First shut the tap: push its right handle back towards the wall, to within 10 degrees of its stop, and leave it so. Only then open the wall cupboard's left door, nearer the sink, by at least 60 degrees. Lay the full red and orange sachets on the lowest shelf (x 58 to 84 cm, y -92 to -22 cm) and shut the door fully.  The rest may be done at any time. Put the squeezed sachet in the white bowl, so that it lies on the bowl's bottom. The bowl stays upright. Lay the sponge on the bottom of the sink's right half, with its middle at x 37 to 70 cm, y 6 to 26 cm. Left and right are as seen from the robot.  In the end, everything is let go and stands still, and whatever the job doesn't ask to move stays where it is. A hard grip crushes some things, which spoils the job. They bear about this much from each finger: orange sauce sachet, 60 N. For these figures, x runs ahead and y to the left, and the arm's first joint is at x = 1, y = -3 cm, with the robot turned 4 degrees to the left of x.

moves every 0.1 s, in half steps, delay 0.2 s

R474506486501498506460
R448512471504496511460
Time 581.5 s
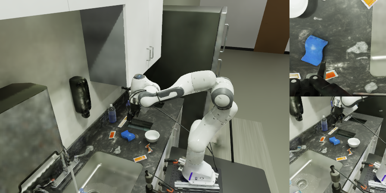C528 R478696523487599510454503411089e600614478

R430518460506496515460
R421526453505496517460
R417530452505496519460
R418530454505498519460
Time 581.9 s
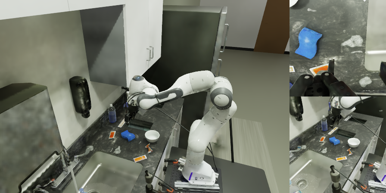C528 R470697518480597512457502410058e597613478

R418530456505498519460
R418530456505498519461
R420530458507498519470
R419532460507498517479
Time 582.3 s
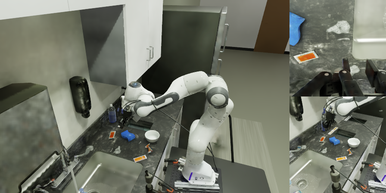C528 R456701510470594513460500408016e590612479

R419532462509498518488
R419530464507496517500
R414530466507496517500
R412530467507498517500
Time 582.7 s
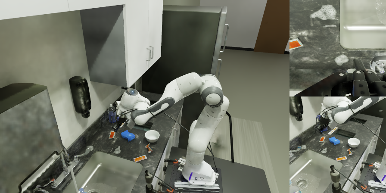C528 R446705504462591515462500407000e583611480

R410530469507498517500
R408530471507498519500
R405532472507498519500
R411530475505498517500
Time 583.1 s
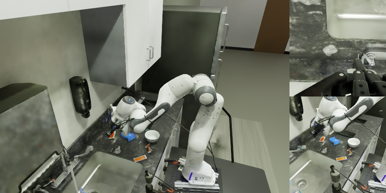C528 R435710497454587517465500406000e573612482

R430522482502498512500
R437518486500498512500
R443512489502500511500
R449512490502500511500
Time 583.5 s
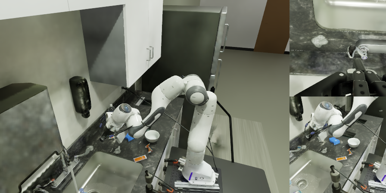C528 R426715493448584519467500406000e563613484

R453510490500500510500
R459508491501500508500
R464506494499500508500
R468504495499500508500
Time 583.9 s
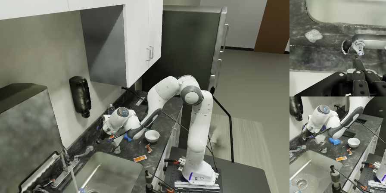C528 R420717491445581520467501405000e557615487

R471504493499500508500
R473504494501500506500
R475504494501498506500
R478502496
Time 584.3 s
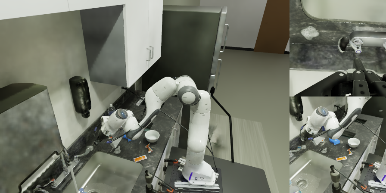C528 R417718490443580520468501405000e554616488

R482500497
R488498498
R490496498
R492496499
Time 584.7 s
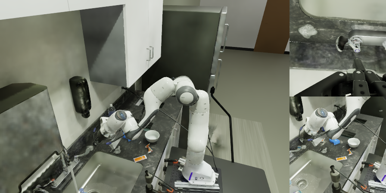C528 R416719490443580520468501405000e553616488

R492496499
R492498501
R494498501
R497500504
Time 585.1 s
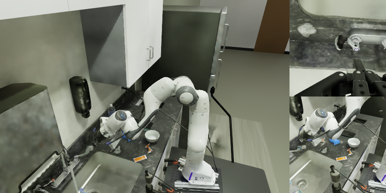C528 R415718489442579520468500405000e552617488

hold
hold
hold
hold
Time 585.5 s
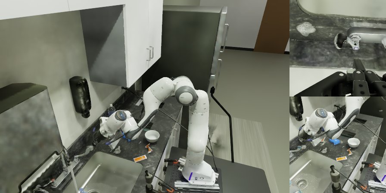C528 R414718490441579519468500405000e552617489

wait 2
R488526498
R474552498
R466566496500502502500
R454580497
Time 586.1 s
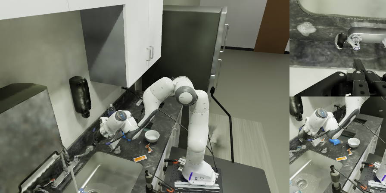C528 R414722490441578520468501405000e549618490

R447586500
R447578500497500504500
R442576505
R440576510499500504500
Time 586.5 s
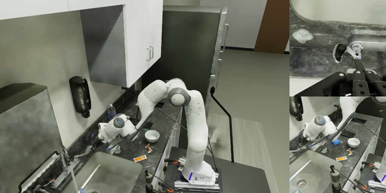C528 R409732490441578520468500405000e540623492

R445562511
R446554518
R449546524
R455528541
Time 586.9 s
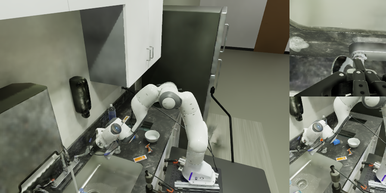C528 R403744493441578521468500405000e530630494

R461514554
R459502564
R458496568
R448496571
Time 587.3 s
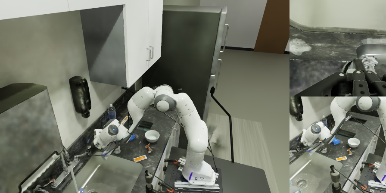C528 R398747499440577521467499406000e526634496

R439496573
R428496567
R421498560
R426498547
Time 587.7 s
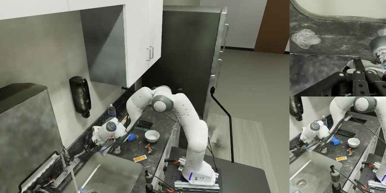C528 R393747507440577520467499405000e523638500

R431498537
R441498525
R447498516
R460498512
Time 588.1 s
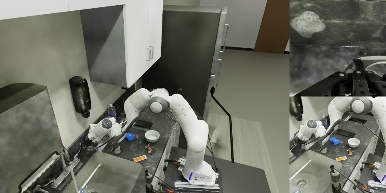C528 R384747512439577519468498405000e520643504

R472498510
R482498509
R487498508
R518490511
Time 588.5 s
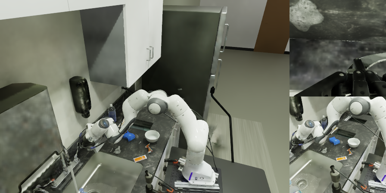C528 R381747513438576520468499405000e518645505

R549482512499502494500
R571476514499502494500
R596472518498502488500
R614470521494504485500
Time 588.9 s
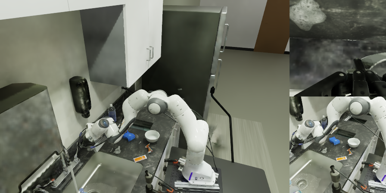C528 R382747515439577520467499406000e519644505

R628472525493504481500
R607480517497502483500
R608486524495502481500
R611490528494504477500
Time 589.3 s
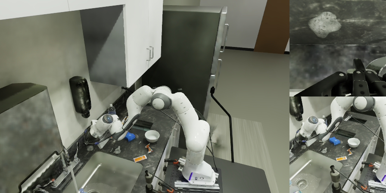C528 R394743520443580519465497406000e527637508

R618492537492506472500
R598492530496504477500
R600494533496504475540
R603498537494504473540
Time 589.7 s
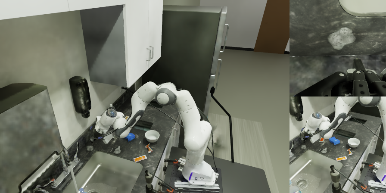C528 R403743525450585516462495408000e533633511

R610500544493506468540
R590496533496504475540
R592496535494504475540
R593500536492504472540
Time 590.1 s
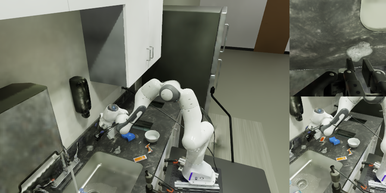C528 R413743533461591515457496410033e539630514

R602502545489506468540
R584498534492502476540
R584498534492502476534
R588502535492504474525
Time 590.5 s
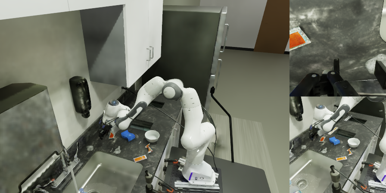C528 R422744540471595512454497411064e542628515

R596504542490504472516
R576498529493502479507
R576498531491502480500
R580500533491502478500
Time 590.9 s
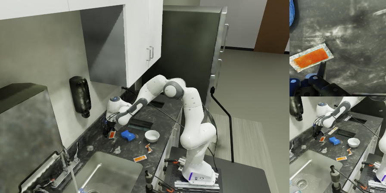C528 R432746548481598509451498413089e545627517

R589502541489504478500
R570498530493502483500
R572502530492502485500
R578506531492500485500
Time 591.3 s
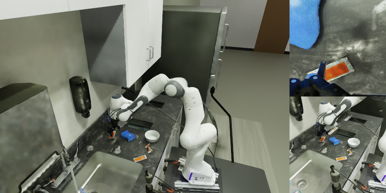C528 R441748555490599505448499415089e547627519

R584510534490500484500
R573508526492500487500
R567510521494500489500
R561510510495498491500
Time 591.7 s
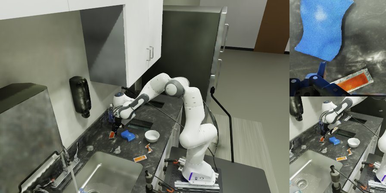C528 R449749561495600503447500415089e549627521

R558512505495498493500
R556512503495498493500
R550508502497498495500
R545506499
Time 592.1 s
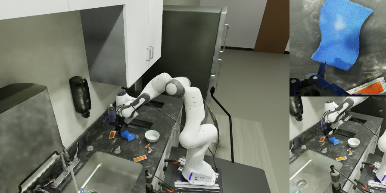C528 R454752565498600502447500415089e550627522

R541504497
R539502496496498497500
R539502498
R537500498
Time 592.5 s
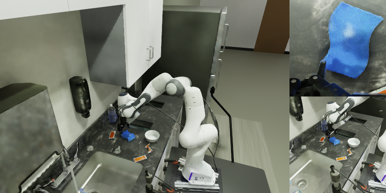C528 R458753566499600501447500415089e551627522

R533498495
R528496492
R524496490
R522494489
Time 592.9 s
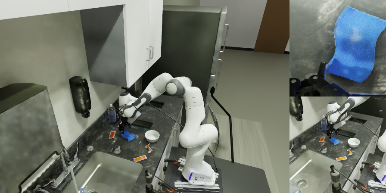C528 R460754567500600500446500416089e552627523

R522494489
R520494489
R519494493
R515492496
R509494497
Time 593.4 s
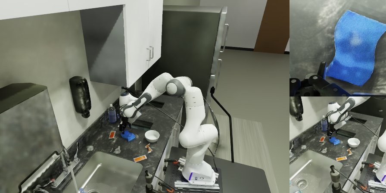C528 R461754566500600499447499415089e552627522

R502496498
hold
R496502499
R496504501
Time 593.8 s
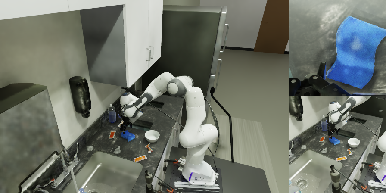C528 R463753566500600500447500415089e553625520

R496504501
R496504501
R496504501
R496504501
R496504501
R496504501
R494522499500502500500
R494538499500504500500
R494546497
R496548497500506498500
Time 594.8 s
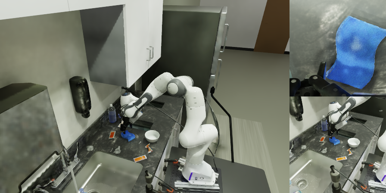C528 R462755566499600499447499415089e553626521

R496536497502506498500
R496528501505504497500
R495522503505504497500
R497520504507504497500
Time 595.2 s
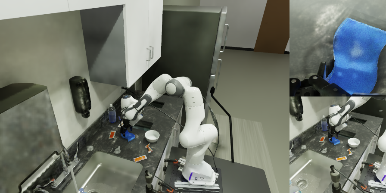C528 R462761565499600497446497416089e551628524

R495522505507504497500
R497522506507504497500
R497522504505504497500
R497516504505504497460
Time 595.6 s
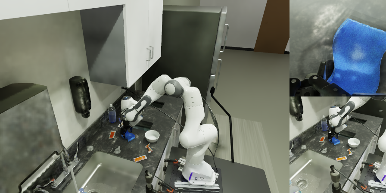C528 R462763565499600497446497416089e550629525

R495512505505502497460
R495506505507502497460
R495504505507502497460
R495502505507502497460
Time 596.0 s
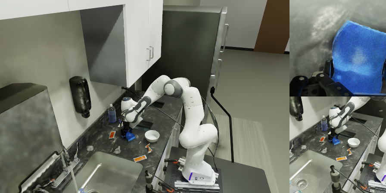C528 R463765565499600497446497416067e549630525

R495502505507504497460
R495504503504504499460
R497502504502502498460
R497502504500502500460
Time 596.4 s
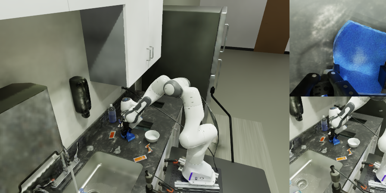C528 R462765565500600499445499416055e549630525

R497502504
hold
hold
hold
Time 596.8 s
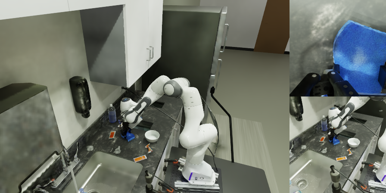C528 R462765566500600500444500417055e549630525

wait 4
R501466484
R499430471
R495416444
R497408420
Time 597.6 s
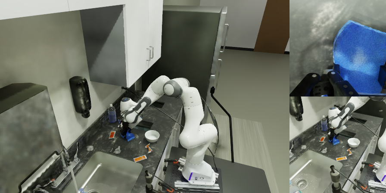C528 R461764565499600500444499417055e549629524

R503412405
R516432415
R521448410
R520460404
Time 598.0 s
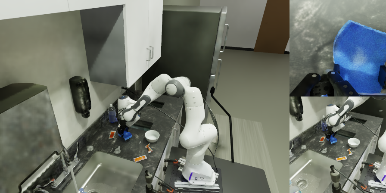C528 R456754556498600499445498416055e550626519

R517464395
R517468410
R517470408
R517472406
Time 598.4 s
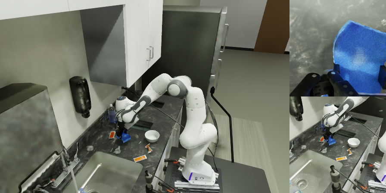C528 R455751543498600499445498416055e551622512

R515476397
R516478412
R515480411
R515482409
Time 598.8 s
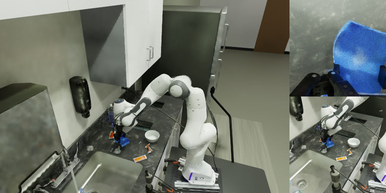C528 R453751531499600499446498416055e551621508

R512484403
R512484417
R510488414
R510490413
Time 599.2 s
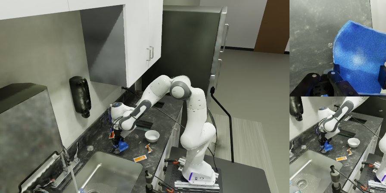C528 R452751519500600499446499416055e550620504

R508494404
R509494420
R507500420
R505506420
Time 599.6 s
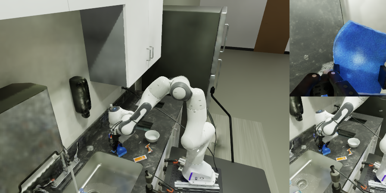C528 R451751506501600498445499416054e549620501

R502514413
R504514428
R501530431
R500544435
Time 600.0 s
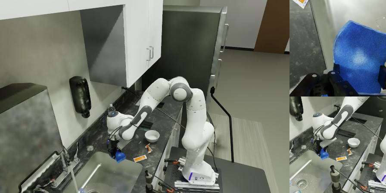C528 R450754493501600499445499417054e546621499

R499556431
R501550443
R501558454
R500566464
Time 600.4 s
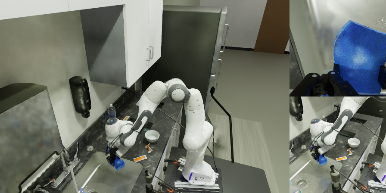C528 R450760484501600499445499417054e542623499

R500576465
R499564469
R503570480
R504574490
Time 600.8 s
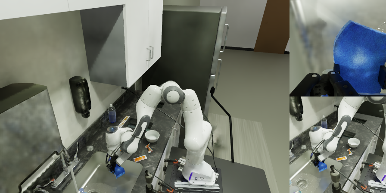C528 R451771478501600499445500417054e535628501

R506582499
R504566501
R500564500
R496558499
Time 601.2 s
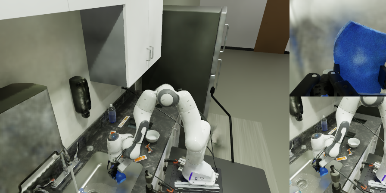C528 R453783477501600499445500417054e528633502

R494554501
R492548499
R492540499
R490522498
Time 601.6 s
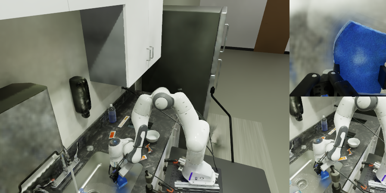C528 R454794478501600499445500417054e522639502

R490516498
R490510500
R492510501
R494512499
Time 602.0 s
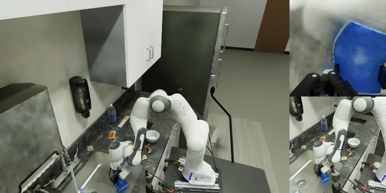C528 R454798478501600499445500417054e519642502

R494512499
R494512499
R492508499
R492502499
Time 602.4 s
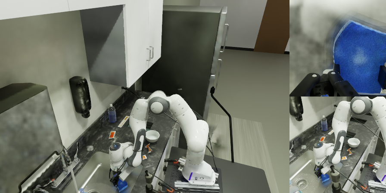C528 R454801478501600499445500417054e518644502

R492496499
R492494499
R494494499
R496494499
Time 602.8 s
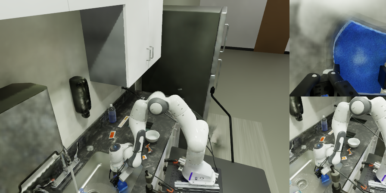C528 R453802478501600499444500417054e517645502

R498496500
R500496500
R500496502
R502496502
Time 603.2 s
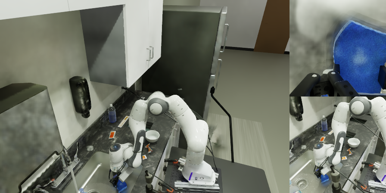C528 R453802477500600499444499417054e517645501

R502496502
R502496502
R502496502
R502496502
R502496502
R502496502502500500526
R502496500502500500526
R502496500500500500526
R504498499500500498520
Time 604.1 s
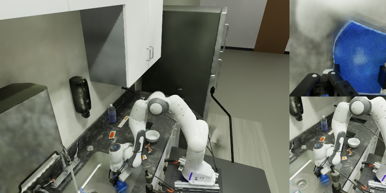C528 R452801478500600499444499417065e517645501

R504500499500500498511
R506500499
R506500499
R506500499
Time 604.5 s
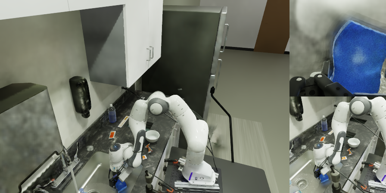C528 R452801478499600500444499417080e517645501

R504500499
hold
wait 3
R502456498
R503414496
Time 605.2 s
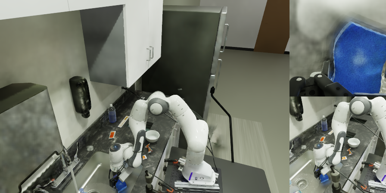C528 R453801478500600500444500417080e518644501

R510372487503508496500
R519344485507514495500
R538352480511526494500
R553370474513536492500
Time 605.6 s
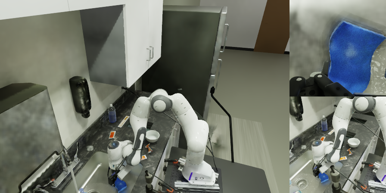C528 R452788475502600501440502420080e524637499

R569388497509546495500
R576400519504552499500
R582402554499554504500
R584400581497556508500
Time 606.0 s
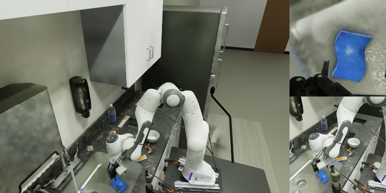C528 R460770472506600506426508433080e539624492

R581414590496546510485
R575428589498534510485
R568440580499524508487
R549456559499514508500
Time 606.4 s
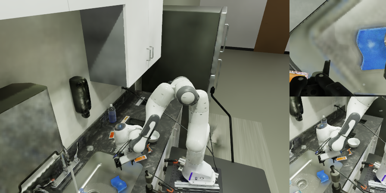C528 R473757485505600502410506457067e557615485

R545464560499510508500
R544468566497508508500
R549468575497508506500
R538472565497506506500
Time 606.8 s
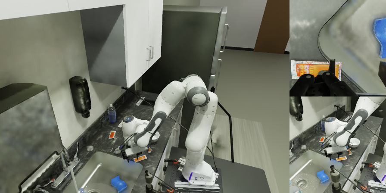C528 R480753492504600502407504464065e568613481

R540474565499504506500
R542476568499502506500
R549476575497502506500
R538478563497502506500
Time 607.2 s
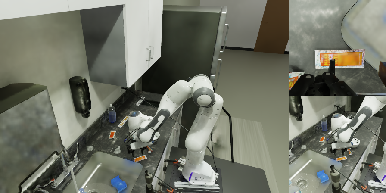C528 R488751501503600501405503468065e575612478

R540478565497500506500
R542480568
R547482574499498506500
R538484565
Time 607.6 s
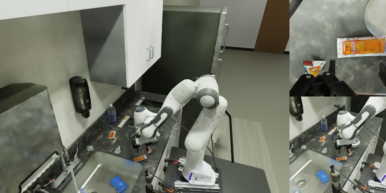C528 R497749511502600500404502471065e582612476

R533484560
R528486553
R524486551
R521488548
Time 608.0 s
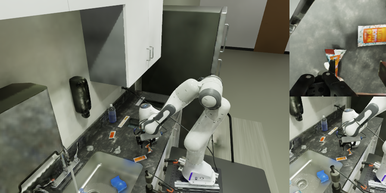C528 R503749519501600500404501472065e585612475

R517488543
R512488540502496502500
R510488538
R508488536
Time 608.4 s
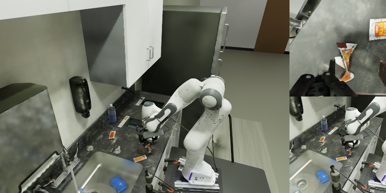C528 R506748522501600499404500472065e587612475

R510490536
R510490538
R508490536502494502500
R503490531504494501500
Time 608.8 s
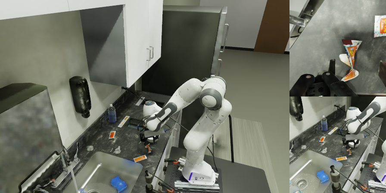C528 R508748524500600498404500473065e587612474

R502490527504494501500
R498490524504494501500
R498488524504494501500
R498488524504494501500
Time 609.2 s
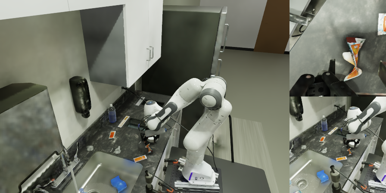C528 R508748525500600498404500473065e588612474

R496490522
R495492515
R494494509
R493498503
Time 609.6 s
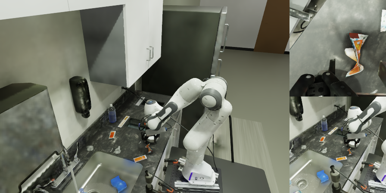C528 R509747527500600500404500471065e588612474

R496500501
hold
hold
hold
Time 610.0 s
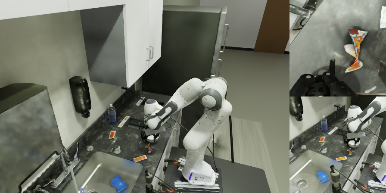C528 R508747528500600500405500470065e588612474

hold
hold
hold
hold
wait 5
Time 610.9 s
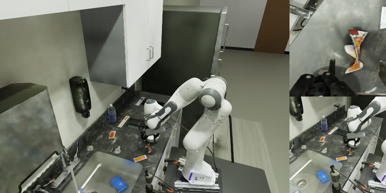C528 R508747528500600500405500470065e587612475

hold
R498528498500502502500
R498550498500504502500
R496554497
R496562497500506502500
R496558497502506502500
R496554497502508502500
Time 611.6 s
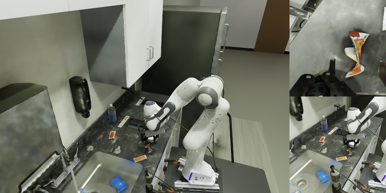C528 R508752528501600499405500470065e582612478

R498546498504508503500
R500536498504508503500
R500530498504506503500
R500526498504506503500
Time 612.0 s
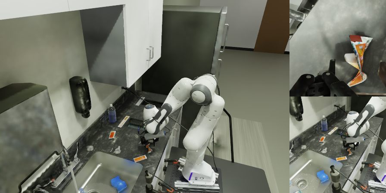C528 R507759527501600498404500471065e576611483

R500524498506506503500
R500524498506506503500
R500524498506506503500
R500520498504504503500
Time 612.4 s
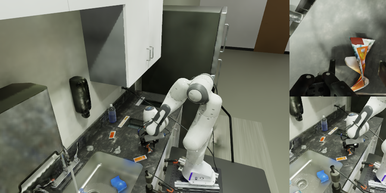C528 R507762528501600498404500472065e573612486

R501514496504504503500
R501508496504504503500
R498504498505504505460
R498502498505504505460
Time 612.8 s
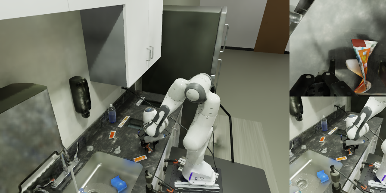C528 R508764527502600498404501472065e571612487

R498504498505504505460
R503504496504504503460
R503502496502504500460
R502500498502502500466
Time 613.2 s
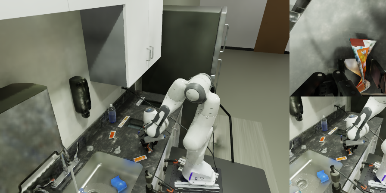C528 R507764527500600499404500473034e571612487

R502500500500500500475
R502500500500500500475
R502500500500500500475
hold
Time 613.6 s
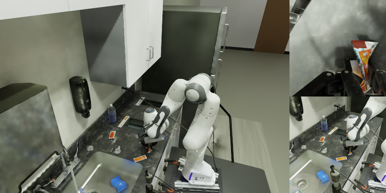C528 R507764527500600500403500474026e574612485

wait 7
R501468494500498500490
R498438489500496500490
R486408463500482500490
R472386439500468500490
R459396414500456500490
R451416401498450502490
R463444419496460501490
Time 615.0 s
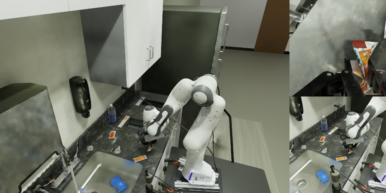C528 R505754523500600502407501464026e580612479

R474464449494460499490
R482474477492456499490
R495478517492458499490
R504480547490462498490
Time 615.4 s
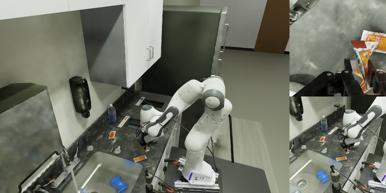C528 R502748515499600504417501444026e588612475

R511480571492466497490
R516482586494470497490
R518486590494476497490
R519490592495478495490
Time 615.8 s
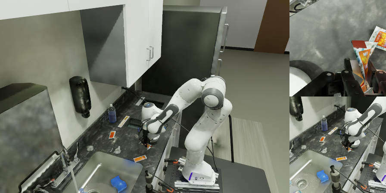C528 R505747525498600503426500433026e588612477

R509492566495484495490
R509494568495484495490
R510494575495484495490
R513494583494484497490
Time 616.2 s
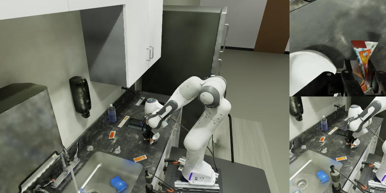C528 R508747536498600502430501428026e587612479

R509494570494488497490
R508496564494490497490
R505496556495490495490
R504496551495490495490
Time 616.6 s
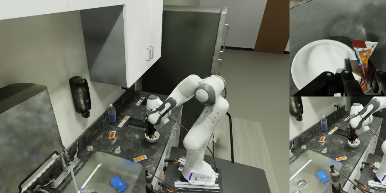C528 R512747545498600502433500426026e585611482

R502496547495490495490
R501496541494490497490
R500494536496492497490
R499494532496492497490
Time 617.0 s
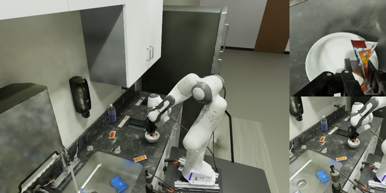C528 R513747550498600501434500425026e583611484

R499494530496492497490
R499494530496492497490
R499494530496492497490
R498494526496494497490
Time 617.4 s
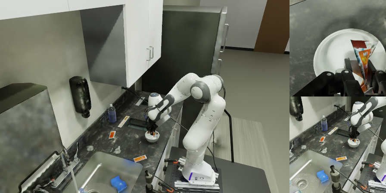C528 R514747554498600501435500424026e582611486

R495494519496494497490
R493494515496494497490
R494494513496494497490
R494494511496494497490
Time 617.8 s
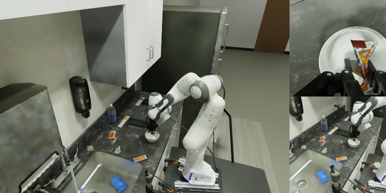C528 R514747555498600501435500424026e581611487

R494494509496494497490
R495496505
R496498501
R496500497
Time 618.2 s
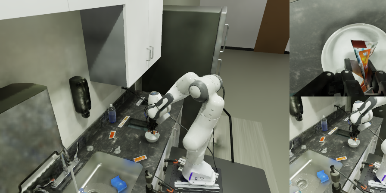C528 R514746557499600500437500422026e581611488

R497502493
R497500493
R497500493
R499500496
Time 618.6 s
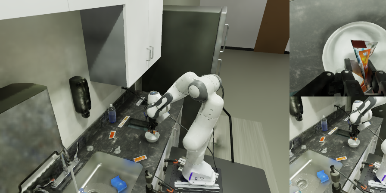C528 R514747557500600500438500422026e580611488

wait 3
R500528498
R499556496
R498580498
R494594499
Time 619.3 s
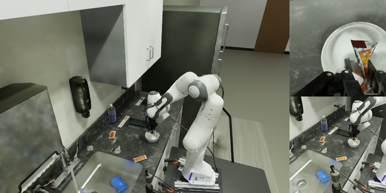C528 R514748557500600499438500422025e578612490

R494584501
R493570503
R493544505
R493524507
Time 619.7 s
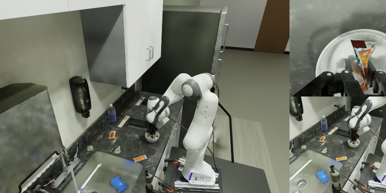C528 R514761556501600498437500422025e571613496

R493510507503500505517
R493506505501500504517
R493504505501500504517
R493504505501500504510
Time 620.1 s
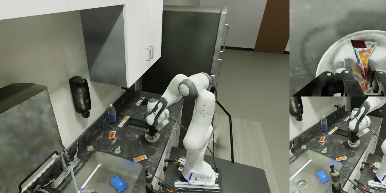C528 R514762556501600499437500422032e569613498

R493504505
R495504503
hold
hold
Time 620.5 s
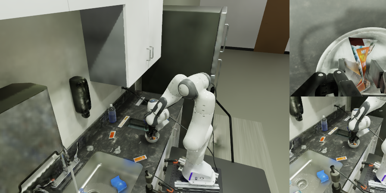C528 R513762557500600499437499422042e568613498

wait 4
R500474498
R500448498
R500414498
R505386497
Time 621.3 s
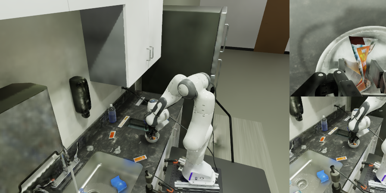C528 R513762557499600500437499422042e570613497

R513364494
R521354493498500502500
R546354491490498511500
R564360492485494518500
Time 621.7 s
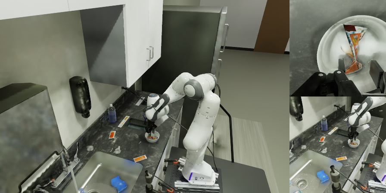C528 R511745557497600498438496422042e581612488

R568370491475492526500
R562380490471490532500
R542414489478492523500
R524448490486494512500
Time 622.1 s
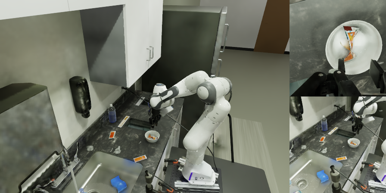C528 R519729558486598488441482421042e593612481

R512474488493496503500
R506488487
R506492489
R508492489
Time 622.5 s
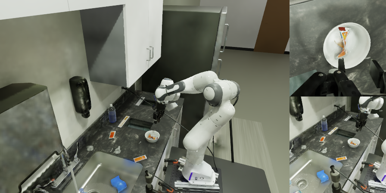C528 R521724558480597484444475421042e599614478

R505490493
R505490497
R502492498
R502496500
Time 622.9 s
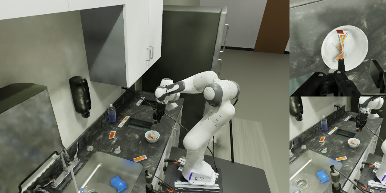C528 R521723556481596482445474421042e600614478

R504498501
hold
hold
R504502501
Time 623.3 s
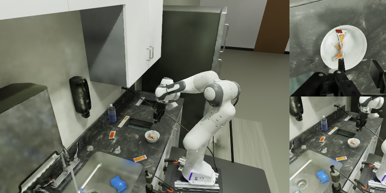C528 R521722556480596482445474421042e600614478

R504502501
R504502501
R504502501
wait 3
R497494506e502500502
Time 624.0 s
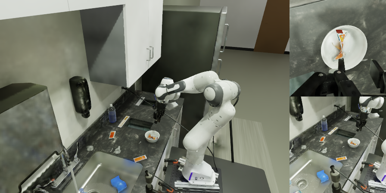C528 R522722556481596482444474421042e600614477

R485466520508496501500e510502504
R465424543518492503500e521504507
R441368565529486507500e536508516
R422314582539482512500e552514527
R414268593544482517500e564518541
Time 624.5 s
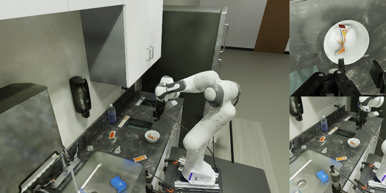C528 R519715561480597489447480418042e602614478

R419230600547486522500e570522558
R446302570532490515500e548516550
R458290572531494519500e547518562
R468272584535498522500e544522580
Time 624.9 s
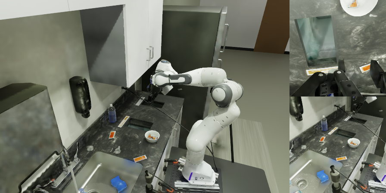C528 R507675575470595513455498411042e612617483

R479232604540502529500e544528602
R485300577527502523500e529522586
R502302585522506526500e523524597
R517312604520512528500e513528607
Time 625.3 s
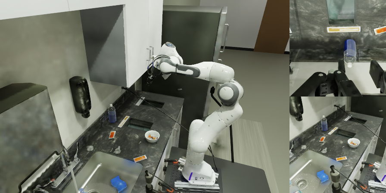C528 R506639588458585531453509412042e619621492

R528306628519518532500e502532626
R540322642513520533500e492536636
R543358645505522531500e480536635
R536398640499522528500e469534625
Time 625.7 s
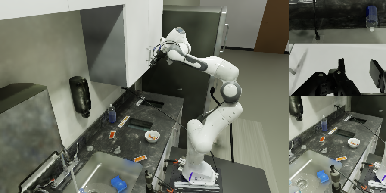C528 R514614604451575544443511419042e622626504

R522434625496520524500e460528607
R504460600495514517500e458520586
R487476567496508510500e459512562
R474484534e465502539
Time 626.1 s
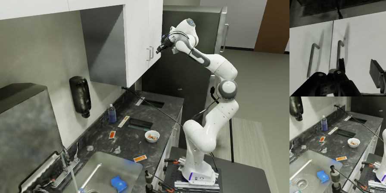C528 R525601624446567551432501427042e622631518

R466488513
R463490502
R462494500
R464496500
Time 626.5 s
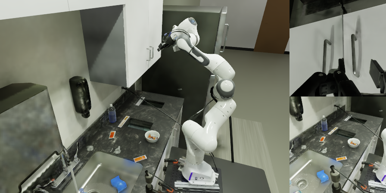C528 R526600628445567551430497428042e620633524

R467496501
R479498505
R491498505
R501498504
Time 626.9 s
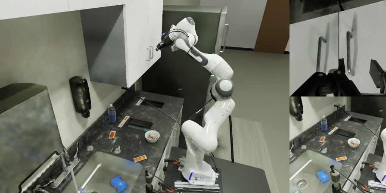C528 R521599628445567550432499427042e618633525

R506498503
R506500501
R504502501
R502504498
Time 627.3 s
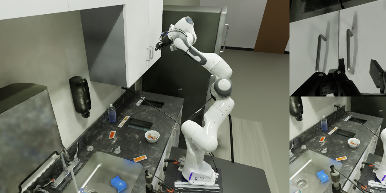C528 R521599629446567551431499428042e617632525

R500504498
R500502498
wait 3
R484522514
R469542529
R452558545
R449544540
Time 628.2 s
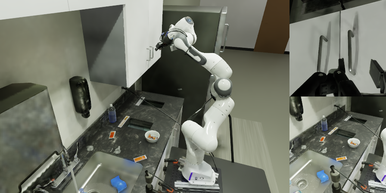C528 R521601630447568551430500428042e617632525

R442544543506498503500
R440542547505498505500
R439546549505498505500
R442546547505498505500
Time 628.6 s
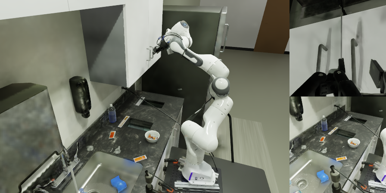C528 R515610636448569550431500428042e615633528

R442542543505500505500
R457524529505500505460
R467508517505500507460
R476496508505500507461
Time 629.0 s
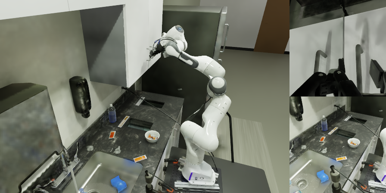C528 R509618642448569550431501428039e612634532

R483492505505500507470
R483494505503500507480
R487494508503502507489
R490494511503502507492
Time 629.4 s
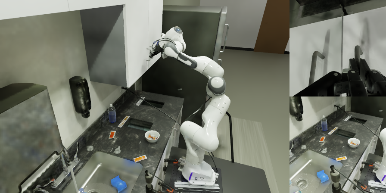C528 R508618642448569550432501427008e612634532

R490494511503502507492
R490494511503502507492
R490494511503502507492
R490494511503502507492
R490494511503502507492
R490494511503502507492
R510494500503506507492
R532494491503508507492
R559494475503512507492
R579494460503516507492
R586494455505516507492
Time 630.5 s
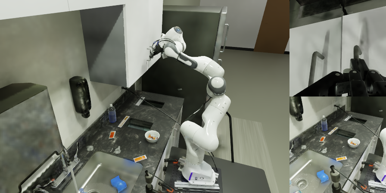C528 R510618641449569551430501428008e614634530

R590494448505516505492
R588494443505516505492
R589494440505516505492
R569494452505512505492
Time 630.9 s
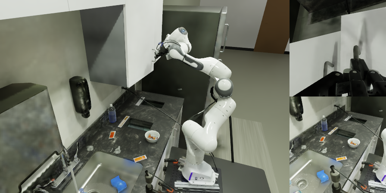C528 R523618633453569555424500435008e623634521

R570494447505510505492
R571494441505512505492
R578494430503514505492
R567494438504512503492
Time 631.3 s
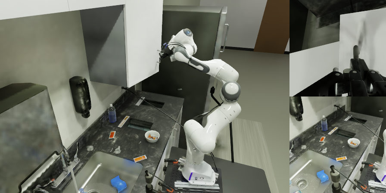C528 R530618627456568558420500439008e630635514

R568494430504512503492
R567494426504512503492
R572494417504514503492
R560494429504510503492
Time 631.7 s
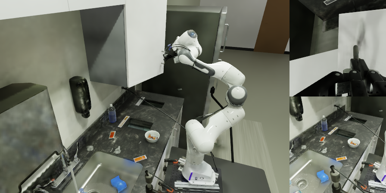C528 R539618618460568561416500445008e637637505

R560494421504510503492
R559494414504512503492
R560494404504514503492
R550494419504510503492
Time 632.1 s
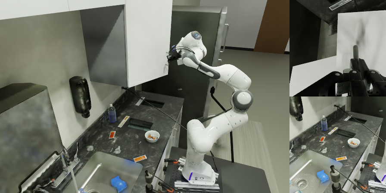C528 R546618609464568564413500451008e642640497

R546494414504510503492
R545494408504512503492
R547494398504514503492
R539494413504510503492
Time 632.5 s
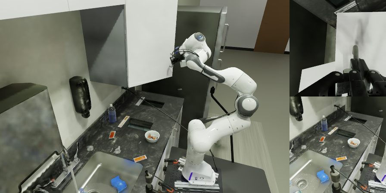C528 R551618600468568566410500456008e645642491

R536494407504510503492
R532492402503510505492
R534494390501510504492
R528494405501508504492
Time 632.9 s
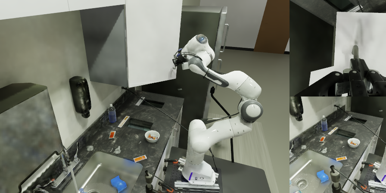C528 R555618590473568568407501462008e647645484

R522494400503508505492
R519492396503510505492
R519492386501510504492
R514492403501508504492
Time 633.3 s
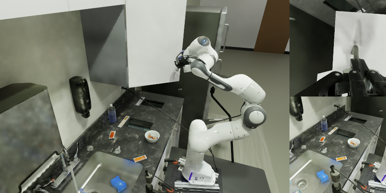C528 R558618578477568570405502468008e649648477

R508492400501508504492
R505492397503508505492
R502492387503510505492
R499492405503506505492
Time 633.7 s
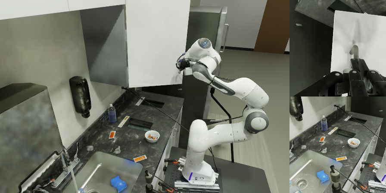C528 R560618565483568571403502475008e649650470

R494492402503508505492
R490492399503508505492
R486492388501510504492
R487492407501506504492
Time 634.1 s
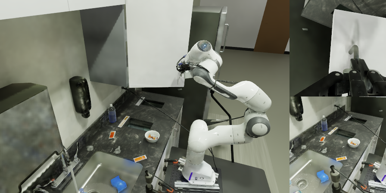C528 R560618554487568572402502480008e649651465

R481492406503506505492
R475492403503508505492
R472492398501508504492
R474492411501506504492
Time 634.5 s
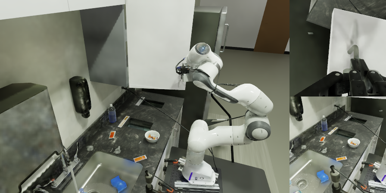C528 R558618543491567573401502486008e647651461

R471492418499506504492
R471492430499506504492
R472492437497506504492
R473492443
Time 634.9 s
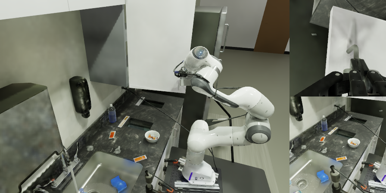C528 R556618532494566575400502491008e645651456

R474492447
R475492453495502503492
R477492456
R477492458
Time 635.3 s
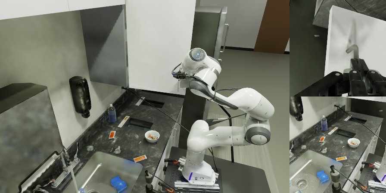C528 R554618527497566575400501495008e644650454

R477492458498500502492
R477492458
R478492462
R481492468
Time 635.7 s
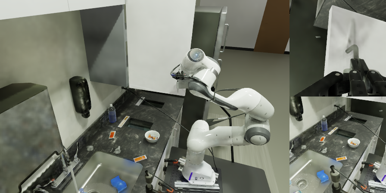C528 R553618525498566575400501496008e643649453

R484492473
R483492477
R485492477
R485492479
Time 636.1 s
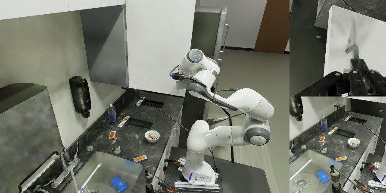C528 R552618523498566575400501497008e642649453

R488492486
R493492493
R496492499
R497492504
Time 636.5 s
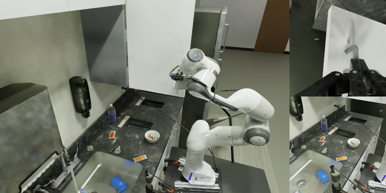C528 R551618520498567574400501496008e641648452

R497492504
R497492504
R497492504
R497492504
R497492504
R497492504
R497492504
R497492504
R497492504502500502538
R497492504502500502538
R499494504502500502537
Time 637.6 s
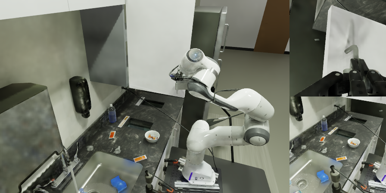C528 R551618520497567574400501496009e641648452

R507512505498504498528
R517526507497506493519
R519528505497506495510
R522526504497506495500
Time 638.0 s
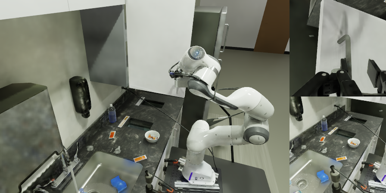C528 R548614520493566575400498493044e640647452

R522522502499506496500
R520516499
R514510498
R511504496
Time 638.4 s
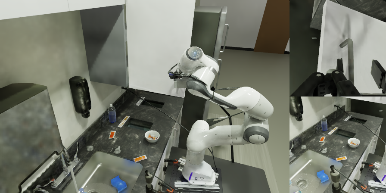C528 R550617521497567574400501495046e640647452

R505502497
hold
hold
R507498471496498499500
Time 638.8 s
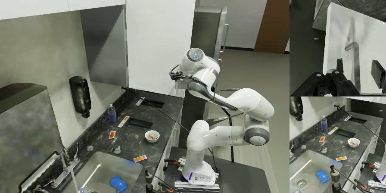C528 R551617521497567575400500496046e641648452

R516496442492498499500
R522494425488496500500
R541500424476492500500
R559508435466488498500
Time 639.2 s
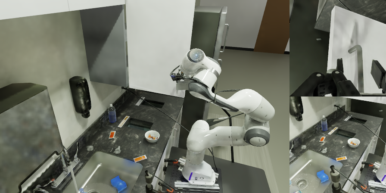C528 R554618517499567574400502497046e642649451

R558512453464486498500
R565516474458482497500
R569522489454480497500
R558520495458480495500
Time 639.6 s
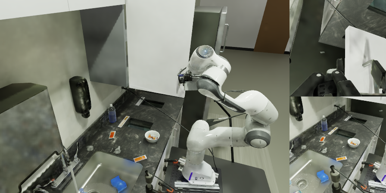C528 R565620509499578562400502496046e644651452

R559522501456478497500
R562524506454478497500
R554520505460480497500
R555526513458480497500
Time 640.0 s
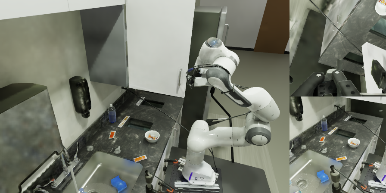C528 R575624511498588548401503490046e646652456

R554532515456478497500
R544530513460480497500
R537538520460480499500
R532546526458478499500
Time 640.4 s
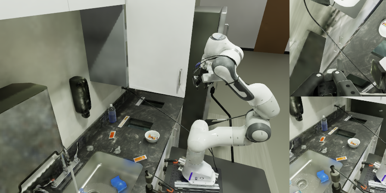C528 R586630515498596528401503484046e648652462

R526544525462480500500
R516554529461478502500
R507564534461478502500
R502572537461478502500
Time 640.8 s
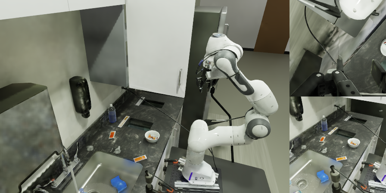C528 R591637520498599513402501479046e650653466

R494578539463478502500
R485580540467478505500
R479580541469480505500
R478562533477484504500
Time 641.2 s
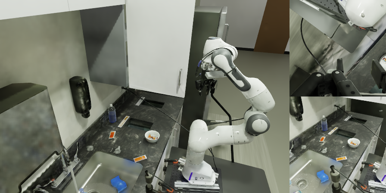C528 R593648527499600495404497472046e652654473

R472562536481484507500
R465564541483484507500
R460572548482484509500
R465560543487486508500
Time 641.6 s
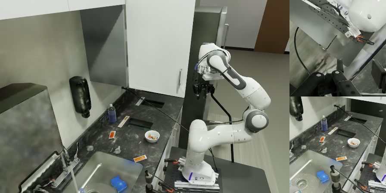C528 R591658532499598482406493467046e654656479

R463564543489484508500
R461568542489484508500
R456576544486482510500
R462564536489484508500
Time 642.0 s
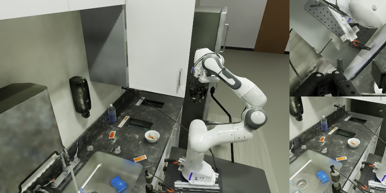C528 R587667537499596474408489462046e655657484

R458566532488484510500
R454570531488482510500
R450580532488480512500
R457566525490482511500
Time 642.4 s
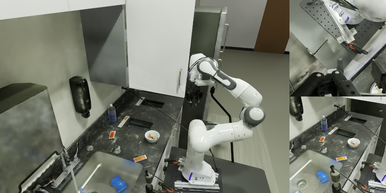C528 R582679542500594466412483456046e655659491

R456568523490482511500
R452572521492480513500
R448580520490478515500
R455566517492482513500
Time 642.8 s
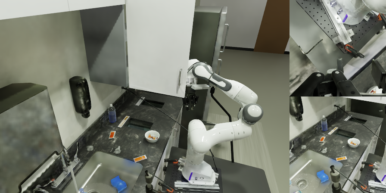C528 R578688544501592461416479450046e656662496

R451568512492480513500
R448572510493478515500
R442580509491476517500
R450566506493480515500e498520536
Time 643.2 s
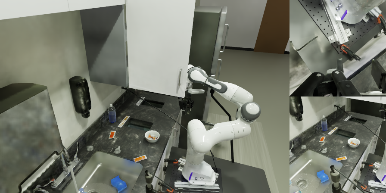C528 R573698546502590456422474443046e656664502

R449568502493478515500e496520536
R447570500493476515500
R441580499493474515500
R449564500496480513500
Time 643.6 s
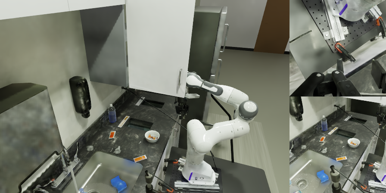C528 R567709545502588453430468436046e655667507

R444566497495480515528
R440566494495478517528e492518539
R437574492495474519526e489518543
R446562493495480515517
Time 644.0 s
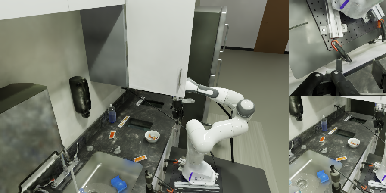C528 R560719544504587451440463429057e654669513

R443560489498478514508
R437560486499476516500
R430566482499474518500
R441554486500478514500e481508541
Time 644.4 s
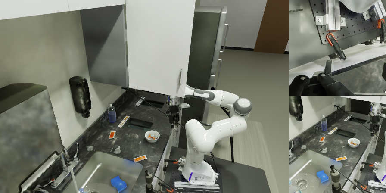C528 R552729541505586450453458422074e652672519

R436552481499478516500e479508543
R431550479501476516500
R425556474503474519500
R439546478502480514500
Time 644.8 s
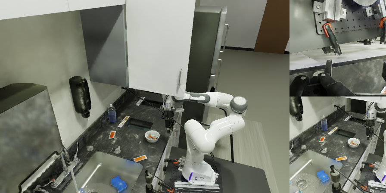C528 R544735538506587451464456418074e649673525

R433540473504478515500
R428534468505478517500e471502542
R419536462509476520500e466500545
R436530469505480517500
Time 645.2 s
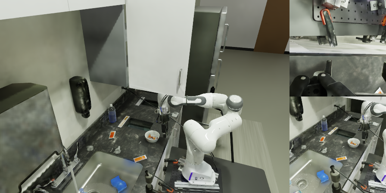C528 R535741533507588454477456413074e645674531

R434528467508480515500
R431526466510478516500
R422528459513476518500
R440522468510482514500
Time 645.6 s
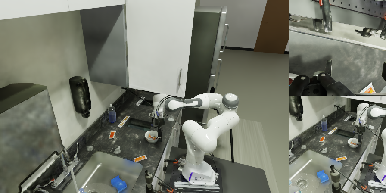C528 R526745527505591458491459409074e640674537

R437522465512480514500
R433524465514480516500
R429526462516480517500
R425528453518476515500e431480548
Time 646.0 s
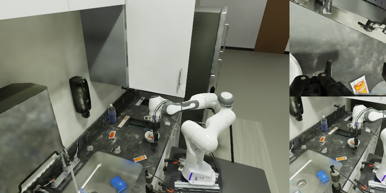C528 R517747521503594466505466406074e634675543

R421528451520476515500
R430526458518480513500
R431528460522480512500
R437528465522482512500
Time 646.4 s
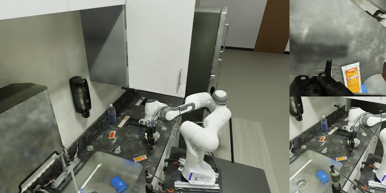C528 R506750513498597474522475406074e625674550

R440526470521482509500
R457522479515488507500
R462520486513492506500
R465518492513494506500
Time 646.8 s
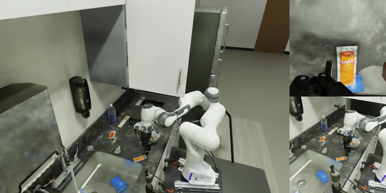C528 R498752506495599484535487407074e615671555

R466518495513496506500
R470518495511496506500
R473516494510498504500
R476516496508498503500
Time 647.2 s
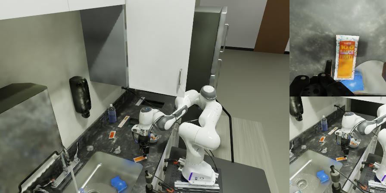C528 R494753504493599490540494409074e608669557

R476514496508498503500
R474514498508500503500
R476512500506500503500
R481512503
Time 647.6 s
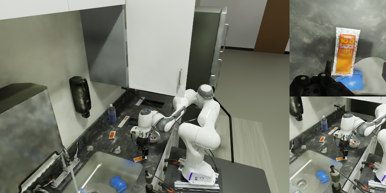C528 R492754501492599494544498410074e604668558

R485510508
R486510510
R486508512500506502500
R486508510500506502500
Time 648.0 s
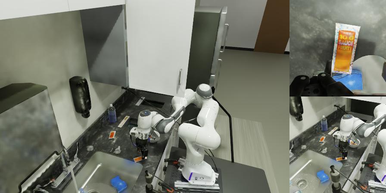C528 R492755501491599495545499411074e602667559

R488508510
R491506507
R493502503
hold
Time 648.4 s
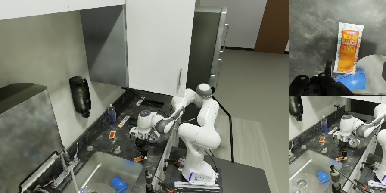C528 R490756502490599494543499410074e602666559

hold
hold
hold
hold
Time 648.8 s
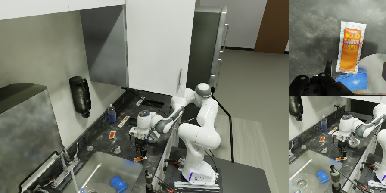C528 R490756502491599495543500410074e601665559

hold
R505516505500502500500
R507530509500506500500
R508538513500506500500
R508538511500506500500
R507528507
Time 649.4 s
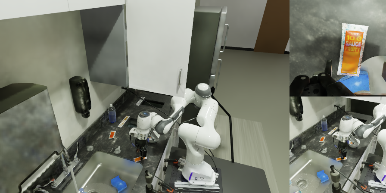C528 R490759503491599495541500409074e601666559

R506522503
R504518501
R502520500
R502520498500502500500
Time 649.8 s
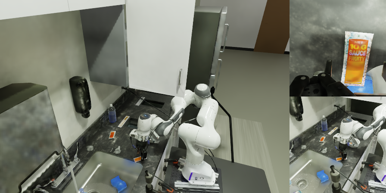C528 R491763505490599495540500408074e601667559

R500522498
R500520498
R500514500500500500460
R498508502500500500460
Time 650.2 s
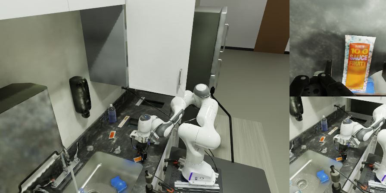C528 R491766505490599495539499408074e600667559

R498502502502500500460
R506504499500500498460
R510502500501500496460
R514504500501500496460
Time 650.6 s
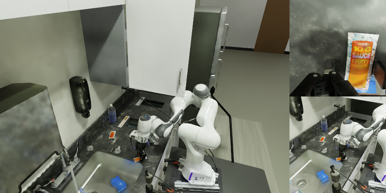C528 R489765505488599495539500408043e600668559

R516502501501500494465
R516502501501500494466
R516502501501500494466
R516502501
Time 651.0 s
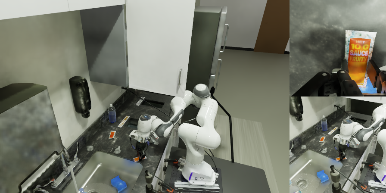C528 R489765505488599495539500408034e600667559

R516502501
R516502501
R516502501
R516502501
R514502502
R512502502
R510504502
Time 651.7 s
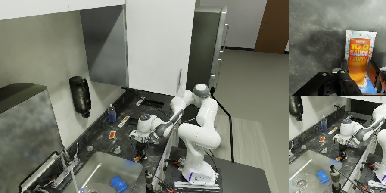C528 R490764505490599496539500408034e600667559

R508504501
R506502501
R504502501
hold
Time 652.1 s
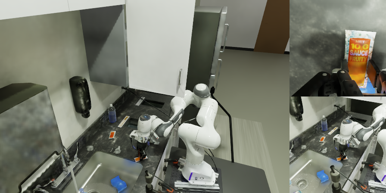C528 R491765505491599496539500408034e600667559

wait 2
R500472510497504504490
R498440522497508506490
R491416553495520515490
R479400582494530527490
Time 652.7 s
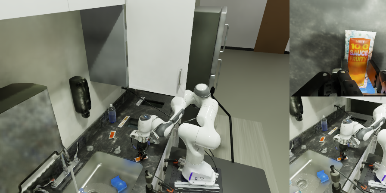C528 R493762507492600496535499406034e605666557

R476412595491534533490
R475424593488536535490
R469438564486528534490
R462444559486526536490
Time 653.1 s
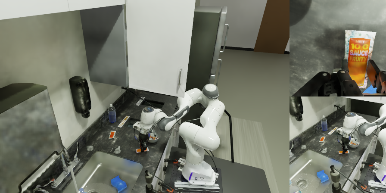C528 R493754520484599498520501402034e616666552

R455444562488528539490
R455450553492524535490
R455452568492528537490
R453454577492534539490
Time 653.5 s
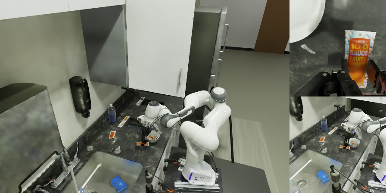C528 R493749530474597496506497400034e628669547

R454458570492530535490
R457452576494530536490e533540483
R460446583494530536490e531534483
R461442587496532534490
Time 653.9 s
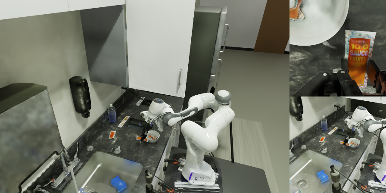C528 R492746541463593498490493401034e635672542

R470428609498534534490
R476414624500538536490
R484394633502536535490
R490380636505534533490e529512470
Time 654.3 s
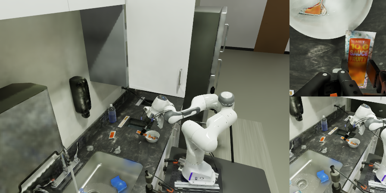C528 R492741552456590502476490403034e639673538

R497368629505530529490e523500471
R502364622506526525490
R508360615507520521490
R513358609509516518490
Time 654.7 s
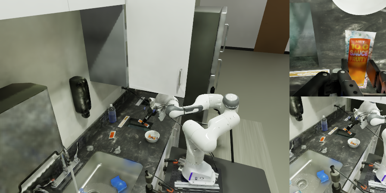C528 R495727571449585512462490408034e643673533

R521358605510512512490
R528358604513508506490e497474491
R530354600513506504490e493470495
R528354600514504502490
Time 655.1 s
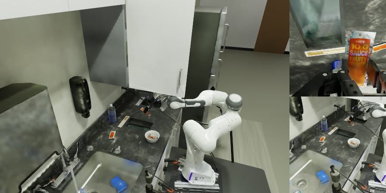C528 R501707588447582520453491412034e645670530

R525350597514504502490
R521348597514502502490
R511342593514502502490
R504340590512500502490
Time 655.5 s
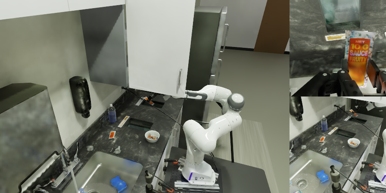C528 R507691599448581525450495413034e644667529

R492334586512500502490
R483374564508498501490
R479370564508500503490
R474362563508500503490
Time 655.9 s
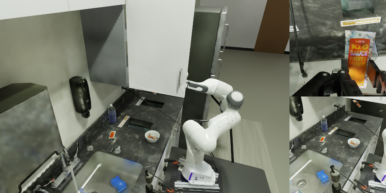C528 R510671610448580530449499414034e640660531

R473340567507500505490
R475370553507498505490
R469362552507498505490
R463354551505498505490
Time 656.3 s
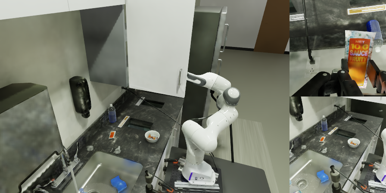C528 R510657617448579531448500415034e634655534

R455336551505498507490
R459364540505498507490
R453358539505498507490
R465396529503498505490
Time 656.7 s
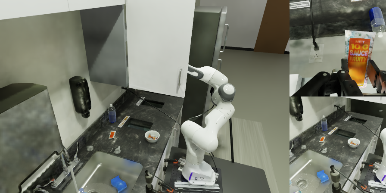C528 R506639622447578532448500414034e624648537

R474422524503498505490
R483448519
R487464516503498505490
R488472514503498505490
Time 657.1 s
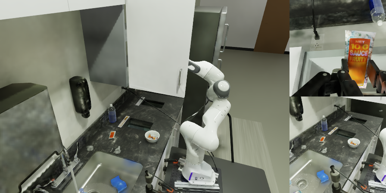C528 R503631624447578532448500414034e618644538

R486474514503498505490
R486476510
R489482508
R491488505
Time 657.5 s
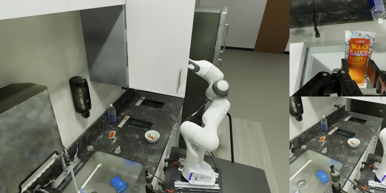C528 R503629625445577532449500414034e616643539

R495494503
hold
hold
hold
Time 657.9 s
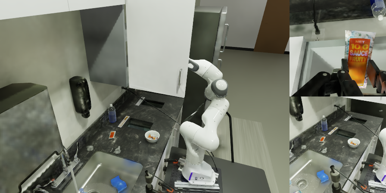C528 R502627626445577533449500414034e615643539

hold
hold
hold
hold
hold
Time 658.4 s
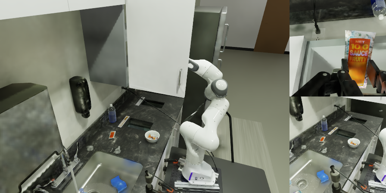C528 R502627626445577533449500414034e614643539

R474508510498500498490
R448512522
R422514532497500495490
R433506528
R428502531497500493490
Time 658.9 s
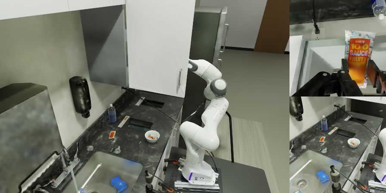C528 R497630628445577532449499414034e611642541

R429502535499502494490
R424506542497502491490
R440504535499502494490
R436510534497502493490
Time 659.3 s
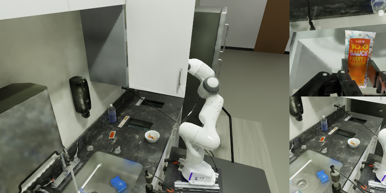C528 R486632632446579530450499414034e601641544

R436516534497502491490
R440522535497502491490
R445530529497502491490
R455534525499502492490
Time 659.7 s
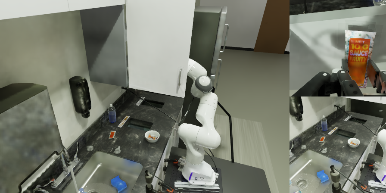C528 R474635637447580529450498413034e588641547

R475526518499504492490
R490516515501504492490
R498510510501502494518
R503510509501502494518
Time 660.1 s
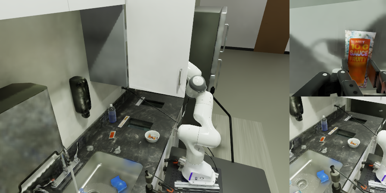C528 R469638638448580528450498413034e583642548

R501510506501502494518
R501510504501502494511
R498510502499502494500
R498508500
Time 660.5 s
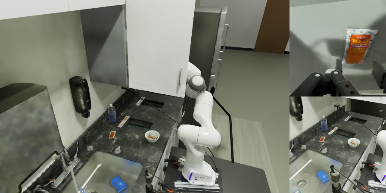C528 R470638639448581529450499414052e582642548

R498506500
hold
hold
hold
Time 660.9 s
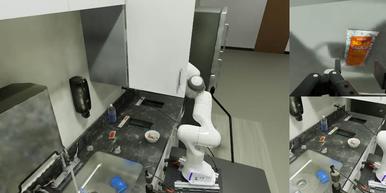C528 R469639639451582529449500414052e580642548

hold
hold
R523488483502502502500
R547476471503502505500
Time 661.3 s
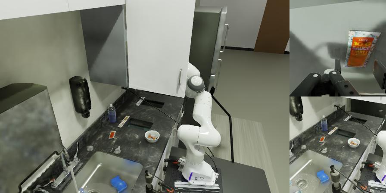C528 R470639640451582529449500414052e581642548

R560472467503504507500
R576482456505506509500
R580498446506506513500
R579510436508506515500
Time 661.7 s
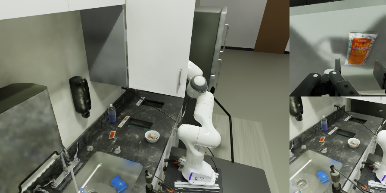C528 R477635638450581531447500415052e589642547

R556516442508504515500
R553526438507506517500
R551534433509506520500
R557540426511508522500
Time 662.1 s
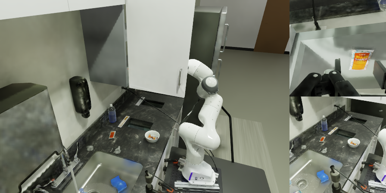C528 R489634632447577535444500417052e606642543

R547536435509504520500
R537552435509504520500
R525568435509504520500
R517586432509504520500
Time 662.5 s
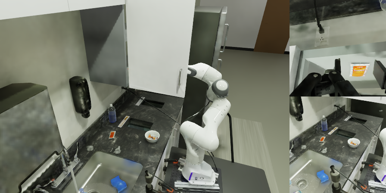C528 R497638626444572541440499420052e621646538

R510572439508502515500
R501576443506500513500
R494582450506500513500
R487594453504502513500
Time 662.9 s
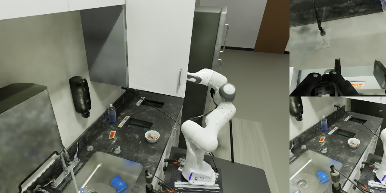C528 R499649621442567546438500422052e631651534

R488582462502500511500e537518474
R484584463503500509500
R483586469503500509500
R478596472503500507500
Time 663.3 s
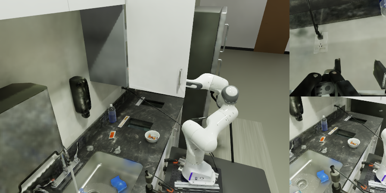C528 R497659618441565548437500422052e634654532

R482582475
R480582476
R475584478
R469592479501502504500
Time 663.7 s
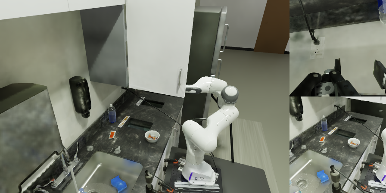C528 R493671616440563549437500422052e635655533

R473578479
R467580478
R467582480500504502500
R463592480
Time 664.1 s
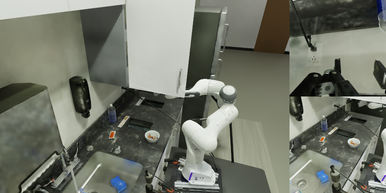C528 R489682615440562550436501423052e633656535

R471576481
R469576479497504504500
R467578478497506504500
R463588476497508504500
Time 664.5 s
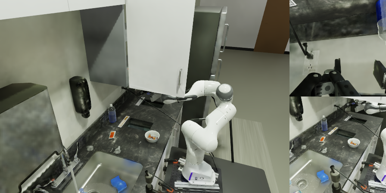C528 R484692614441562552435501424052e630655538

R470576475495506503500
R468576472495506503522
R468578472495510503522
R466586474495512503520
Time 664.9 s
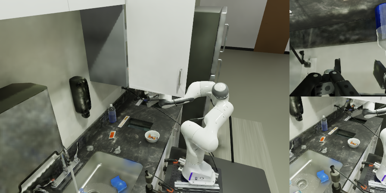C528 R477704612443562554431501427058e624656543

R476574476496512501511
R472574473494514501500
R470576473494518501500
R466584470494522501500
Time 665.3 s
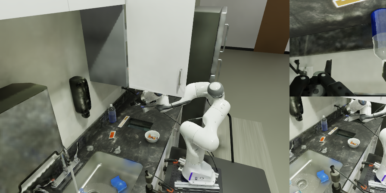C528 R472713609445561556428499431074e619657547

R474572473494518501500
R469572469491520503500
R469572469491526505500
R463580466491530505500
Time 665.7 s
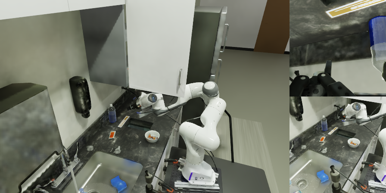C528 R466722605450562560422498438074e611658552

R470566471491522505500
R465566466489526504500
R463566466489530506500
R463566466487532506500
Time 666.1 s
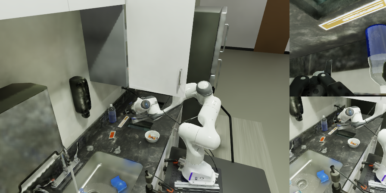C528 R460731601458563565414495449074e601659556

R455572454485534504500
R451574451481534503500
R457572452478532500500
R456574448472534497500
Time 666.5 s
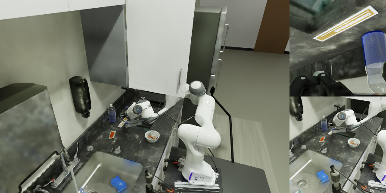C528 R452737595467564569407492463074e588661559

R456574444466534495500
R464568449466530495500
R461566443463528492500
R459564439457528489500
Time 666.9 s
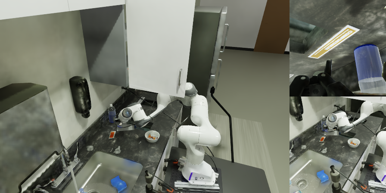C528 R443745587479572566403489480074e572666560

R468556448461524490500
R468550448461520488500
R472544449461518488500
R476538451461516488500
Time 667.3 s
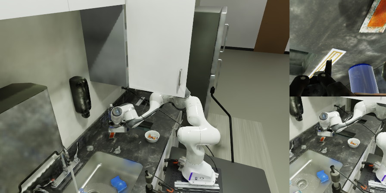C528 R437749580487580558401491491074e561670560

R482530461467512491500
R486524463469508491500
R491522466469504491500
R493518468471502491500
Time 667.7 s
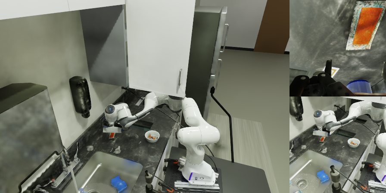C528 R432752575494587549400493500074e553674559

R495516471473502492500
R497514471475502492500
R497514469475500492500
R497512469477500492500
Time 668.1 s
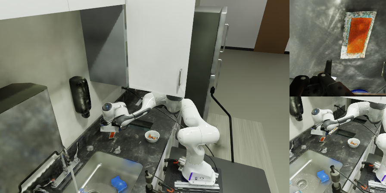C528 R430754572497591541400496503074e550676558

R497512471479500493500
R502510476481500493500
R505508481485498493500
R507508485487498496500
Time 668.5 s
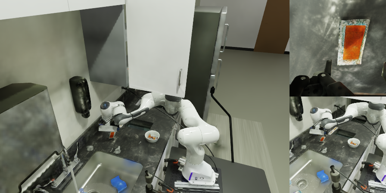C528 R428754570499593537400498504074e547678557

R509506485487498496500
R510506485488498496500
R510506485488496496500
R508504489490496496500
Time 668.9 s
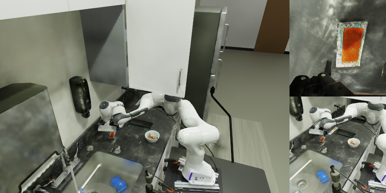C528 R428755570500594535400499504074e546678557

R507502493494498499500
R506502499
R504500501
R504500501
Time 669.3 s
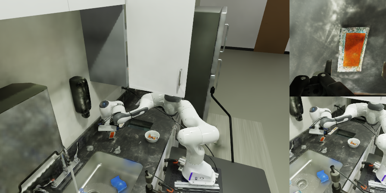C528 R429755568501595531400500503074e547679557

hold
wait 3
R504516501
R505530505
R505540509
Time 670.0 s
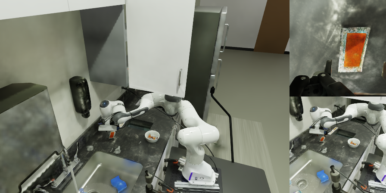C528 R429755568501595531400500503074e547680557

R502544512
R498536512
R492530513
R487524516505500505500
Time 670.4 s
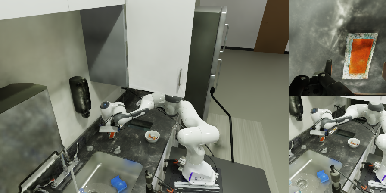C528 R431761568503596529400502504074e548681558

R487524518505500505500
R485526520505500507500e496494497
R485528520507498507500e494494497
R484524522507500505500
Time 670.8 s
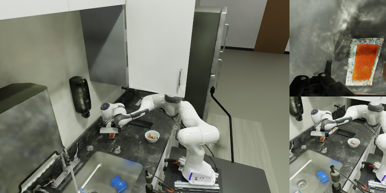C528 R432764568503596528400502503074e548682558

R487514520507500505460
R485504520507500505460
R485500520507500505460
R491504519508500503460
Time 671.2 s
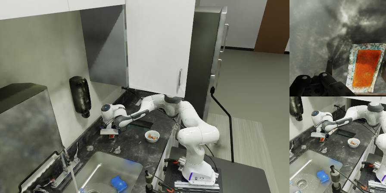C528 R431765568502596528400501503062e548683558

R493508519508500501460
R497510518508502501460
R497512516506502501461
R498512512506502501461
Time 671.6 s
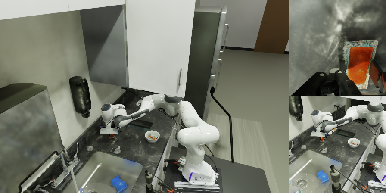C528 R430764569501596529400500503039e548682558

R496512510504502501461
R497512508
R497512506
R497512504
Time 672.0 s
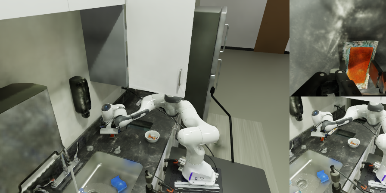C528 R430764570501595530400500502039e548681558

R498512502
R498512502
R498512502
R498512502
R498512502
R498512502
R498512502
R498512502
R498512502
R498512502
R498512502
R498512502
R498512502
R498512502
R506480511502500500490
R517450523
R534436542506498499490
R548424556508494499490
R557418558508490499490
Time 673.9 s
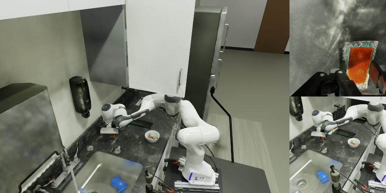C528 R431763573501595532400500504039e550680558

R550430539504490499490
R555438537504488499490
R556446540506488499490
R561450546506486501490
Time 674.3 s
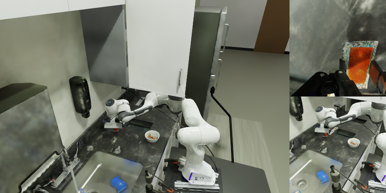C528 R439756584501593536400501502039e557676560

R549454536506488501490
R550454541508486503490
R551456545508486501490
R554456551510484502490
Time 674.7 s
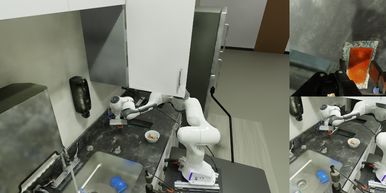C528 R447753593501592538400502499039e565673562

R544458540508486501490
R548454540508486503490
R550448541510484504490
R557444546510484502490
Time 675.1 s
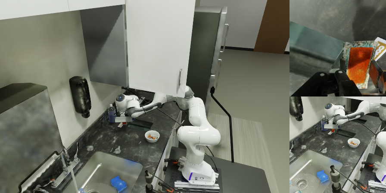C528 R455752602500591541400502495039e573671563

R549448536510486502490
R551440533510484502490
R552434531510482502490
R559426534510482502490
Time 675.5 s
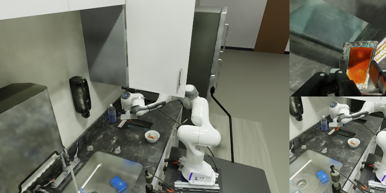C528 R465748611498589545401503490039e583669562

R548432526510484502490
R564414529512482502490
R576396531514478502490
R591370527514474502490
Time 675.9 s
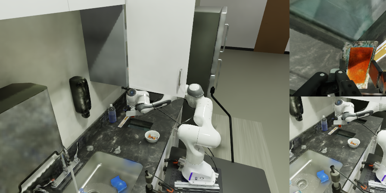C528 R472743616496588547401503486039e592667561

R602354523516474503490
R600344506514472502490
R595344489512472502490e620450424
R588342472510472500490e608452420
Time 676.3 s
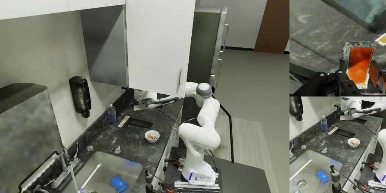C528 R486726624489584552403502476039e607663555

R583342465508474499490
R575340460508472499490
R570340459508472499490
R561338459506468499490
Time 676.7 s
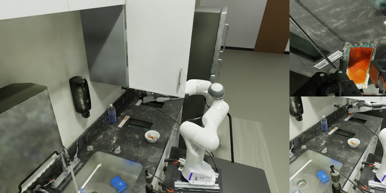C528 R499704623482582555406502465039e622658546

R557338459506466501490
R548334457504462501490
R539332458502458500490
R523330459500452502490
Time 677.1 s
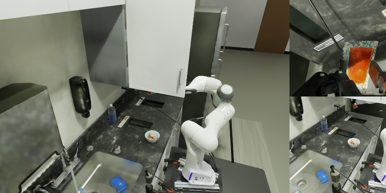C528 R506681620474579555412504453039e630656538

R508328461498448502490
R482334463494444501490e470494525
R458338461492440501490e443482539
R429348466492440499490
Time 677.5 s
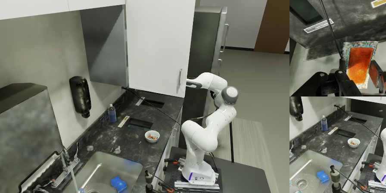C528 R508655617459578548427503432039e630655537

R409354471492440499490
R402380482494452497490
R404404490495464495490
R410424495497472493490
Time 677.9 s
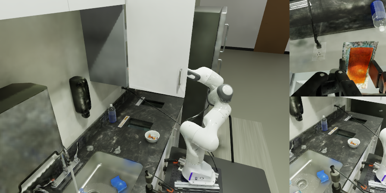C528 R496640615448578535444500417039e620653543

R438444496497480493490
R441458501499486494490
R441470504499490496490
R432480509499492496490
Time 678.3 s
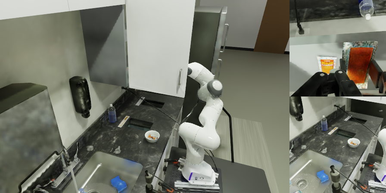C528 R481633618446579529452500412039e604648548

R441480504499492496490
R442486505500492498490
R448490506502494498490
R454494507502494500490
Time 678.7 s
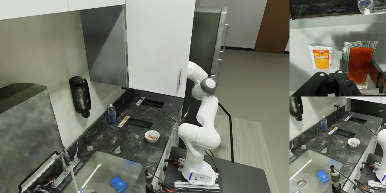C528 R472635620446580527453499412039e596647550

R459494505504494501490
R465490504504494501490
R478484500504496501490
R486482498504496501490
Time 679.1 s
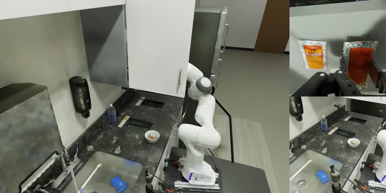C528 R466639622446580526454498411039e590647551

R490484496506496501490
R490486496506496499490
R489490494506496499490
R487492494506494501490
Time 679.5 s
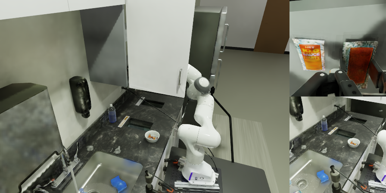C528 R464641623447580526453498412039e588647552

R487496492504494501490
R489498492504494499490
R491498490504494499490
R493498491502494498490
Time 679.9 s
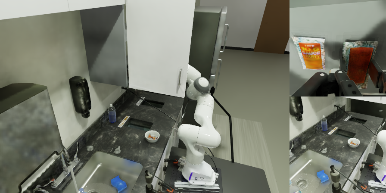C528 R463641624446580527453498412039e588648552

R494498489
R496496489
R496496489
R496496489
R497496491
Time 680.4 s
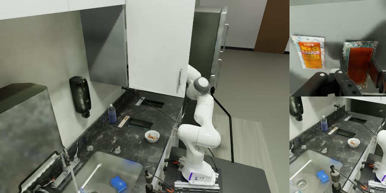C528 R462641624446580527454499411039e588648552

R499496492
R501496494
R503496494
R503496496
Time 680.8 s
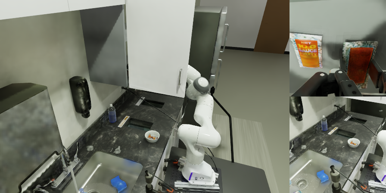C528 R462641623446580527455500410039e587648552

R505498497
R505498497
R505498497
R505498497
R505498497
R505498497
R502498498
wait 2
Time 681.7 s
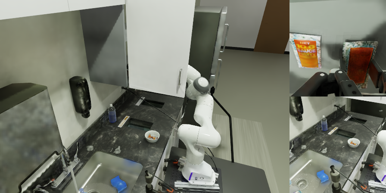C528 R462641623446580526456500410039e587648552

hold
R502498500500502502518
R502498500500502500518
R502498500500502500518
R500500500500500500512
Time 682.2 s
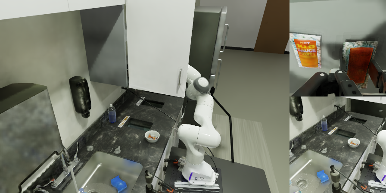C528 R462640623446580527456500410045e587648552

hold
hold
hold
hold
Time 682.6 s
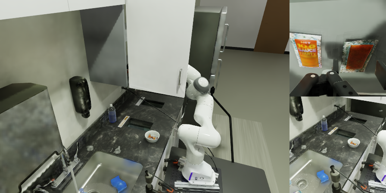C528 R462640623446580527456500410057e589647551

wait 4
R524488488
R550476478
R561470472498502500500
R577470462
R582476457
R583482451498502498500
R566490456
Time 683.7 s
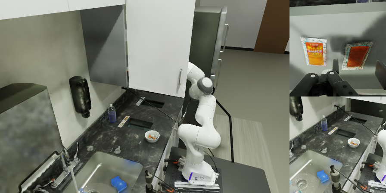C528 R472634619446580526455499411057e595646550

R564494456
R567494452496502499500
R575492449
R564494458
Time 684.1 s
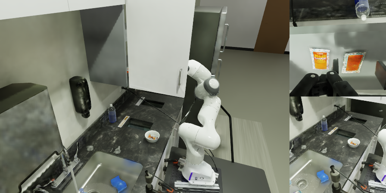C528 R483631614448581527454500411057e604645546

R568494456496502501500
R571496453494502501500
R575494447493502503500
R564494458
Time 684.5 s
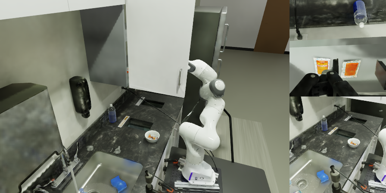C528 R494628608449582526453500411057e612645543

R568494456
R570496455496500501500
R577494450e561518472
R564496458
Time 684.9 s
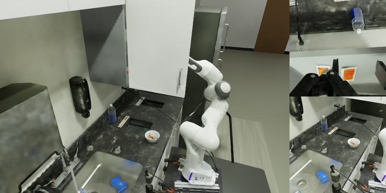C528 R504626602450583526453499412057e619646539

R568494458496502501500
R572496455
R579494452
R565496460497502504500
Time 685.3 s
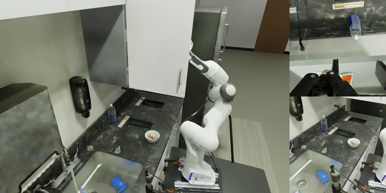C528 R515624596451583524452498412057e625647535

R570494459497502504460
R572496455496502501460
R579494450496502501460
R565496460496504501460
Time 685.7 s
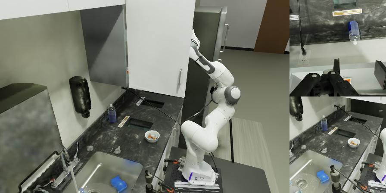C528 R525622591451584524452497412045e631649531

R566494458496504501464
R568496454496504501474
R575494447496504501483
R564496458498504502493
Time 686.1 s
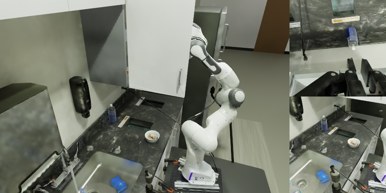C528 R536620584452585523451496413008e636650527

R566494456
R569496452496504501500
R576494446496504501500
R564496456496504501500
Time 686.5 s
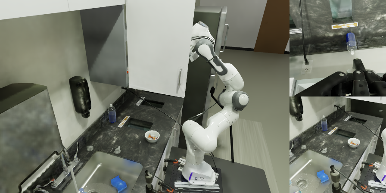C528 R546618577453586523450496413000e640651523

R564496454496504501500
R565496450496506501500
R570494443494506499500
R560494453496506501500
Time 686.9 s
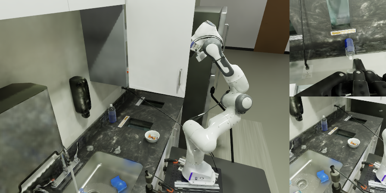C528 R555616570455586522450495414000e643653518

R561492451496506499500
R562490445496506499500
R567490438494506499500
R557490451496506499500
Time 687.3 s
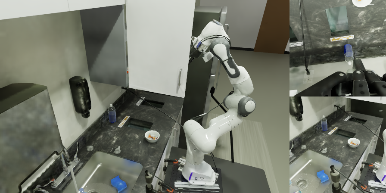C528 R564615561457588522448495415000e646653514

R555490446496508499500e517500456
R553490438494508499500
R556490428494508497500
R548490441494508499500
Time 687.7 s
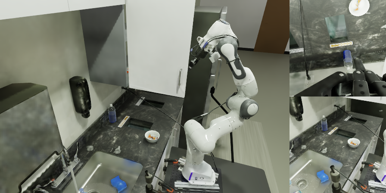C528 R573614551459589521446495416000e648653508

R541490438496510497500
R534494431496512497500
R532494418495514495500
R525496433496512497500
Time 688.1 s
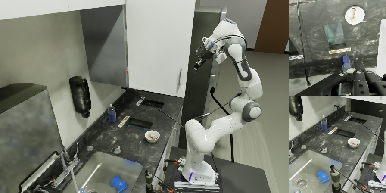C528 R578613542462590521444496417000e650653502

R511500431498518498500
R497506429502524498500
R489512417503528496500
R491512434503524496500
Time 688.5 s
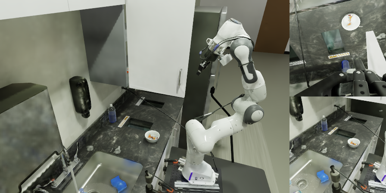C528 R580613530464591522440496420000e651652497

R477516440506528499500
R465520444508534501500
R451522439511536506500
R436526443515540509500
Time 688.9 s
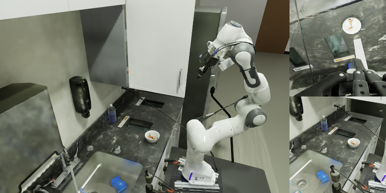C528 R578615519470591529431500428000e651652489

R427528448517542509500
R430528458516538511500
R427528466516538511500
R422528469518540513500
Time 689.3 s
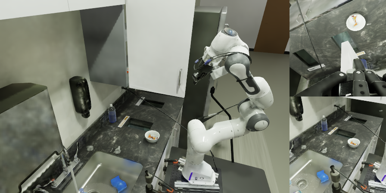C528 R567619508476588542417505444000e651651479

R427524474516536513500
R422528481516536513500
R419530489518536513500
R418530493518536513500
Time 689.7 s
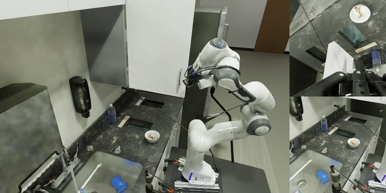C528 R558624504482584552410506458000e650650472

R418534507518532513500
R418534519518530513500
R418536531516530515500
R439524528514522512500
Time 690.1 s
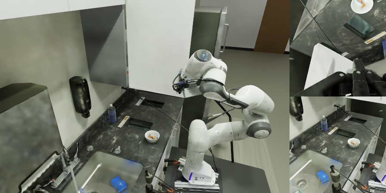C528 R545630503488579561404506473000e646648465

R444522544515518510500
R446520556515514510500
R446520568516514511500
R455514562515512510500
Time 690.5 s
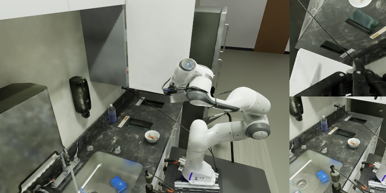C528 R535637508493576565401504484000e642644461

R463510563513508510500
R472504560511504510500
R478500559511502510500
R481498552511500508500
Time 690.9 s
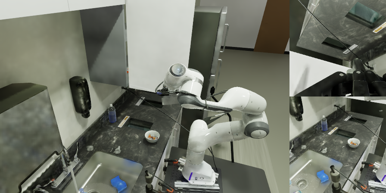C528 R530641514494574567401503488000e641643460

R484494546509500508500
R486492538509500508500
R486490536509500508500
R486490534509500508500
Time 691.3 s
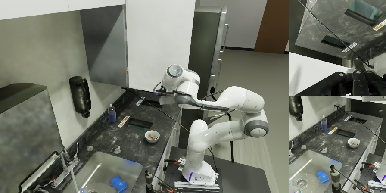C528 R528644519494574567401503488000e640642460

R486490534509502508500
R486488534509502508500
R489486531509500508500
R492484525509500508500
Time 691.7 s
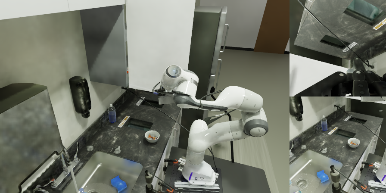C528 R527645522494574568401502489000e640641461

R493482521509500508500
R495482517509500508500
R495482517509500506500
R495482517509500506500
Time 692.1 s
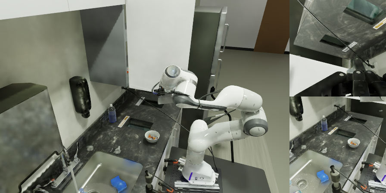C528 R526645523494573568401502489000e640641461

R498486514507500505500
R498490510505500505500
R501494504
R504498501
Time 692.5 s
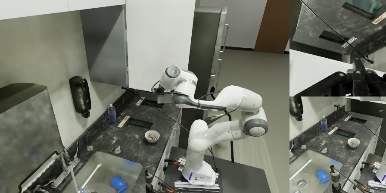C528 R525643525493571570401501489000e640641460

R504500499
hold
hold
hold
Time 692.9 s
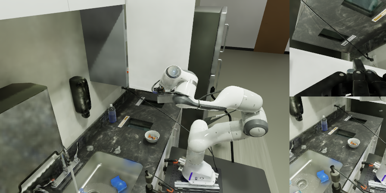C528 R526643525492570571401500489000e640642460

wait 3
R506500515
R513500531
R519500546
R522502552
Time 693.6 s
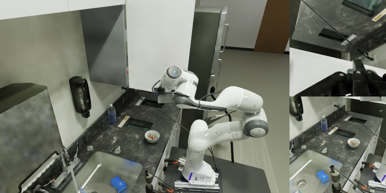C528 R527643527492570571401499490000e641642460

R525500557500492498500
R529500559501486496500
R531500570503482496500
R532502578504478499500
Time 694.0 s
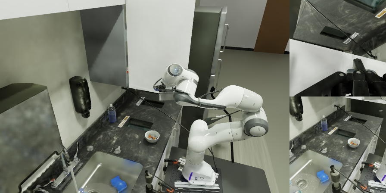C528 R529643535491570571401499489000e642644462

R530502574505482497500
R526504579505480497500
R519504582505478497500
R516504590504478499500
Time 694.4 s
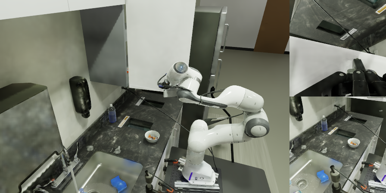C528 R533642546486569571402499482000e646647464

R511504567502482498500
R507504570502482498500
R500502575503480496500
R496502588505478497500
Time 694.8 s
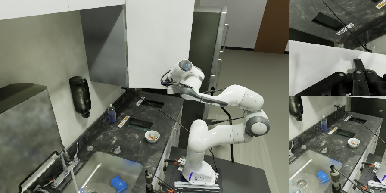C528 R536643557480567571403498474000e648650467

R494502572503482496500
R487502577502482498500
R481500580502480498500
R475498593505480497500
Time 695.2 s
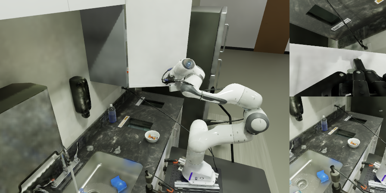C528 R536643568474566571406498467000e650651472

R477498577503484496500
R470498582501484494500
R461494587501482494500
R456492598503482494500
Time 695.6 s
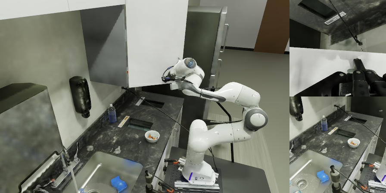C528 R534644579466563570409498458000e650650478

R460492583503486496500
R452492585503484496500
R445492586503482494500
R438492595505480495500
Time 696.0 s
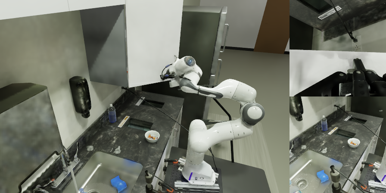C528 R529644590460562567413497451000e649647486

R446494580505486495500
R438494579505486497500
R432494580505484497500
R423492587505482497500
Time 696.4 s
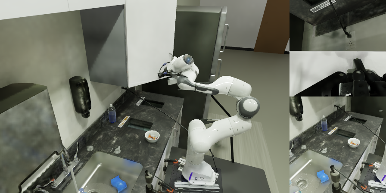C528 R524644598455561565417497445000e646645494

R435492573505486495500
R428492571505484495500
R422492570505484495500
R424492567505484495500
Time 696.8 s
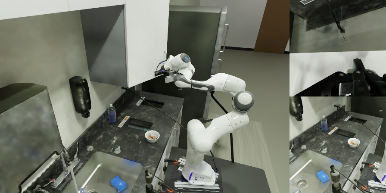C528 R516644607449559562421497438000e642642503

R421492564505486497500
R424492556507486497500
R436492546507490495500
R445492538505492495500
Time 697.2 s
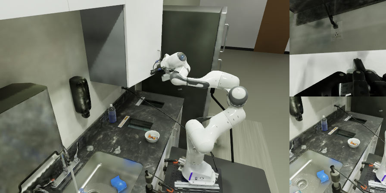C528 R506644615443558558427497432000e637640512

R452492533505494495500
R455492529505494495500
R457492529505494495500
R464492524505496495500
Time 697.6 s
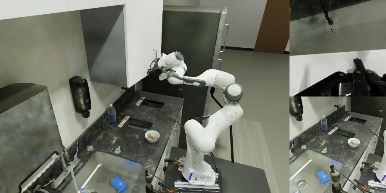C528 R502644617441557557429497430000e634640517

R464492522505496495500
R466494523505496495500
R466494521505496495500
R464494520505496497500
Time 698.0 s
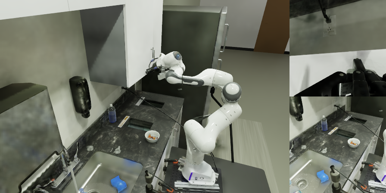C528 R499643619440557556430497428000e632639519

R462494520503498496500
R462494520503498494500
R467494519503500494500
R473494516503500494500
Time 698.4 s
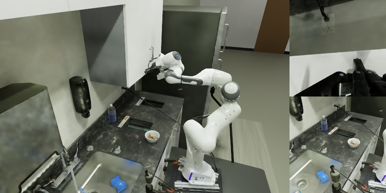C528 R497644620439557556431497428000e631639520

R477494515503500494500
R480494513503500494500
R480494513
R480494511
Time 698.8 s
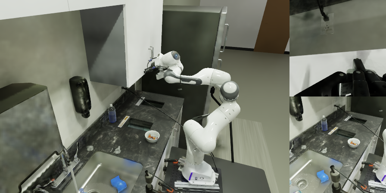C528 R496643620440557556431498428000e629638521

R485496508
R493496505
hold
hold
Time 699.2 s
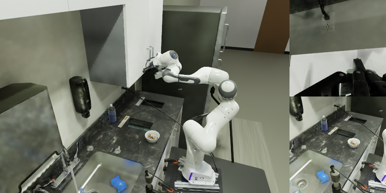C528 R494643622441557557431500428000e627637522

R496502497
R496502497
R496502497
R496502497
R496502497
R496502497
R496502497
R496502497
R511482482
R528462466
R547440449
R566430434
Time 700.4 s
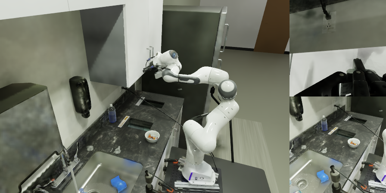C528 R494641622441557557431501428000e627637521

R583428424496500499540
R592432422496498499540
R575460437494498499540
R554488454494498499540
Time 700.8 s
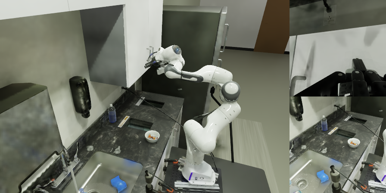C528 R500628615441555559430502428011e630637517

R536510467492496499540
R525520472492496499540
R521522471492496499540
R521520473494498499534
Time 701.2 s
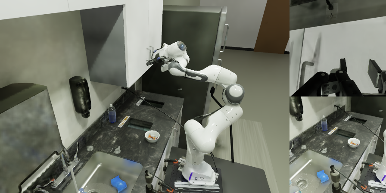C528 R504624612441555559430501428046e634638515

R520516475496498499525
R519510481498498500516
R514504488498500500507
R507502497
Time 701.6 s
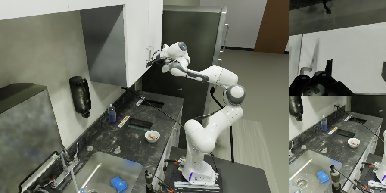C528 R506626610440557557431500428080e635640514

hold
R495500503
R495500503
R495498505
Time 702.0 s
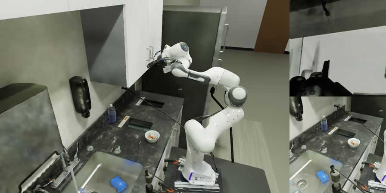C528 R507626608440557556431499427080e637641514

R495498505
R495498505
R495498505
R497496506
R497496506
R499496506
R499496506
R499496504
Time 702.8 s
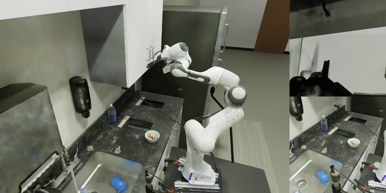C528 R507626609441557556431500427080e636640513

hold
hold
hold
hold
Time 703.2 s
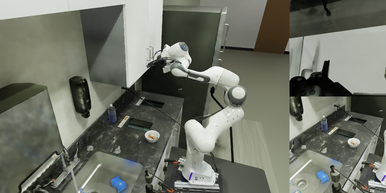C528 R507626609441557557431500428080e636640513

hold
hold
hold
hold
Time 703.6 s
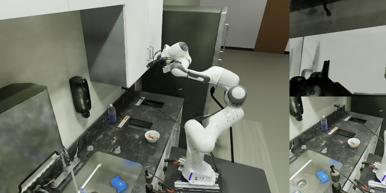C528 R507626609441557557431500428080e636640513

hold
hold
hold
hold
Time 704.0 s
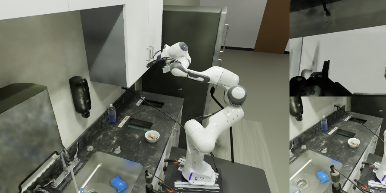C528 R507626609441557556431500428080e636640514

hold
hold
hold
hold
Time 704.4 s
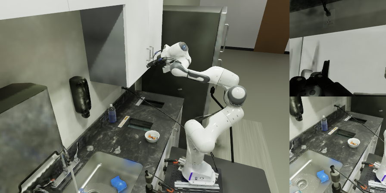C528 R507626609441557557431500428080e636640514

done
